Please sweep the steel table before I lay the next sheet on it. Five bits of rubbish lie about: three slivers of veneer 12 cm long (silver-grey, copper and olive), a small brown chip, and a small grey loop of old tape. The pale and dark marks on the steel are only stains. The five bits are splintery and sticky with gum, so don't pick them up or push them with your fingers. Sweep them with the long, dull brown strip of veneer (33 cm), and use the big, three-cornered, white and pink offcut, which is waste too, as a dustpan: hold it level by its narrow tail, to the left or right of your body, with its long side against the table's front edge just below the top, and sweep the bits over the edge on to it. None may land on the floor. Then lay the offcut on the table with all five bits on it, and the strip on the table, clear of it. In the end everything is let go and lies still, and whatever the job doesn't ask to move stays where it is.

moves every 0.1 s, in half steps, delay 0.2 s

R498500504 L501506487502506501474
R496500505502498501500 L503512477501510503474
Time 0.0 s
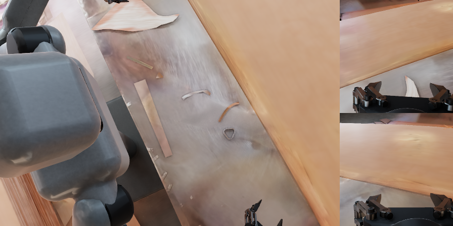C581 R585786212558556560572501430090e452749151 L465784403581559504504502400089e362762328

R491502511501496503500e505476483 L503524456502518505482e466466510
R487504516502494505500e508466475 L507530442503526508500e454454516
R480508522500492506500 L504538432502528510500
R479508524501490507500 L506536433503528508500
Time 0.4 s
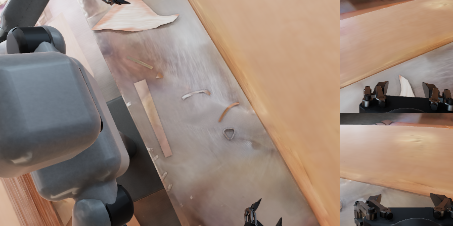C581 R583786214555555562573503432090e453747149 L466788396579561496492504400064e359758329

R478508528503490508500 L505536435503528508500e473464519
R478508526501492507500e514462476 L507534436503528508500e471460529
R476506527501490507500e516454472 L505536435503528508500
R473510528501488509500 L505534435503528508500
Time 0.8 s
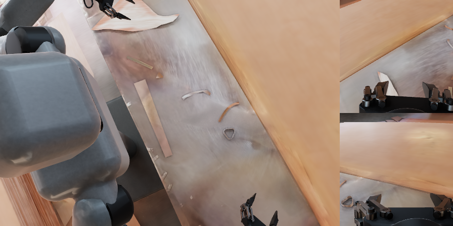C581 R580787218550556566576507436090e454743147 L467794386575565485475506403064e354753332

R476508527501490509500 L505532435503528508500
R478508526501490507500e518466482 L506532433504528506500e487468536
R478506528503490508500e522460479 L506534433504528506500e489466541
R477512525501490509500 L503536432503528508500
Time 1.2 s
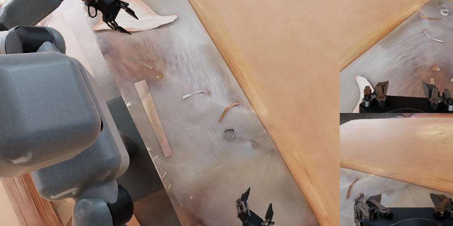C581 R576787224543558570580512441090e457737143 L468800373567569473457508410064e352748337

R477510525501490507500 L504534434503528508500
R476506527503490508500 L505532435503528508500
R478504526503492508500e526462485 L509530437504528506500
R480504526501492507500e529456482 L510530435504528506500
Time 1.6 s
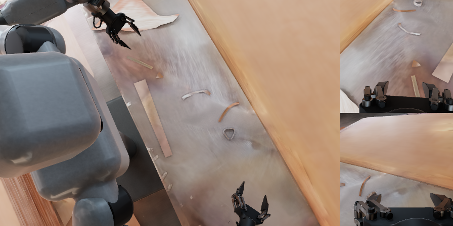C581 R570789230534558574583518448090e462731140 L469808359556574462438507422064e352744346

R477512525500490506500 L509530437504528506500e521490554
R476508527501488507500 L509530437502528505500e526492556
R476506527503490508500 L505532437503528508500
R482502527502490505500e532468492 L505532437503528508500
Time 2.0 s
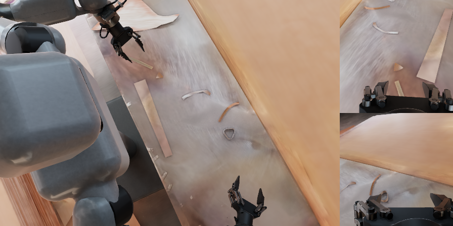C581 R566790235526558577585523453090e466726138 L471814347544577454423506436064e356743355

R488502519501494503500e525466491 L505518461501516503500
R486508512500494504500 L504516465501514503500
R485506515501494507500 L504520465503516503500
R487506516500494504500 L505518461502518505500
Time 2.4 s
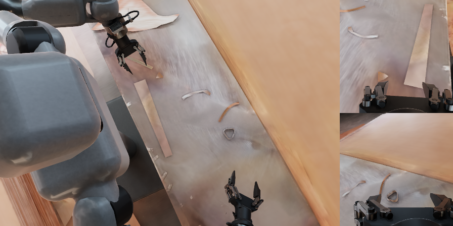C581 R563790239521557579587526458090e471722137 L472819338535580450415504447064e361744363

R494502510 L502512479501510503500
R494500508501498503500e517478496 L502510484501508503500
R494500510501496503500e519474495 L501512483501508503500
R491506507 L501510481501508503500
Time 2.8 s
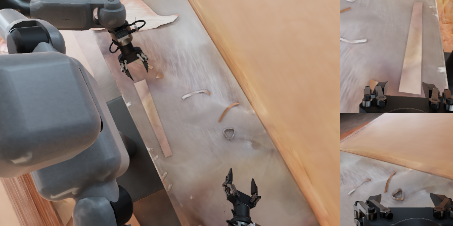C581 R562790241518557580587529460090e473720137 L473822332528581449411503455064e366746366

R493504506 L500508485501508503500e515498517
R493502506501498503500 L501506487502506501500e514496519
R494502504e513484499 L501506492502504501500
R497502503e513482499 L500506489499504502500
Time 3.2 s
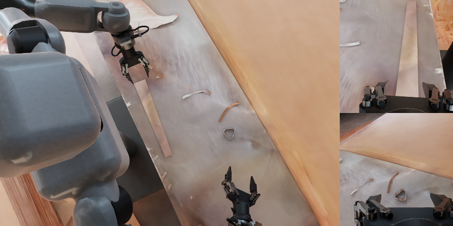C581 R561790243516558580587530462090e475718137 L473824329525581448409502459064e368747368

R495504502 L502506490500504500500
R496502505499498502500 L501506492502504501500
R497500503 L500504489
L500502494
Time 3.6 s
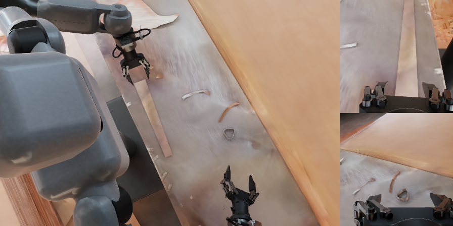C581 R560791243515558580588530462090e477716136 L473825328523582448408502462064e370747369

L502500496e505496509
Le505496509
hold
hold
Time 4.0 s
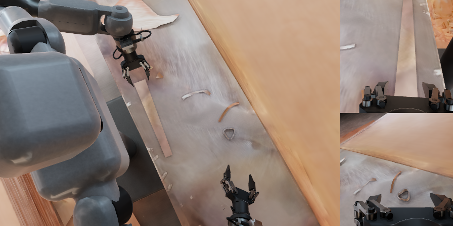C581 R560790244514558581588531463090e477715136 L473825327523582448407502462064e371748370

hold
L501504498
L500508496500502500495
L502510496
L502508496
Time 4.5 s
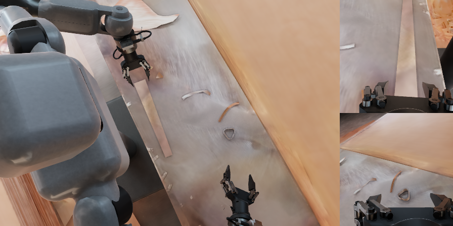C581 R560791244514558581588531463090e477715136 L473825327522582448407501463064e371748370

L502508496
L502510494
L502508496
L502508496
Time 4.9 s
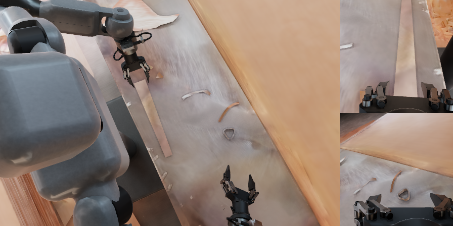C581 R560791244514558581588531463090e477715136 L473827326522582448407501463060e371748369

L503510497
L502510494
L502508496
L502508496
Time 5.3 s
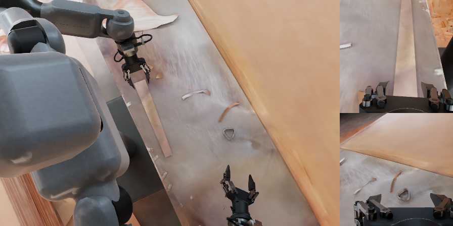C581 R560791244514558581588531463090e477715136 L473829325522582448407501463060e372750369

L503510497
L502510496
L502508496
L502508496
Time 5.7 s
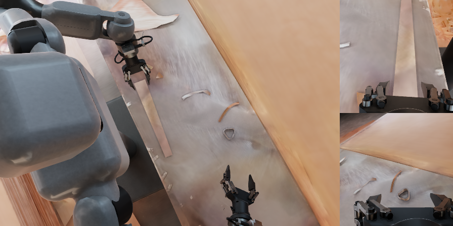C581 R560791244514558581588531463090e477715136 L473831324522582448407501463060e372751368

L503510497
L502510496
L502508496
L502508496
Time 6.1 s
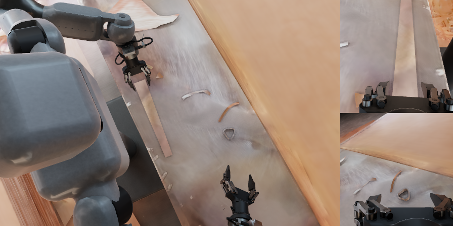C581 R560791244514558581588531463090e477715136 L474832324522582448407501463060e373751368

L503510497
L502510496
L502508496
L502506496
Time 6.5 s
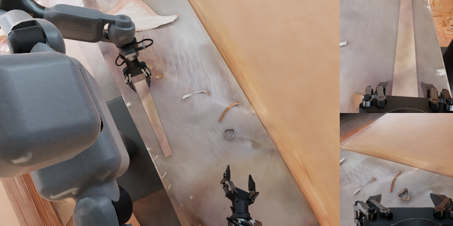C581 R560791244514558581588531463090e477715136 L474834323522582448407501463060e373752367

L503506497
L503506497
L503506497
L502506496
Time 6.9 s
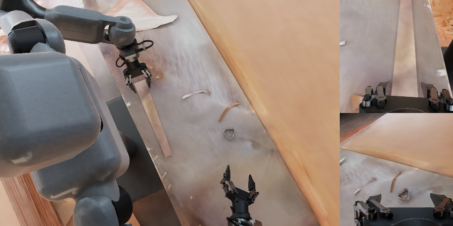C581 R560791244514558581588531463090e477715136 L474835322522582448407501463060e373753366

L502506496
L502506496
L503506497
L503506499
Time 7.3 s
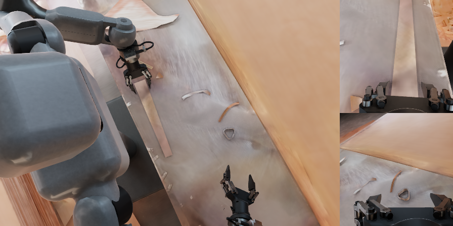C581 R560791244514558581588531463090e477715136 L474836321522582448407501463060e374754366

L503506499
L502506496
L502508496
L500500500
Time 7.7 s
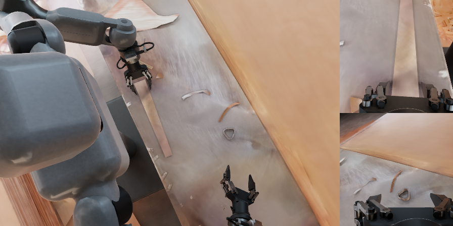C581 R560791244514558581588531463090e477715136 L475837321522582447407502463060e374754365

L500500500
hold
hold
hold
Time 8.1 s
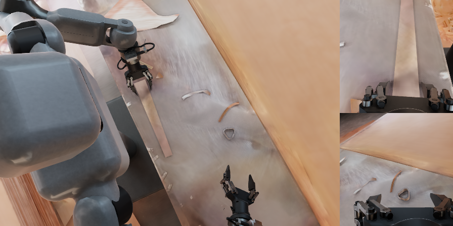C581 R560791244514558581588531463090e477715136 L475837320522582447407502463060e374755365

R494502510502498501460 L500500500500500500460
R488502519503496503460 L498500499500500500460
R476502536502492505460 L497500501500500500460
R467502547502490505479 L497500501500500500460
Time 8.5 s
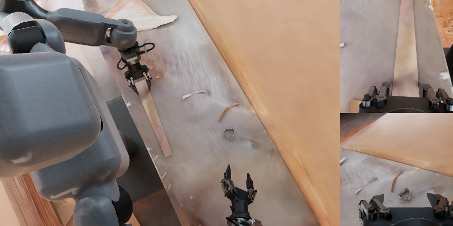C581 R558791244512557581588532464070e478715136 L475837320522582447407502463047e374755365

R462504556504490506491 L497500501500500500460
R460504555504490506500 L497500501500500500460
R461504553504488506500 L500500500
R461504553504488506500 L500500500
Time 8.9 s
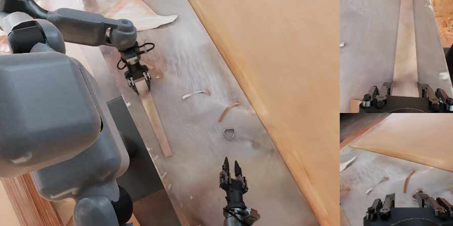C581 R551793254504556583588537470040e486711138 L475837320522582447407502463046e374755365

R461506551502488505500 L500490500
R459506552501488507500 L500478500
R459508552501488507500 L502458501
R458510549500488506500 L504446502
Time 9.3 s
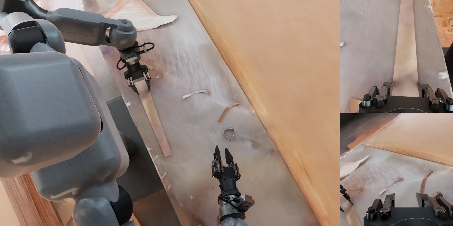C581 R545793263497553585588542477040e496705140 L475836320522582448407501463046e374754366

R452516547499486508500 L511446509502504490490
R449516548501486509500 L517452516504506484490
R450516546499486508500 L524462525507508477490
R454514548501488507500 L532466533508510471490
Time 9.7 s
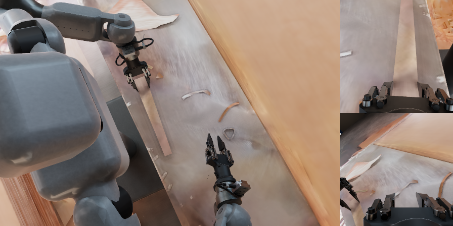C581 R536794275487550585587547485040e517691152 L476826323525582448406507465046e372750368

R455510551503488508500 L530470538508512471490
R453512550501488507500 L531472541510512470490
R455510551501488507500 L531472541510512470490
R457510551503490508500 L530472538510512470490
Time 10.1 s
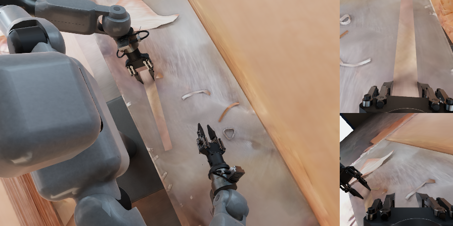C581 R529795283480549585585551491040e528688162 L482820329536579450407526473046e369745370

R457510551503490508500 L531474541510510470490
R458510549503488508500 L529474540510510472490
R457508551503488508500 L528474542510512472490
R459508552501490507500 L530474543510512470490e490502487
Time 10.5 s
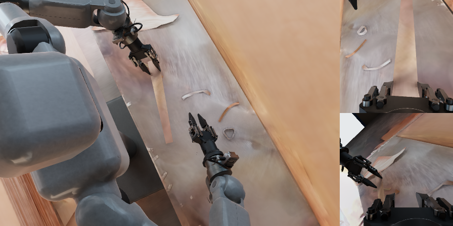C581 R521797293471546584583556498040e536690173 L488814336549573452414548484046e366741371

R472506532500494504500 L516486528505506483490e493506486
R478504528503494503500 L516488524504502486490
R479506530503494503500 L520484524506506481490
R475504533502494505500 L520484526506506481490
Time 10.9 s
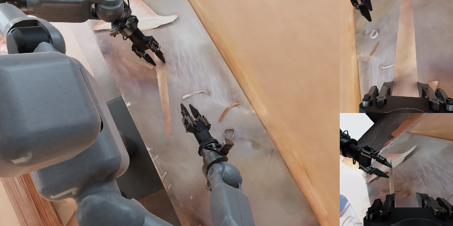C581 R514798302464543583580560504040e542693182 L493810344558566452423563494046e364740369

R483502519 L511490515502502490490
R487502516501496503500 L510492513501502492490e502490512
R489502517 L512490512502504490490e503486514
R489502517 L508494512503504493490
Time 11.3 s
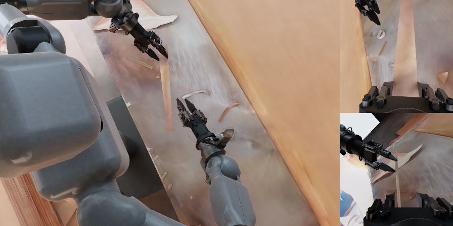C581 R511799306460541582579561507040e544695187 L496808347562562452429570498046e364741369

R490502513501498503500 L507494509501502492490
R491500511 L508494508501502492490
R494500510 L507494509e504478521
R494500510502498501500 L508494508500502496490e506472528
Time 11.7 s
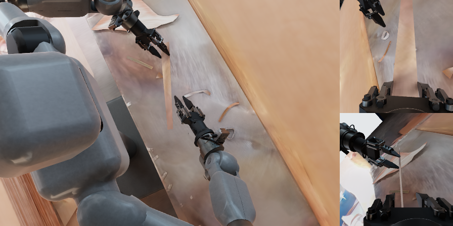C581 R509799309458540581578562509040e546696190 L497806349565559452433574501046e364739371

R494500510 L504496506502502496490
R494502510 L503498503502502494490
R497500507 L504496502e504480517
Le505480519
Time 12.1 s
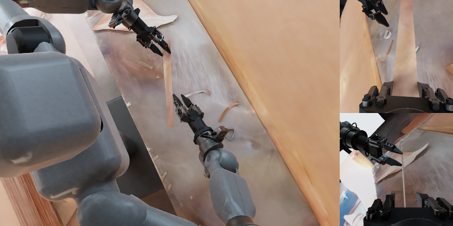C581 R508800310457540581577563510040e546697191 L499805351566557451436577503046e365736374

hold
hold
hold
hold
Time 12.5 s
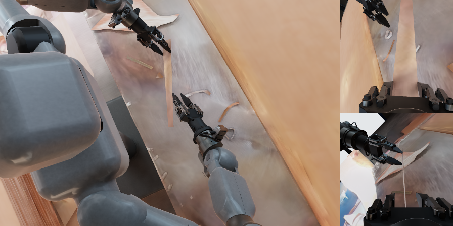C581 R507800311457540581577563510040e546697192 L499805351567557452437577504046e365733376

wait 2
R495504507500500500489
R490508513500500500489
R482516527500500500492 Le508480518
R478520538 Le508474523
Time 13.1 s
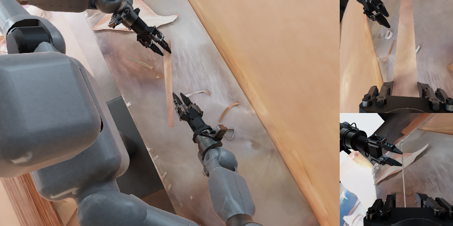C581 R507800312457540581577563510034e547698193 L499805351567556451437577503046e365733376

R473522539500500500490
R474520537500500500490
R478518532499500502493
R481516531 Le510474522
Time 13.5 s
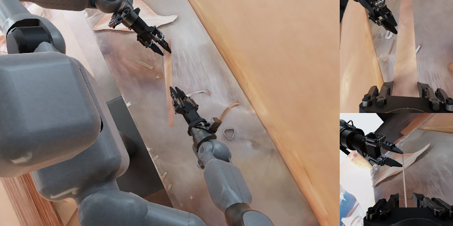C581 R503803319458540582578562509024e549702199 L499805351567556452437578503046e366730378

R489510517500500500479 Le510474522
R494504504500500500479
R500502500500500500488
hold
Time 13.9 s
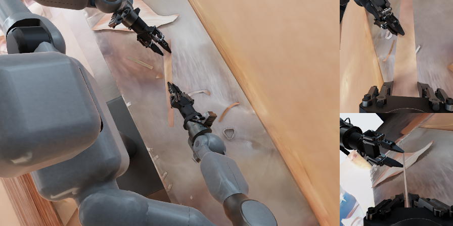C581 R500806323458540582577563509007e549705204 L499805351567556451437578503046e367728380

hold
hold
L501500503500500500526
L501500503500500500526
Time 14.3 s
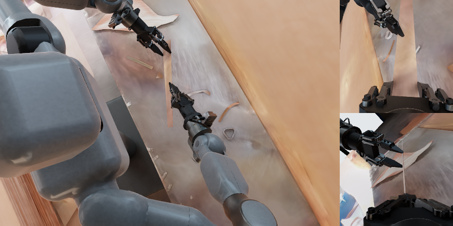C581 R500806323458540582577563509002e549705204 L499805351567556451437577503046e367728380

L501500503500500500523
L503498499500500500507
hold
hold
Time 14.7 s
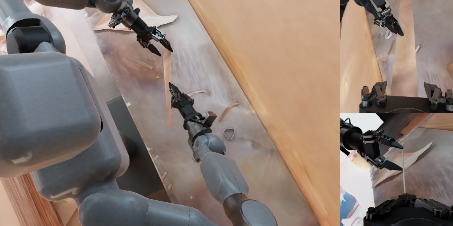C581 R500806323458539582577563509002e549705204 L499805351567557452437577503071e367727380

hold
L492492503
L485486509
L480484516
L480482518e489462506
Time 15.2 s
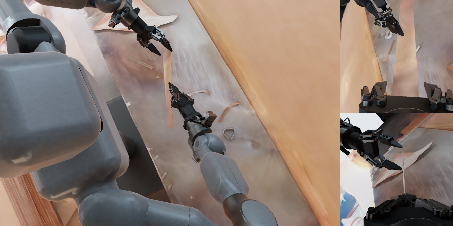C581 R500806323458539582577563509002e549705204 L498804352567557451437577503071e366725381

R511502489497506497498 L483486521504504502491e498458514
R519504480496510494498 L484492522507506503491
R532506464493518491498 L491500527511510505493
R546508452490524487498 L495508528512514507500e530458536
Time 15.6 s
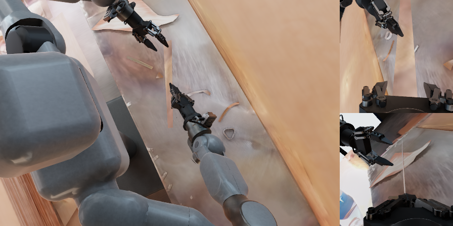C581 R501807322461541582578562507002e549705202 L495801355565558451436577506066e366719383

R548506447491528485498 L501512535518516508500e548446551
R550506447491528485498 L501516535520518508500
R547508446490526487498 L500520532518518510500
R550506447490528487498 L505518535518518510500
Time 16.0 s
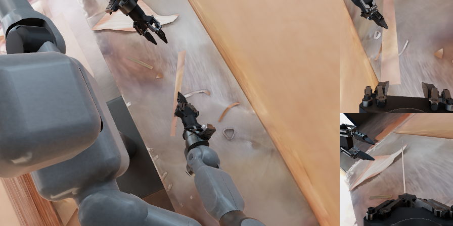C581 R510809314479549584584553489002e547701193 L494802360557566451434573520062e373711390

R550506447490528487498 L504520536520520508500
R546506448490526487498 L502520538522520509500
R547508446491526485498 L496524535521518511500e584434522
R546508448493528486498e478506458 L500520532520518510500
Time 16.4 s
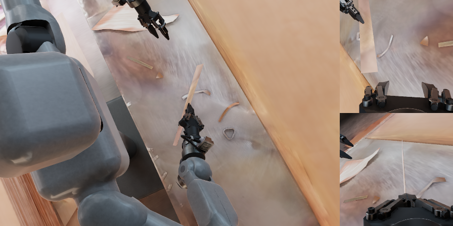C581 R520811304501557582585543469002e543700184 L496805367547575453435565539062e390694400

R544510447492528488498 L503518534518520510500
R542510446489528489498 L505518535518520510500
R542510446489526489498 L505518535520518508500
R541510448490526487498 L505516535520518508500
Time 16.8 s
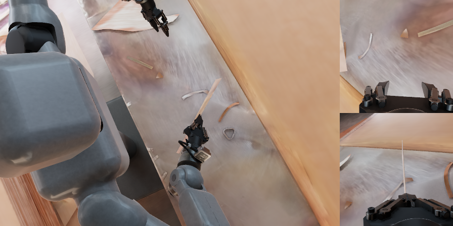C581 R530813293523561576581532450002e540700177 L495809373535584459437554556062e405683403

R542514446490526487498 L504516532518518508500
R537514448490526487498e487528484 L505516535518520508500e569470496
R539514447490526487498e485532483 L503518534518520510500e575470492
R539514447491526490498 L502518536520520510500
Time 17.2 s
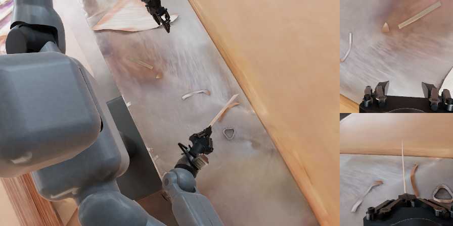C581 R542816282546562564571517432002e538703176 L497812380523592468444540573062e419678403

R541514448490526487498 L501520535520518510500
R543512449490526487498 L503518534520518508500
R536516456491524490498e492540499 L506516533518520508500
R532516464491520490498e488542493 L506516528517518507500e561484484
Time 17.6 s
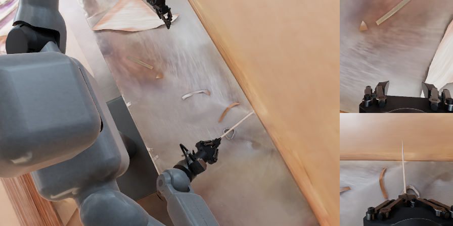C581 R551818270563561549558506418002e537709175 L497816387513597479453525584062e431673401

R518516473494514493498 L505510519511510505500e550484484
R508522482497508497498 L500512522512510507500
R506526490 L498514525512512507500
R506526492498504499498e488528493 L502512520513512505500
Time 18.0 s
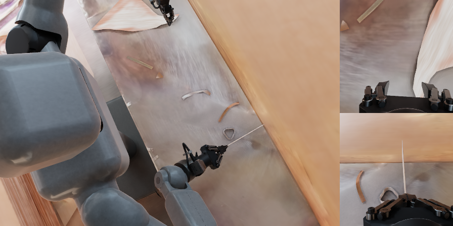C581 R556820265570559540549500413002e536715175 L498818391508599486460516590062e440671399

R504522495e484528487 L502510516509510504500
R499520493 L502508510507508503500e534492486
R498518495 L502506510506506502500e532490485
R498514499 L501504509506504502500
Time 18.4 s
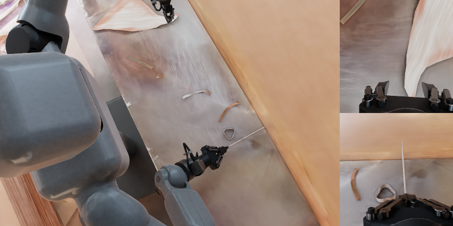C581 R557825264572559538547499412002e535719175 L499820395503600494467507594062e446671397

R499512502e488516488 L498506510504504502500
R499510502e485518485 L499506508504504502500
R500512494 L499506508503504503500
R500512496 L501504509504504502500e524496488
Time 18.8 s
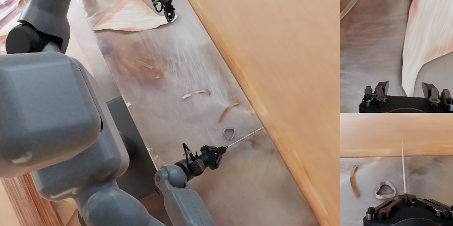C581 R557827265572559538547499412002e534722175 L499820396502600497470504595062e450670395

R501506498 L500504504e519494491
Re494504493 L497502503
Re494504493
hold
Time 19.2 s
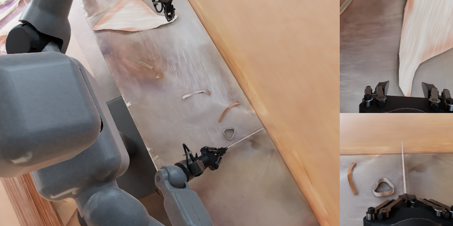C581 R557829264572559538547499412002e533723174 L499821398501600499472501596062e453669394

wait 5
R500504500
R500506500
R498508499
R497508501
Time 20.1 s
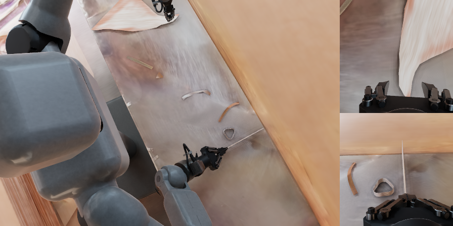C581 R557829264572559537547499412002e532724173 L499821398501600499472502596062e453669394

R499508502e489514491
R498508504e485516489
R499510497
R499510497
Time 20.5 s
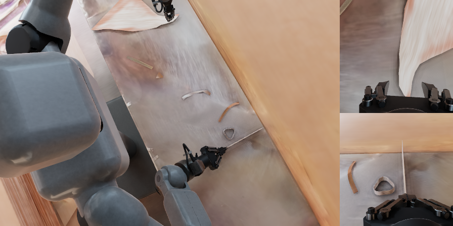C581 R557831264572559538547499412002e532725173 L499821398501600499472502596062e453669394

R499510497
R498510499
R496512498
R495516496e488514493
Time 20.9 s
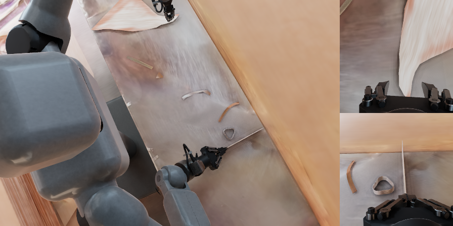C581 R558831264572558538547499412002e531726172 L499821398501600499472502596062e453669394

R500500500500500500498
R500500500
hold
hold
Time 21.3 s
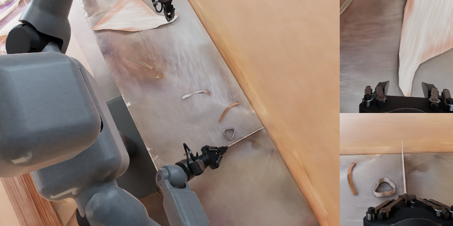C581 R558831265572557538547499412002e529728171 L499821398501600499472502596062e453669394

hold
R498504499
R498504499
R498504499
hold
R498504499
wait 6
L502516501
L502534501
L501546503
L506548502
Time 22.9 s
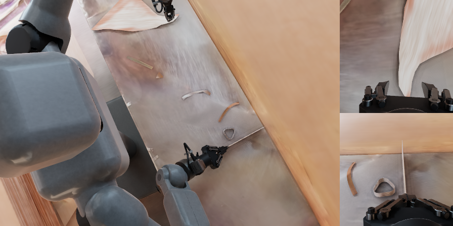C581 R559831265572558538547499412002e529728171 L499823398501600499471502596062e454670394

L506542502502500501490
L504538500502500501490
L504532500500502500493
L502530501
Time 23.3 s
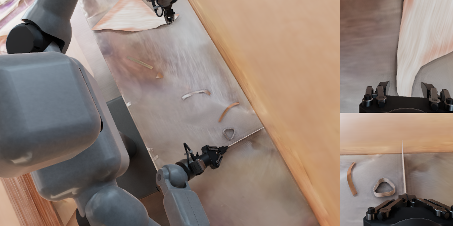C581 R559831265572558538547499412002e529728171 L499833398501600499471501596054e458678394

L502516501500500500460
L503506497500500500460
L505500498500500500460
L504500500500500500464
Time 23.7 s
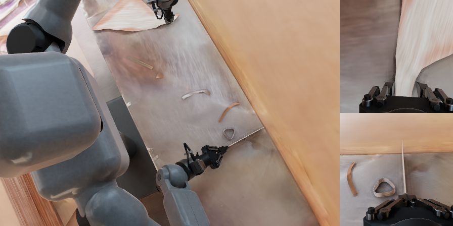C581 R559831265572558538547499412002e529728171 L499836398501600499472501596039e460681394

L504500500500500500464
L503502497500500500464
L502490496
L501478498
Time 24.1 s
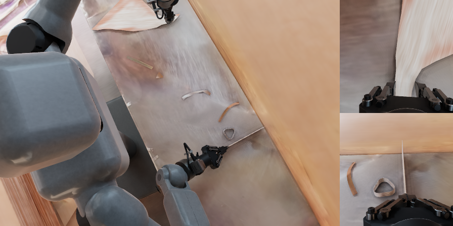C581 R559831265572558538547499412002e529728171 L499836398501600499472501596037e459680394

L499460502
L492452503502496501490
L483460499500488500490
L474470494500480500490
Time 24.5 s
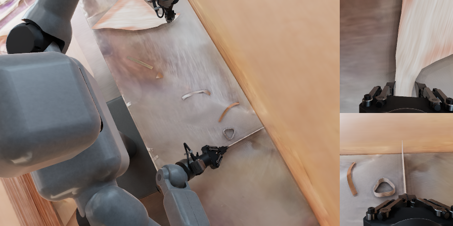C581 R559831265572558538547499412002e529728171 L500831398501600499471501596037e458677394

L457486493499470502490
L453494489500464500490
L447500491500462500490
L447500487497464501490
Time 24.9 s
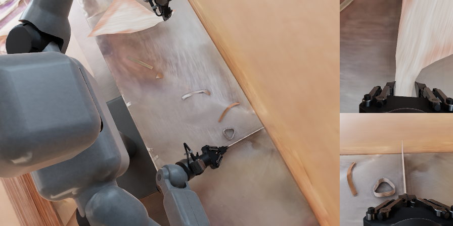C581 R559831265572558538547499412002e529728171 L494826397501600499455501589037e451672396

L449500487500464500490e444506520
L448500489500462500490e440508518
L451500482498462499490
L453498487500462500490
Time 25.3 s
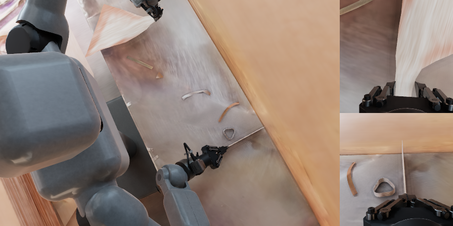C581 R559831265572558538547499412002e529728171 L484826396501600500433501574037e442673399

L449500487499462502490
L449500487498462499490
L449500487498462499490e433512511
L447500487499462502490
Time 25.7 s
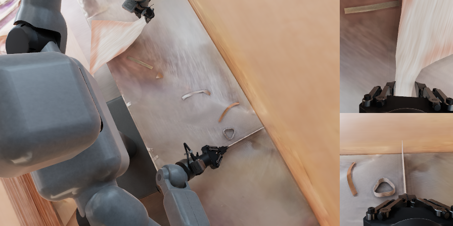C581 R559831265572558538547499412002e529728171 L473826393502600500413501549037e430674401

L452500486500462500490
L452500486500462500490
L448500485498462499490
L452500486498462499490e425520499
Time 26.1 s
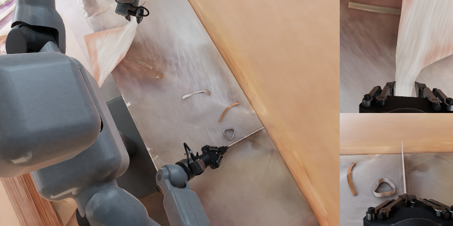C581 R559831265572558538547499412002e529728171 L463826391501600501403501523037e417677403

L447500482498464499490
L448500480500466500490
L443500476499466502490
L443500476498468499490
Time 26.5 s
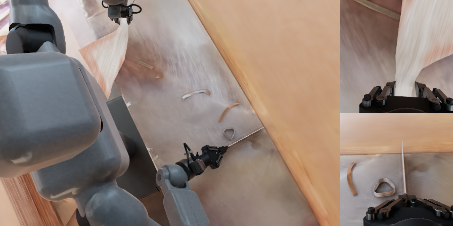C581 R559831265572558538547499412002e529728171 L453826390501600501400501500037e406679402

L437500474498472499490
L432500471500474500490
L432500471499474502490
L430500471499474502490
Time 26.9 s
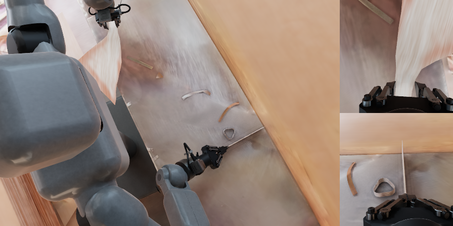C581 R559831265572558538547499412002e529728171 L442826385502600501403502478037e400676400

L431500473500474500490
L429500473499474502490
L429500473499474502490
L431500473499474502490
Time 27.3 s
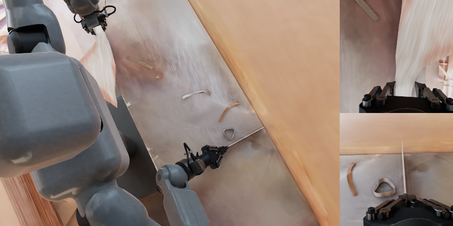C581 R559831265572558538547499412002e529728171 L426827379502600501410502457037e400671399

L430500471499474502490
L434500472500474500490
L445510475499480502490
L459522479499484502490
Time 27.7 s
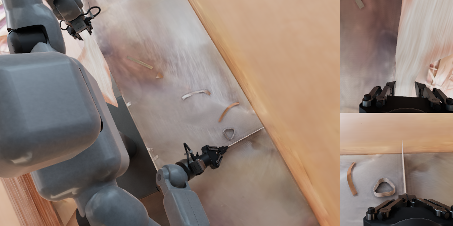C581 R559831265572558538547499412002e529728171 L415827375502600501418502443037e399670398

L482536486498490499490
L490538492
L501534498
L503520499
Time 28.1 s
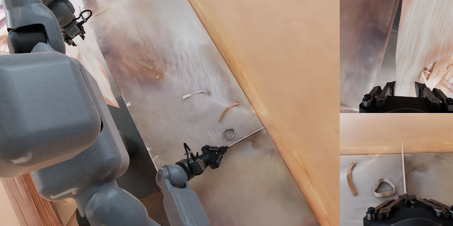C581 R559831265572558538547499412002e529728171 L408833371501600501424501435037e396675399

L501516498
L501518498
L502518496
L501514498
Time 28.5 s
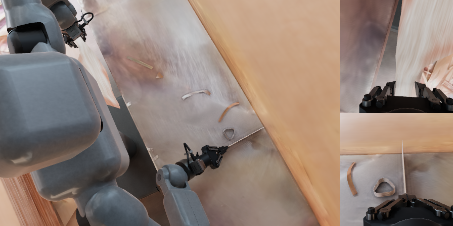C581 R559831265572558538547499412002e529728171 L409836371501600501424501435037e394679399

L501512498
L501512498
L501512498
L501512498
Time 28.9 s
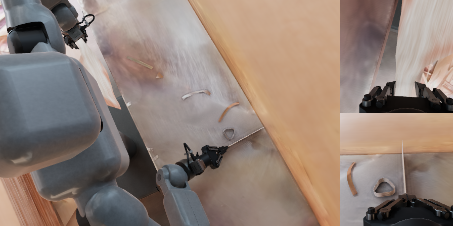C581 R559831265572558538547499412002e529728171 L409839371501600501424501435037e392683400

L499510497
L499506497
hold
hold
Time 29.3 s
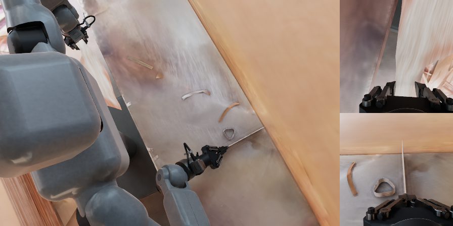C581 R559831265572558538547499412002e530728171 L409840371501600501424501435037e391685400

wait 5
R492502508
R486500514497500501498
R475500529
R467500538
R464502550
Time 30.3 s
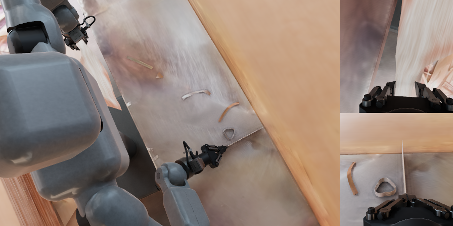C581 R557831267573558536546498411002e530730174 L409841371501600501424501435037e391685399

R465504557
R464504561502492501498e498538532
R464506561501488503498e496532524
R467506549501486503498
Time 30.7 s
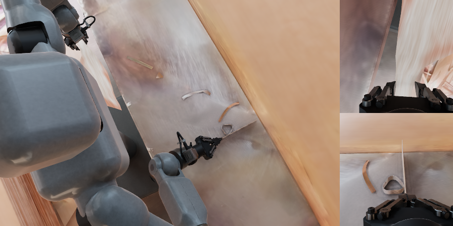C581 R552831275572558537547498412002e532734180 L409841371501600501424501435037e391685399

R469508548499482502498
R470508540499478502498
R470506535499478502498
R472506525497478501498
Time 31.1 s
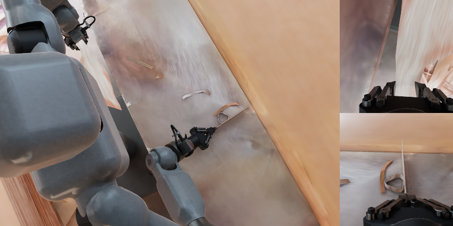C581 R547831285568558545556499417002e532738183 L409841371501600501424501435037e391685399

R470506524497476501498
R469504522500476500498
R474506522500476500498
R476506520497476501498
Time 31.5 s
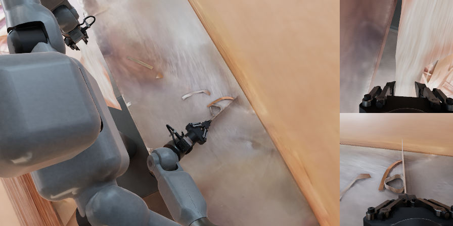C581 R540831293558558557570499429002e533735183 L409841371501600501424501435037e391685399

R477506519497476501498
R472504514498476499498
R472502514498478499498
R471504518498478499498
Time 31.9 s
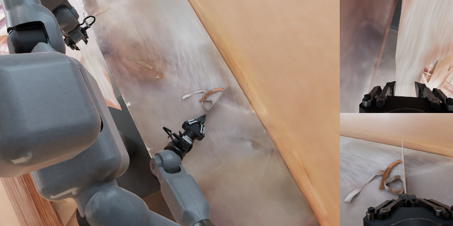C581 R536831297549558565580499440002e534733183 L409841371501600501424501435037e391685399

R467504521498478499498
R465506522498480499498
R461504525497482501498
R455504529497482501498
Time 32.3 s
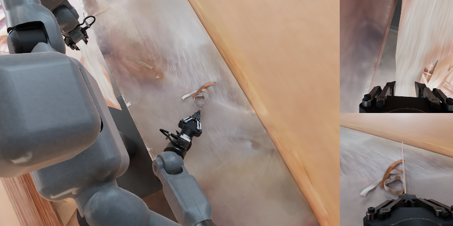C581 R530831302539558572588499453002e536731184 L409841371501600501424501435037e391685399

R450504531497484501498
R447504534499484502498
R443502533499484502498
R464504518500490500498
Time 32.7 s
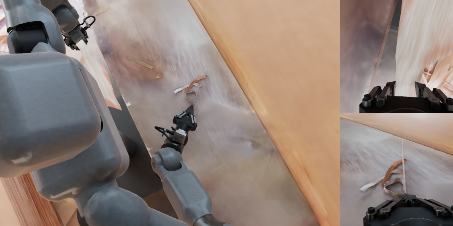C581 R521831309530558576593499464002e537732188 L409841371501600501424501435037e391685399

R469504517500492500498
R469504517500492500498
R466504518497492501498
R476502510
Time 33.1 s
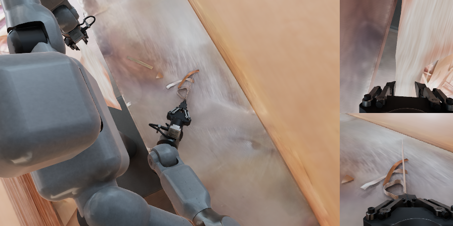C581 R515831313526558577595498470002e538734192 L409841371501600501424501435037e391685399

R479502509499494502498
R480504507
R482504508500494500498
R484504508
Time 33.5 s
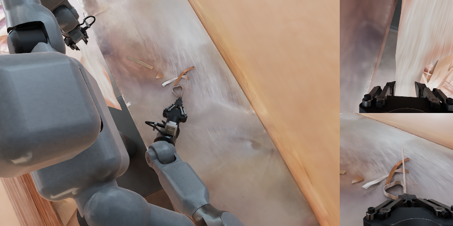C581 R512831315523558578596499472002e539735194 L409841371501600501424501435037e391685399

R484504508498494499498
R484504506
R485502505500496500498
R491502501
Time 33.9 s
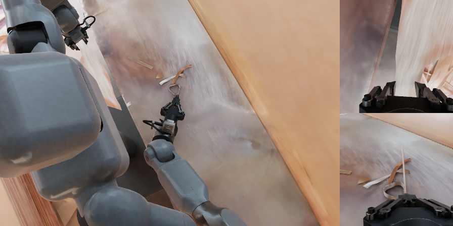C581 R509831317521558579597498476002e539736196 L409841371501600501424501435037e391685399

R496506500
R496506500
R496504498
R500500500
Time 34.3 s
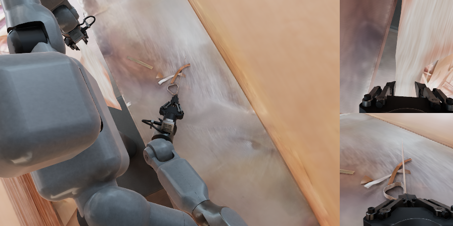C581 R508831318520558579597499476002e539736197 L409841371501600501424501435037e391685399

hold
hold
hold
hold
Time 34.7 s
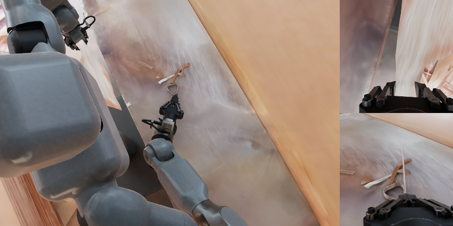C581 R508831318520558579597499476002e539735197 L409841371501600501424501435037e391685399

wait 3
R503486499
R505472498 L501500498
R514464488503494499498 L502500494
R519462480503490499498 L504500491
R534476456501482498498 L506500485
R538486444502472496498 L510500482
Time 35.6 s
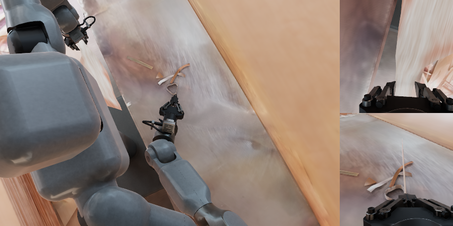C581 R507827316516559579598500480002e540731193 L409841370501600501424501435037e391686399

R552496433502472496498 L511498479
R555496432502474496498 L512498477
R552496437500476496498 L510500476
R546496448500480496498 L508500480
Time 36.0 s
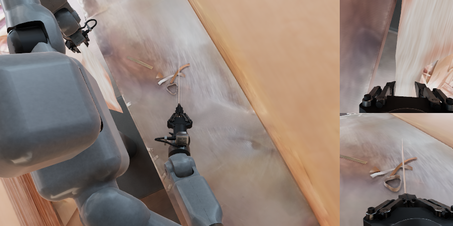C581 R512825303496558581600500504002e539717181 L411841367501600501424501435037e390688399

R538494462502484496498 L507500483498498499490
R529502471502486496498 L509500484
R524508480502490496498 L509500484
R517508485501492498498 L509498484
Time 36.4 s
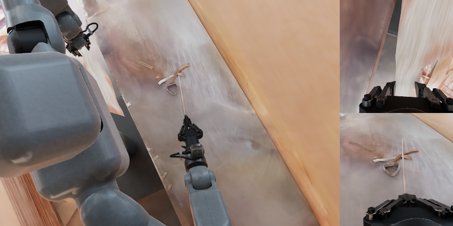C581 R517826294485559580598500518002e537711175 L412841364501600500425501434037e389690399

R509502493 L506498490
R509504499 L506500492
R505506504 L506500492
R501510503 L506498492
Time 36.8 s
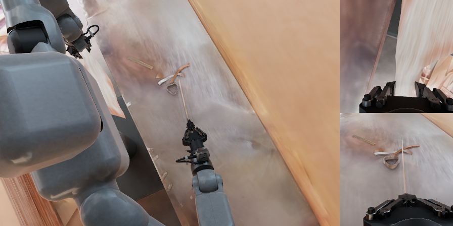C581 R519827292483559579598499521002e537710174 L413841362501600500425501434037e388691399

R498508504 L506498492
R500508504 L505500493
R500506504 L506500492
R500506504 L505498493
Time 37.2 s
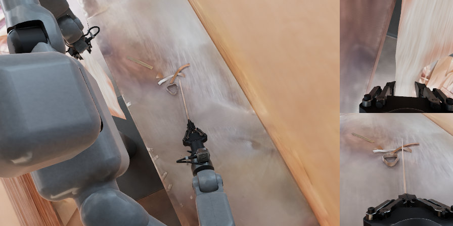C581 R519830292483559579598499521002e537711175 L413841360501600500425501434037e387692399

R500502504 L504498495
R500498504
R500496506
R500496506
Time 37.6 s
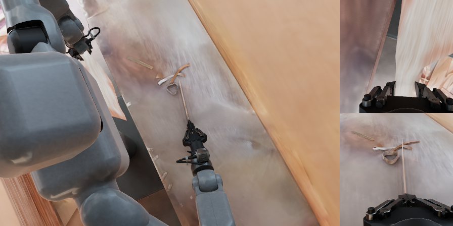C581 R519831291483559579598499522002e538712176 L414841360501600500425501434037e387693399

R500496504
hold
hold
hold
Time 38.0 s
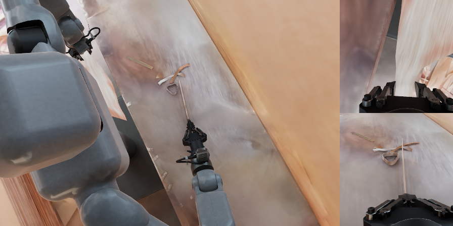C581 R519831292483559579598499522002e537712176 L414841359501600500425501434037e387693399

R490500498503502499498
R479500493503504499498
R460502486499506502498
R452502484497508501498
R444502483499508502498
R439502481498510504498
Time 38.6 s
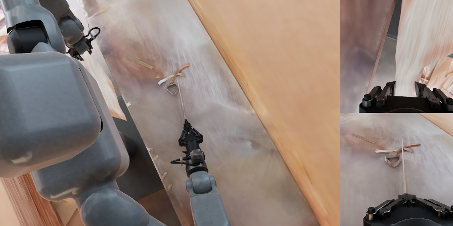C581 R514830291488558580598497517002e536713174 L414841359501600500425501434037e387693399

R438504478498510504498
R434504481499508502498
R436504482
R433504483
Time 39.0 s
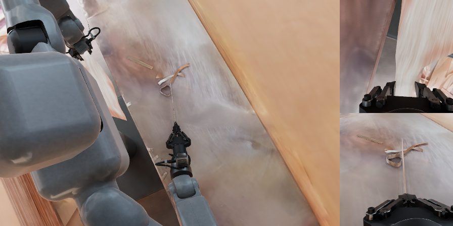C581 R505830289492558581599497511002e534716172 L414841359501600500425501434037e387693399

R435504495498502504498
R434504503
R434502518
R438502524
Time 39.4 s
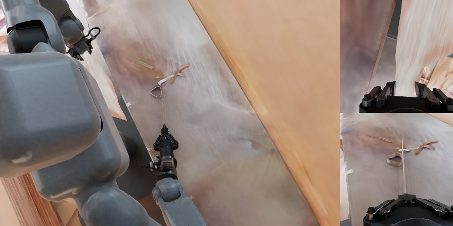C581 R494830287494558581600498509002e533720172 L414841359501600500425501434037e387693399

R440498534
R442498536
R445498538499494502498
R451500534499492502498
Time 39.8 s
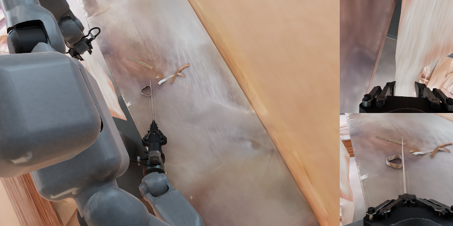C581 R484831292494558581600498509002e535726178 L414841359501600500425501434037e387693399

R470498524500494500498
R475500518500492500498
R478500517500490500498
R482502518500488500498
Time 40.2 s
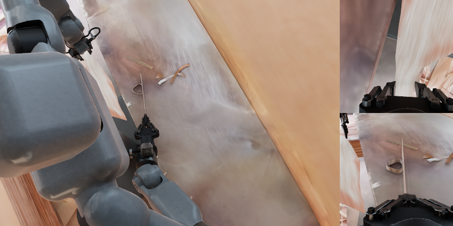C581 R476830298491558581599498513002e536731185 L414841359501600500425501434037e387693399

R492502514500492500498
R495500511500492500498
R492500510500492500498
R493502512499490497498
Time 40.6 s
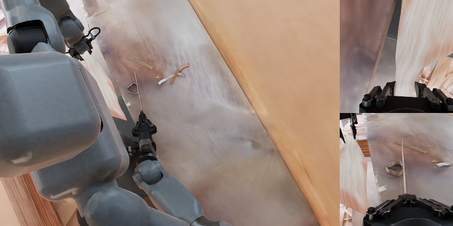C581 R473830301485558580598499519002e538732188 L414841359501600500425501434037e387693399

R491502511498490499498
R495500513500492500498e503500508
R500500506
hold
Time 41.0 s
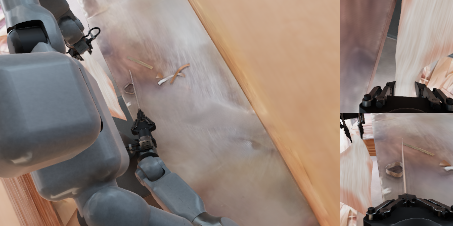C581 R470830303480558579597499525002e539732191 L414841359501600500425501434037e387693399

R499504497
R499504497
R499504497
hold
hold
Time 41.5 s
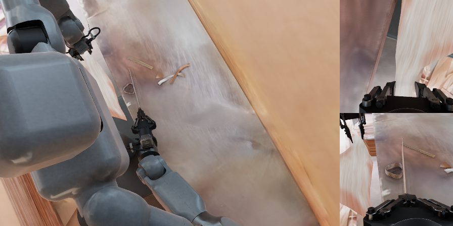C581 R471830303479558579596499526002e539732191 L414841359501600500425501434037e387693399

hold
L502500496501498498490
L505500493
L503502488
L502502490
L506500492498498499490
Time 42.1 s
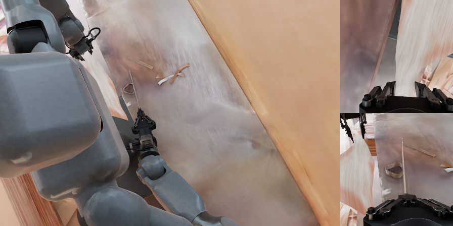C581 R471831303479558579596499526002e539732191 L415841359502600501425502434037e387693399

L508500492
L508500490
L506500490
L508500490498498499490
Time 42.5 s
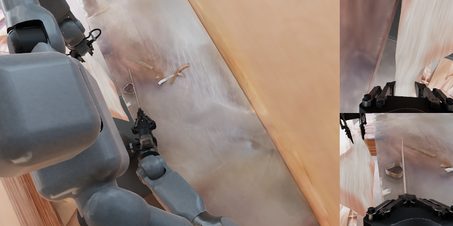C581 R471831303479558579596499526002e539732191 L415841358502600500426501433037e386694398

L508500490
L508500490499498497490
L506500490
L505502493
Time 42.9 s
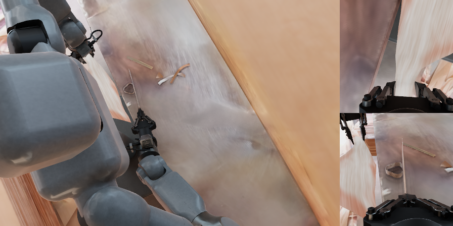C581 R471831303479558579596499526002e539732191 L417841356502600500426501432037e386696398

L504502495
L507500499
L508500501
L507500503
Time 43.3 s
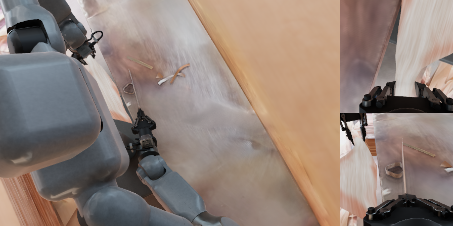C581 R471831303479558579596499526002e539732191 L418841355503600499427502432037e385696398

L507502503
L506502502
hold
hold
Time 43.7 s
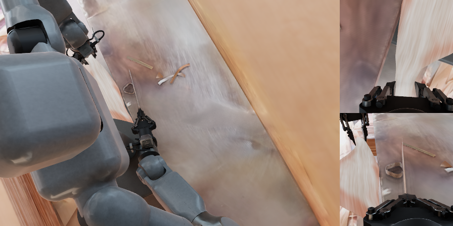C581 R471831303479558579596499526002e539732191 L419841355503600499427502432037e385697398

hold
L497502501500496500490
L496502500
L497504501
L500500500
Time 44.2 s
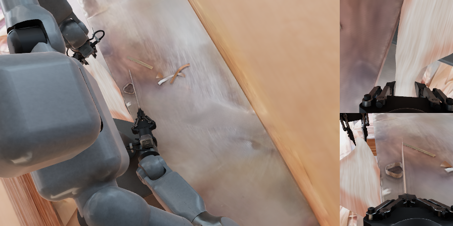C581 R471831303479558579596499526002e539732191 L419841355503600499427501431037e385697398

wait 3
L498502499
L496502498
L496504498
L498504499
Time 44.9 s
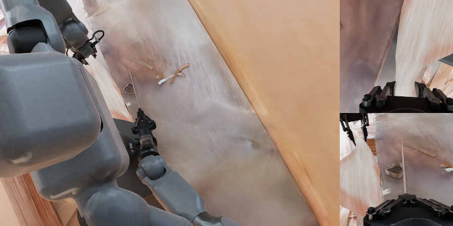C581 R471831303479558579596499526002e539732191 L419841355503600499428502431037e385697398

hold
L500502500
hold
hold
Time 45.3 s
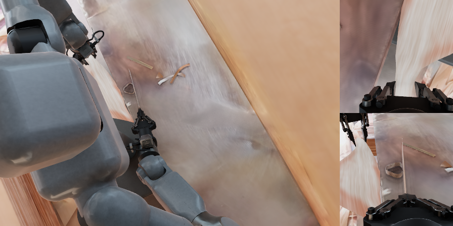C581 R471831303479558579596499526002e539732191 L419842355503600499428502431037e385698398

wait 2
R494500500500498500498
R487500499500496500498
R477500497500492500498
R472500495500490500498
R472500495500488500498
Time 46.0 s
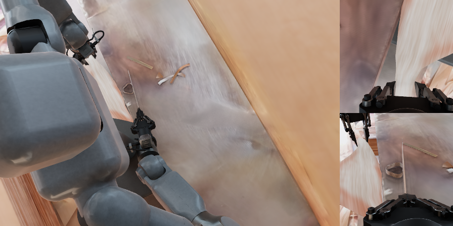C581 R469831303478558578596499528002e539732191 L419842355503600499428502431036e385698398

R474498496500488500498
R476498494501486498498
R476498494501484498498
R479498493500484500498
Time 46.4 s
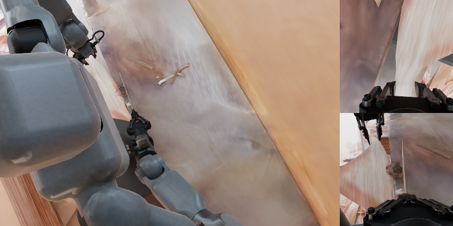C581 R463831302470558576593499537002e540732194 L419842355503600499428502431036e385698398

R483498493500484500498
R485500494501482498498
R485498494501482498498
R496482500503490499498
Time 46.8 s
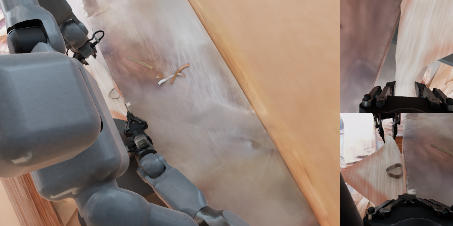C581 R458831300462559572588499547002e541730196 L419842355503600499428502431036e385698398

R507466505
R512454507
R518450508500504500498
R537462515500512500498
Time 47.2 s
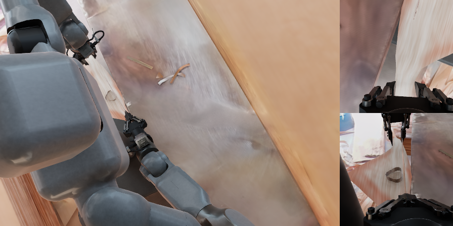C581 R457827300458558570585499552002e543727196 L419842355503600499428501431036e385698398

R552476522501520498498
R563490526501526498498
R565494527500528500498
R565498525500530500498
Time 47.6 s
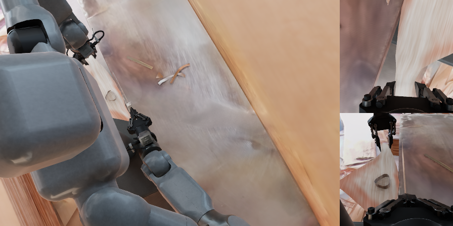C581 R465821303465559573590498544002e543723193 L419842355503600499428501431036e385698398

R565500525500530500498e486516477
R564500524500528500498e486518481
R566500523502530501498
R566500523502530501498
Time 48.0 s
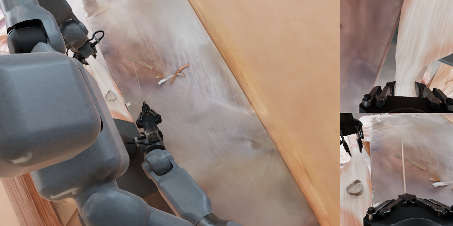C581 R479821309483559579597498522002e540726189 L419842355503600499428501431036e385698398

R564500524500530500498
R565498527500528500498
R560498527502526501498
R563498526502528501498
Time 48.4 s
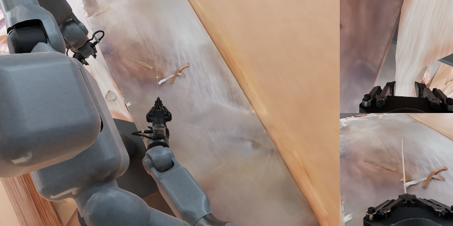C581 R493821314500559581600499501002e539729188 L419842355503600499428502431036e385698398

R560498527500530500498
R559498529500528500498
R559498531502526501498
R558500527503526499498
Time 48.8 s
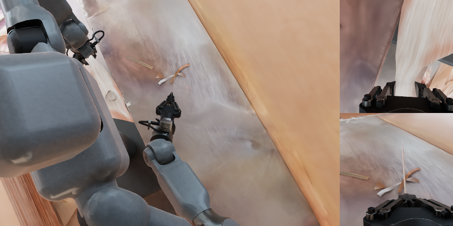C581 R506821319517559579598498481002e538733191 L419842355503600499428502431036e385698398

R548502525503524499498
R528502516502514501498
R515512511500506500498
R513522505500506500498
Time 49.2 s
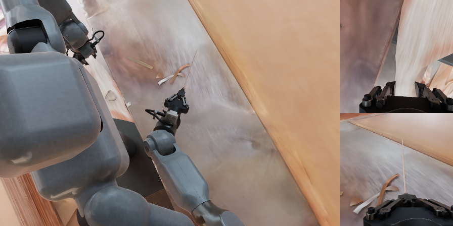C581 R515822323529558576594498466002e538737195 L419842355503600499428502431036e385698398

R508522506
R503520503
R501516503
R500514500
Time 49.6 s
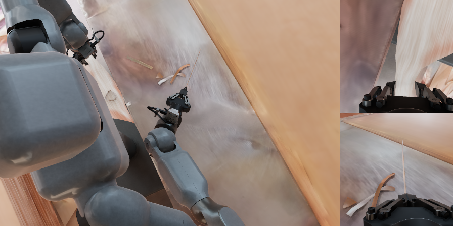C581 R517825324531558575593498464002e537739197 L419842355503600499428502431036e385698398

R498514499
R498516499
R497516501
R497510501
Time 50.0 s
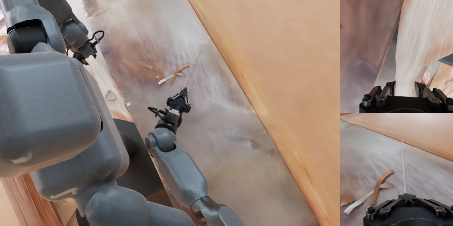C581 R518828324531558575593498463002e537741198 L419842355503600499428502431036e385698398

hold
hold
hold
R500502500
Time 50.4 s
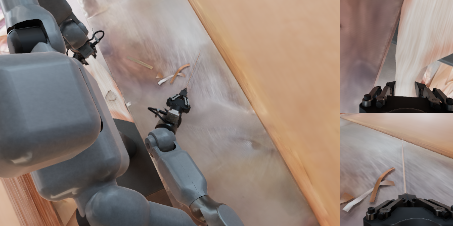C581 R517830324531558575593498463002e536741198 L419842355503600499428502431036e385698398

R500506500
R500508500
R500508500
R500508500
R500508500
R499510497
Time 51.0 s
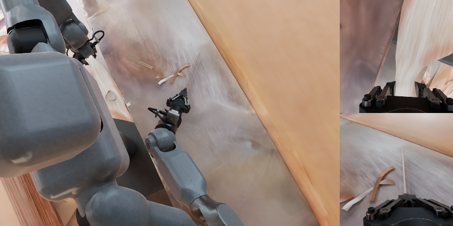C581 R517831324531558575593498463002e536742199 L419842355503600499428502431036e385698398

R500500500
hold
hold
hold
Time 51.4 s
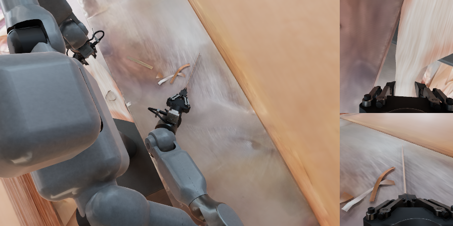C581 R517831324531558576593498463002e536742199 L419842355503600499428502431036e385698398

R502502501
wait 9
R496502500
R488500502500498500498
R478502506500496500498
R468502508500494500498
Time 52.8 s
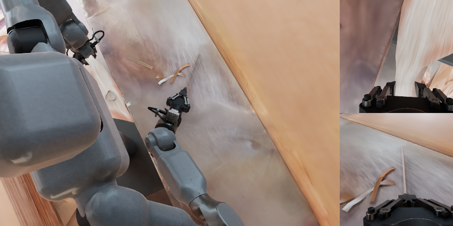C581 R517831325531558575593498463002e536742199 L419842355503600499428502431036e385698398

R460504513501490503498
R455504514501490503498
R453502509499488502498
R449502509499486502498
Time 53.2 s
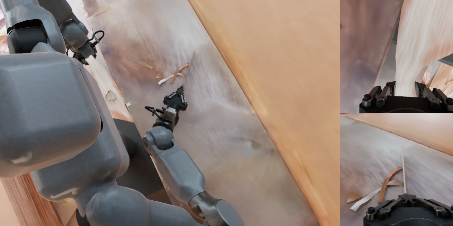C581 R513831327528558577594498467002e536743201 L419842355503600499428502431036e385698398

R449504513499484502498
R453504515499484502498
R456504512499484502498
R458506513500482500498
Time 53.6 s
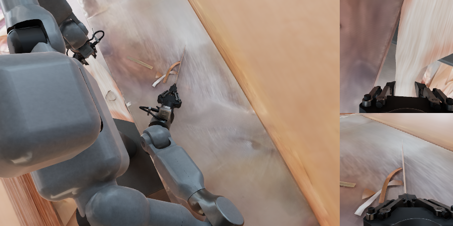C581 R506831329521558579597498475002e536744204 L419842355503600499428502431036e385698398

R458506513500482500498
R460508512499482502498
R462506508499480502498
R465506505497478501498
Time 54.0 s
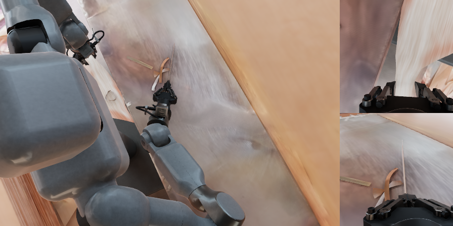C581 R498831333511557581599498488002e538743207 L419842355503600499428502431036e385698398

R466506503498478499498
R469508507498478499498
R469508507498478499498
R472508506498478499498
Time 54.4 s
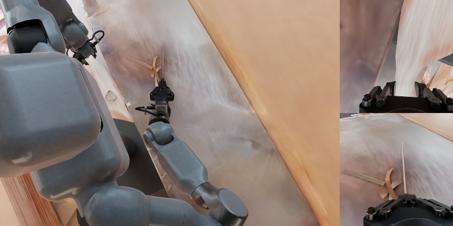C581 R492831335499557582600499502002e540740209 L419842355503600499428502431036e385698398

R471506501497476501498
R474506500498476499498
R477506499498476499498
R474504500500474500498
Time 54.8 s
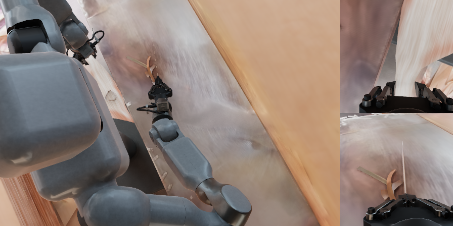C581 R488831337488558581599499516002e542737212 L419842355503600499428502431036e385698398

R478504500498474499498
R480506502498476499498
R478508506500474500498
R477508503500474500498
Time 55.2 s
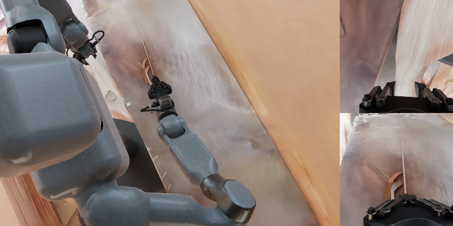C581 R484831337474558577595499532002e544733215 L419842355503600499428502431036e385698398

R480508500499474497498
R474508496499470497498e506488528
R477510499499470497498
R479508493498474499498
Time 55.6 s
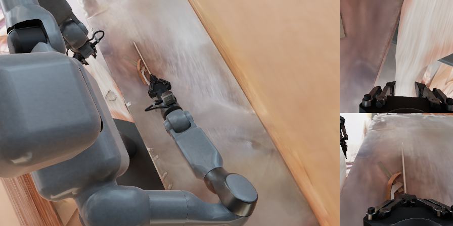C581 R481832338461557572588499548002e545731220 L419842355503600499428502431036e385698398

R478508491498476499498
R479508489498478499498
R480508490498482499498
R481508488499484497498
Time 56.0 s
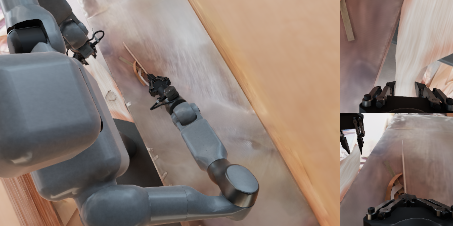C581 R477832338450558565578499562002e546728226 L419842355503600499428502431036e385698398

R480506485500484500498
R479506483500482500498
R486508488498488499498
R490508492
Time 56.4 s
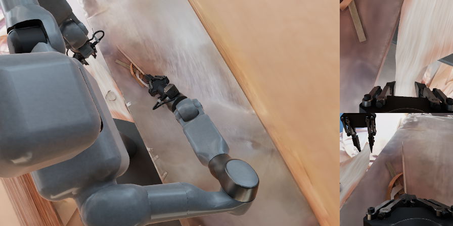C581 R475832337443557559572498570002e546727229 L419842355503600499428502431036e385698398

R493506491
R495506491
R500500500500500500498
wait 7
L496500500
L492498503
L488498512
L486498518
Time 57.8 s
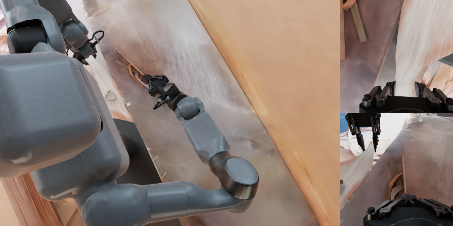C581 R474832337442558557569498572002e546727230 L419842355503600499428502431036e385697398

L485498520
L485498515
L486500512
L487500510
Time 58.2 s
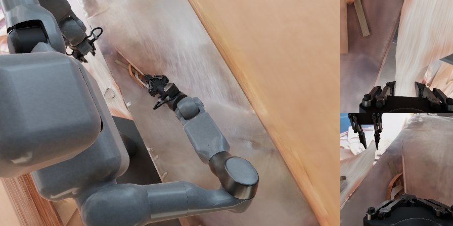C581 R474832337442558557569498572002e546727230 L418841358504600499428502431036e386694398

L489500506
L490500509
L492500510
L492498508
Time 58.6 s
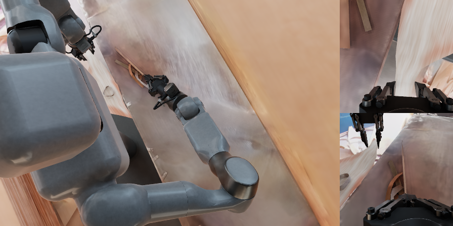C581 R474832337442558557569498572002e546727230 L417841360504600499428502431036e387693399

L494498504
L497500501
hold
hold
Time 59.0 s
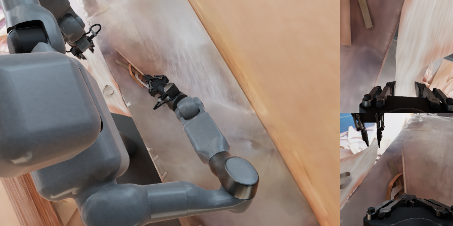C581 R474832337442558557569498572002e546726231 L416841361503600499428502431036e387692399

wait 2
R493502495498496499498
R487502490496490498498
R476502484498484499498
R474502480501482498498
R471502477500482500498
R467502475498482499498
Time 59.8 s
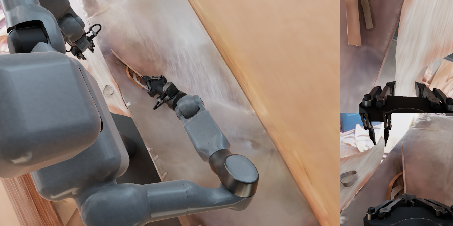C581 R471832335438558552563498577002e546726232 L416841361503600499428502431036e387692399

R465502475500482500498e497508503
R462500471500484500498e496512498
R458500470499490502498
R453502467499490502498
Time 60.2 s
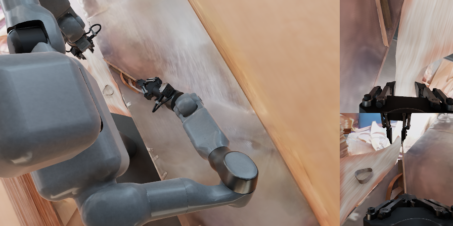C581 R466832331433559545555498584002e546726234 L416841361503600499428502431036e387692399

R450502464499496502498
R451500462
R449500457499504502498e498520464
R452500458499508502498e495522459
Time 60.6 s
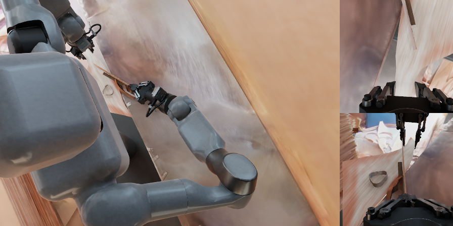C581 R457832324431559543552498586002e545728231 L416841361503600499428502431036e387692399

R452498458499512502498
R451500462499514502498
R447502465498514504498
R447504467498514504498
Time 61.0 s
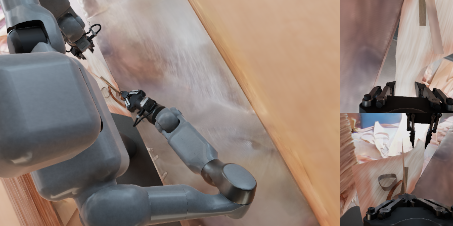C581 R450832319435559548558497582002e545731225 L416841361503600499428502431036e387692399

R464482468497510501498
R479456467
R514442486501506503498
R544446494504510502498
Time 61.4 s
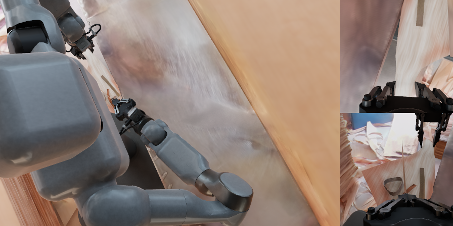C581 R442831312439560552564499577002e543734219 L416841361503600499428502431036e387692399

R556452495502514501498
R555450493502514501498
R555448493503512499498
R557450493503512499498
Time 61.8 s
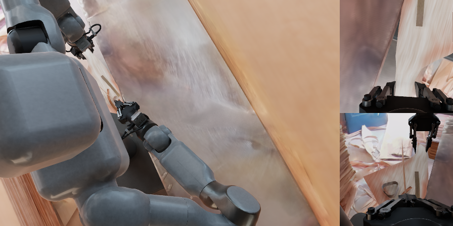C581 R448822309442559555569499573002e546727210 L416841361503600499428502431036e387692399

R555450493502512501498
R553452492502514501498
R535466499502508501498
R513486505
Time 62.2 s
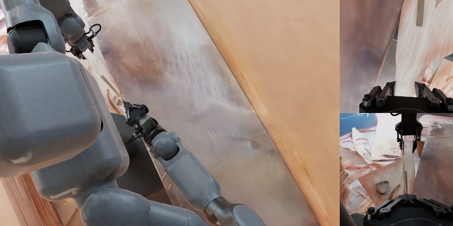C581 R459812306447560561575499566002e546719199 L416841361503600499428502431036e387692399

R501494509e497502492
R501494509e497502492
R500500500500500500498
R500500500
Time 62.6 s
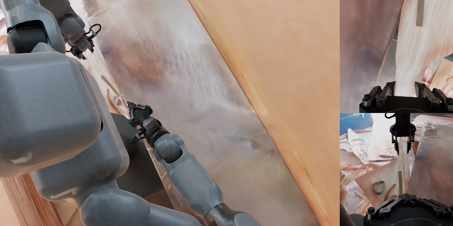C581 R461811306448560561576499565002e545717196 L416841361503600499428502431036e387692399

hold
R498494504
R498494506
R498494506
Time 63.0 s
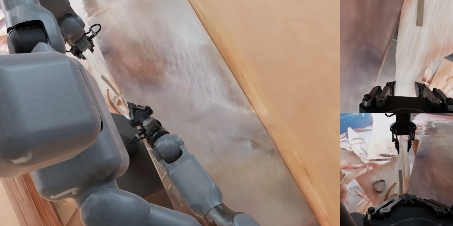C581 R461812305448560561576499565002e545717195 L416841361503600499428502431036e387692399

R498494504
R498496504
R500496504
hold
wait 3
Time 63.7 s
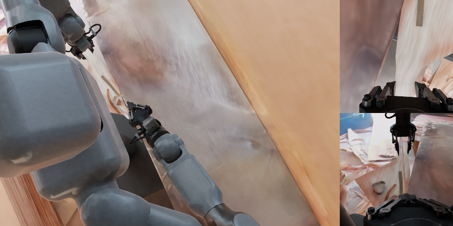C581 R461811306448560561576499565002e545717195 L416841361503600499428502431036e388692399

R513502495499502502498 L494500500500502500490
R525504487498504506498 L488500497
R546508474494510508498 L480500496500504500490
R561510467494514510498 L474500494499506502490
R568512466494514510498 L481486494
R569512464494514510498 L487470495498502499490
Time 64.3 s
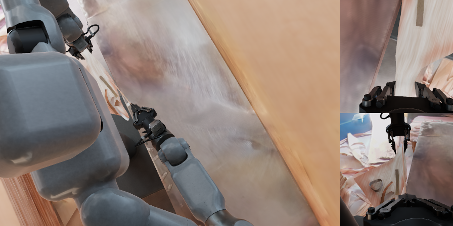C581 R466811303447558562578505563002e544715190 L414841361503600499426502432036e388691399

R569512464494514510498 L495456496
R570512462494514510498 L493450495496500498490
R569512464494514510498 L499448493
R569510464494514510498 L499448497
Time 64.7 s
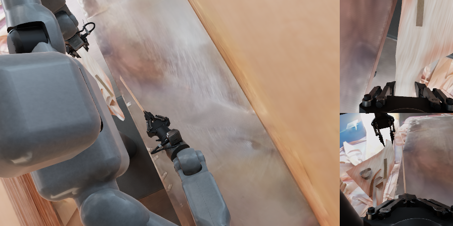C581 R479813295447555564582515555002e540711180 L412834360504600498425502433036e394681400

R569510464494514510498 L511458500496500498490
R569510464493514512498 L521468507
R567512463493514512498 L535484519
R567512463494514510498 L552496526
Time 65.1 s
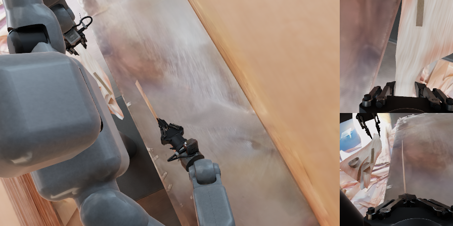C581 R491814289448553567585525546002e536708173 L413825361504600496426501433036e399672399

R566512462494514510498 L560502534e504500502
R566510462494514510498 L560502534e503506503
R567510463494514510498 L556502532
R567510465495514511498 L557504535
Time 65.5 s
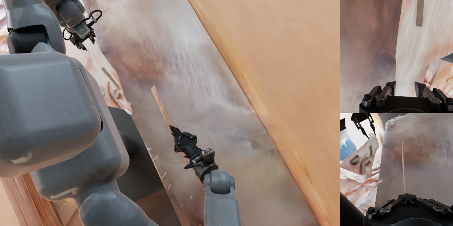C581 R502815283450552569586533538002e534707170 L422825365505600496426500433036e400670399

R567510465495514511498 L562504534
R566510462493514512498 L560502534
R562512461493512512498 L560502534
R563512463493512512498 L560504534
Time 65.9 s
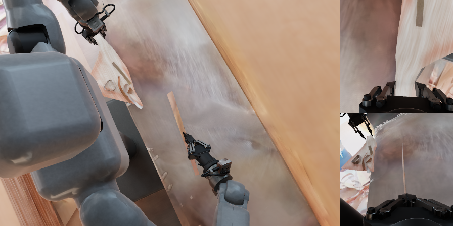C581 R515816276452550572586541529002e533707168 L432825371504600496425500434036e399673399

R561514463493514512498 L558504533e500528506
R558514464493512512498 L558504533e503528508
R551518467494510510498 L555504534
R546522474494510508498 L555504534
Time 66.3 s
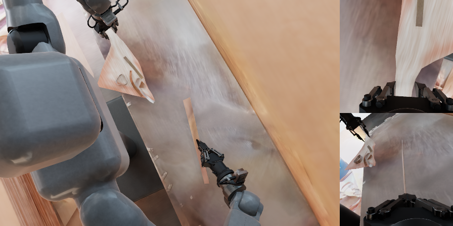C581 R528818269454548574584551519002e533707168 L445826378504600496425500434036e396680400

R531528478495506507498 L557504535
R521534481496504505498 L558502533
R510538491 L554504531e551500513
R502542494 L550506530e572482515
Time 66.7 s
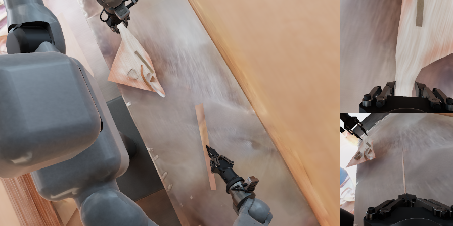C581 R536822265456549575582555513002e534710170 L456826384505600496425501434036e398686402

R494528498 L529506523
R494528498 L517516516
R496532498 L511524509
R494530498 L513518510
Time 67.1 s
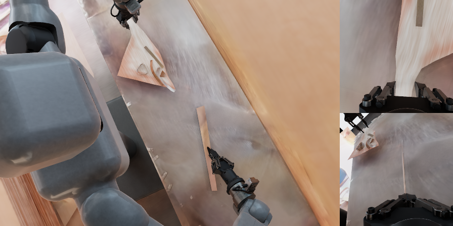C581 R537828264456549575582555513002e536713173 L463827388505600496425501433036e406686403

R494514498 L504518506e538494503
R496504498 L503520503e538494503
R496502498 L494520504
R496502498 L495518502
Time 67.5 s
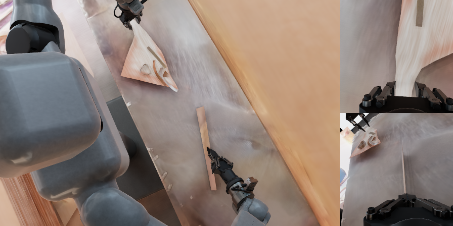C581 R537831264456549575582555513002e536716175 L465832389505600496425501433036e413686404

R496502498 L502512501
R496502498 L502510501
R496502498 L502510501e523496501
R496502498 L501510503e526494500
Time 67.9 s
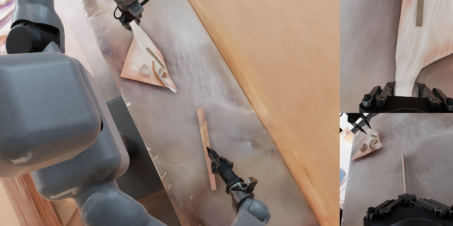C581 R537831264456549575582555513002e536716175 L464834389505600496425501433036e416686404

L498510504
L495508502
L497504501
hold
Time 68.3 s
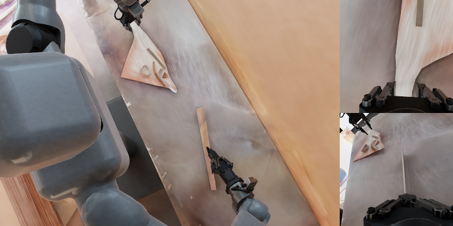C581 R537831264456549575582555513002e536716175 L464836389505600496425501433036e419686405

hold
hold
R501500498499500502522 L501500503500500500520
R501500498499500502522 L501500503500500500520
R502500501500502500518 L501500503500500500518
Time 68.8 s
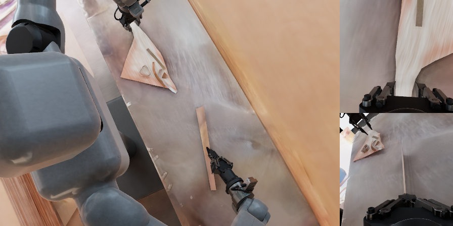C581 R536832264455549575582556513003e536716175 L464836389505600496425501433037e419686405

R501498503500502500505 L500500500500500500506
hold
hold
hold
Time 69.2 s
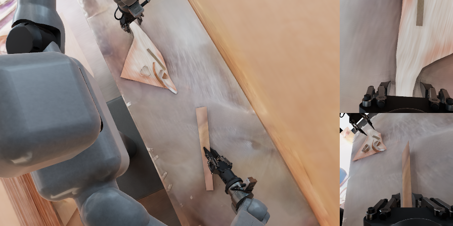C581 R536832264455549575582556512022e536716175 L464836389505600496425501433055e419686405

hold
R507496494 L500488500
R509492489 L500474500
R516484476 L498454504
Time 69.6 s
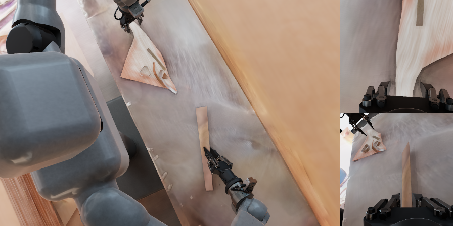C581 R536831264455549575582556512022e536715175 L464836389505600496425501433055e418685404

R522478468 L492442508
R524472469 L490438518
R520466474 L487442527e459454485
R511454483 L485442531e468448482
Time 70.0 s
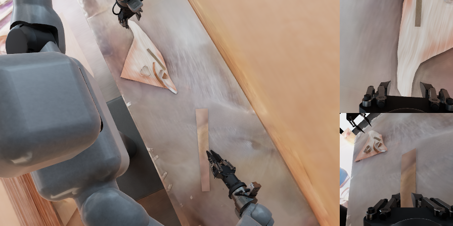C581 R540827259455549575582557512022e535713172 L463825391504600496425501434055e411679403

R508446490 L482442532
R505454498 L490466520
R504468500 L495488507
R500478500 L497500497
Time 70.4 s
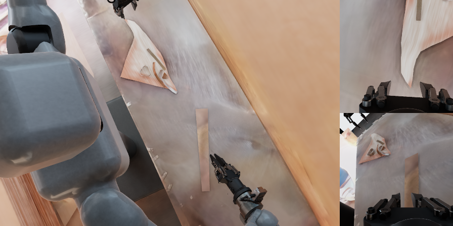C581 R541819256456549575582557512022e532708168 L461815397505600496425501433055e406672400

R498482499
R498486499
R500488500 Le512490498
R500488500 Le513488499
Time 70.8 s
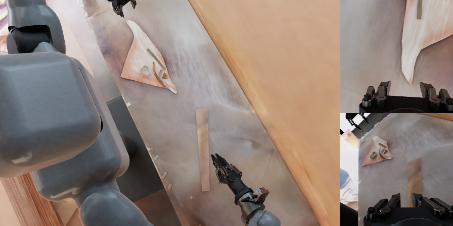C581 R541815256456549575582556512022e531706165 L460815397505600496426501433055e405671400

R498488499
R498490499
R499494502
hold
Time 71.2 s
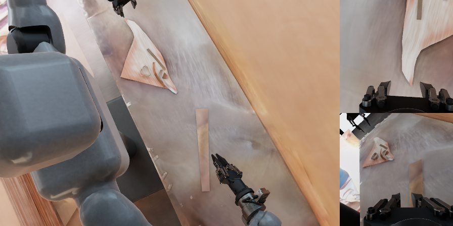C581 R541813256456549575582556511022e530705164 L460815397505600496425501433055e406670400

hold
hold
hold
hold
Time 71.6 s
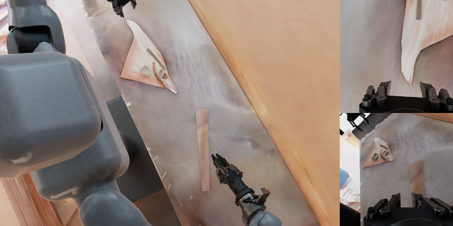C581 R541813256456549575582556512022e530705164 L460815397505600496425501433055e407670400

hold
hold
hold
hold
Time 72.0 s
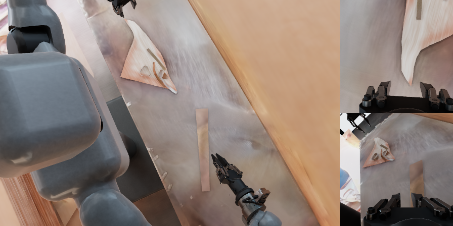C581 R541813256456549575582556512022e530705164 L460815397505600496425501433055e407669400

hold
hold
hold
hold
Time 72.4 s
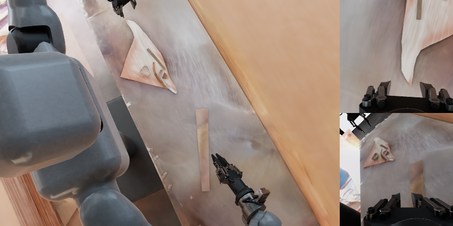C581 R541813256456549575582556512022e530705164 L460815397505600496425501433055e407669400

hold
hold
hold
hold
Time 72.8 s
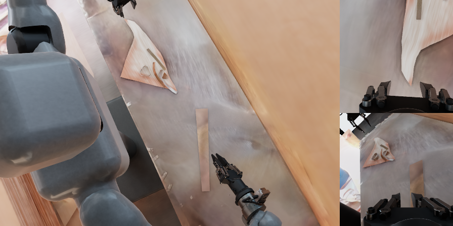C581 R541813256456549575582556512022e530705164 L460815397505600496425501433055e407669400

done
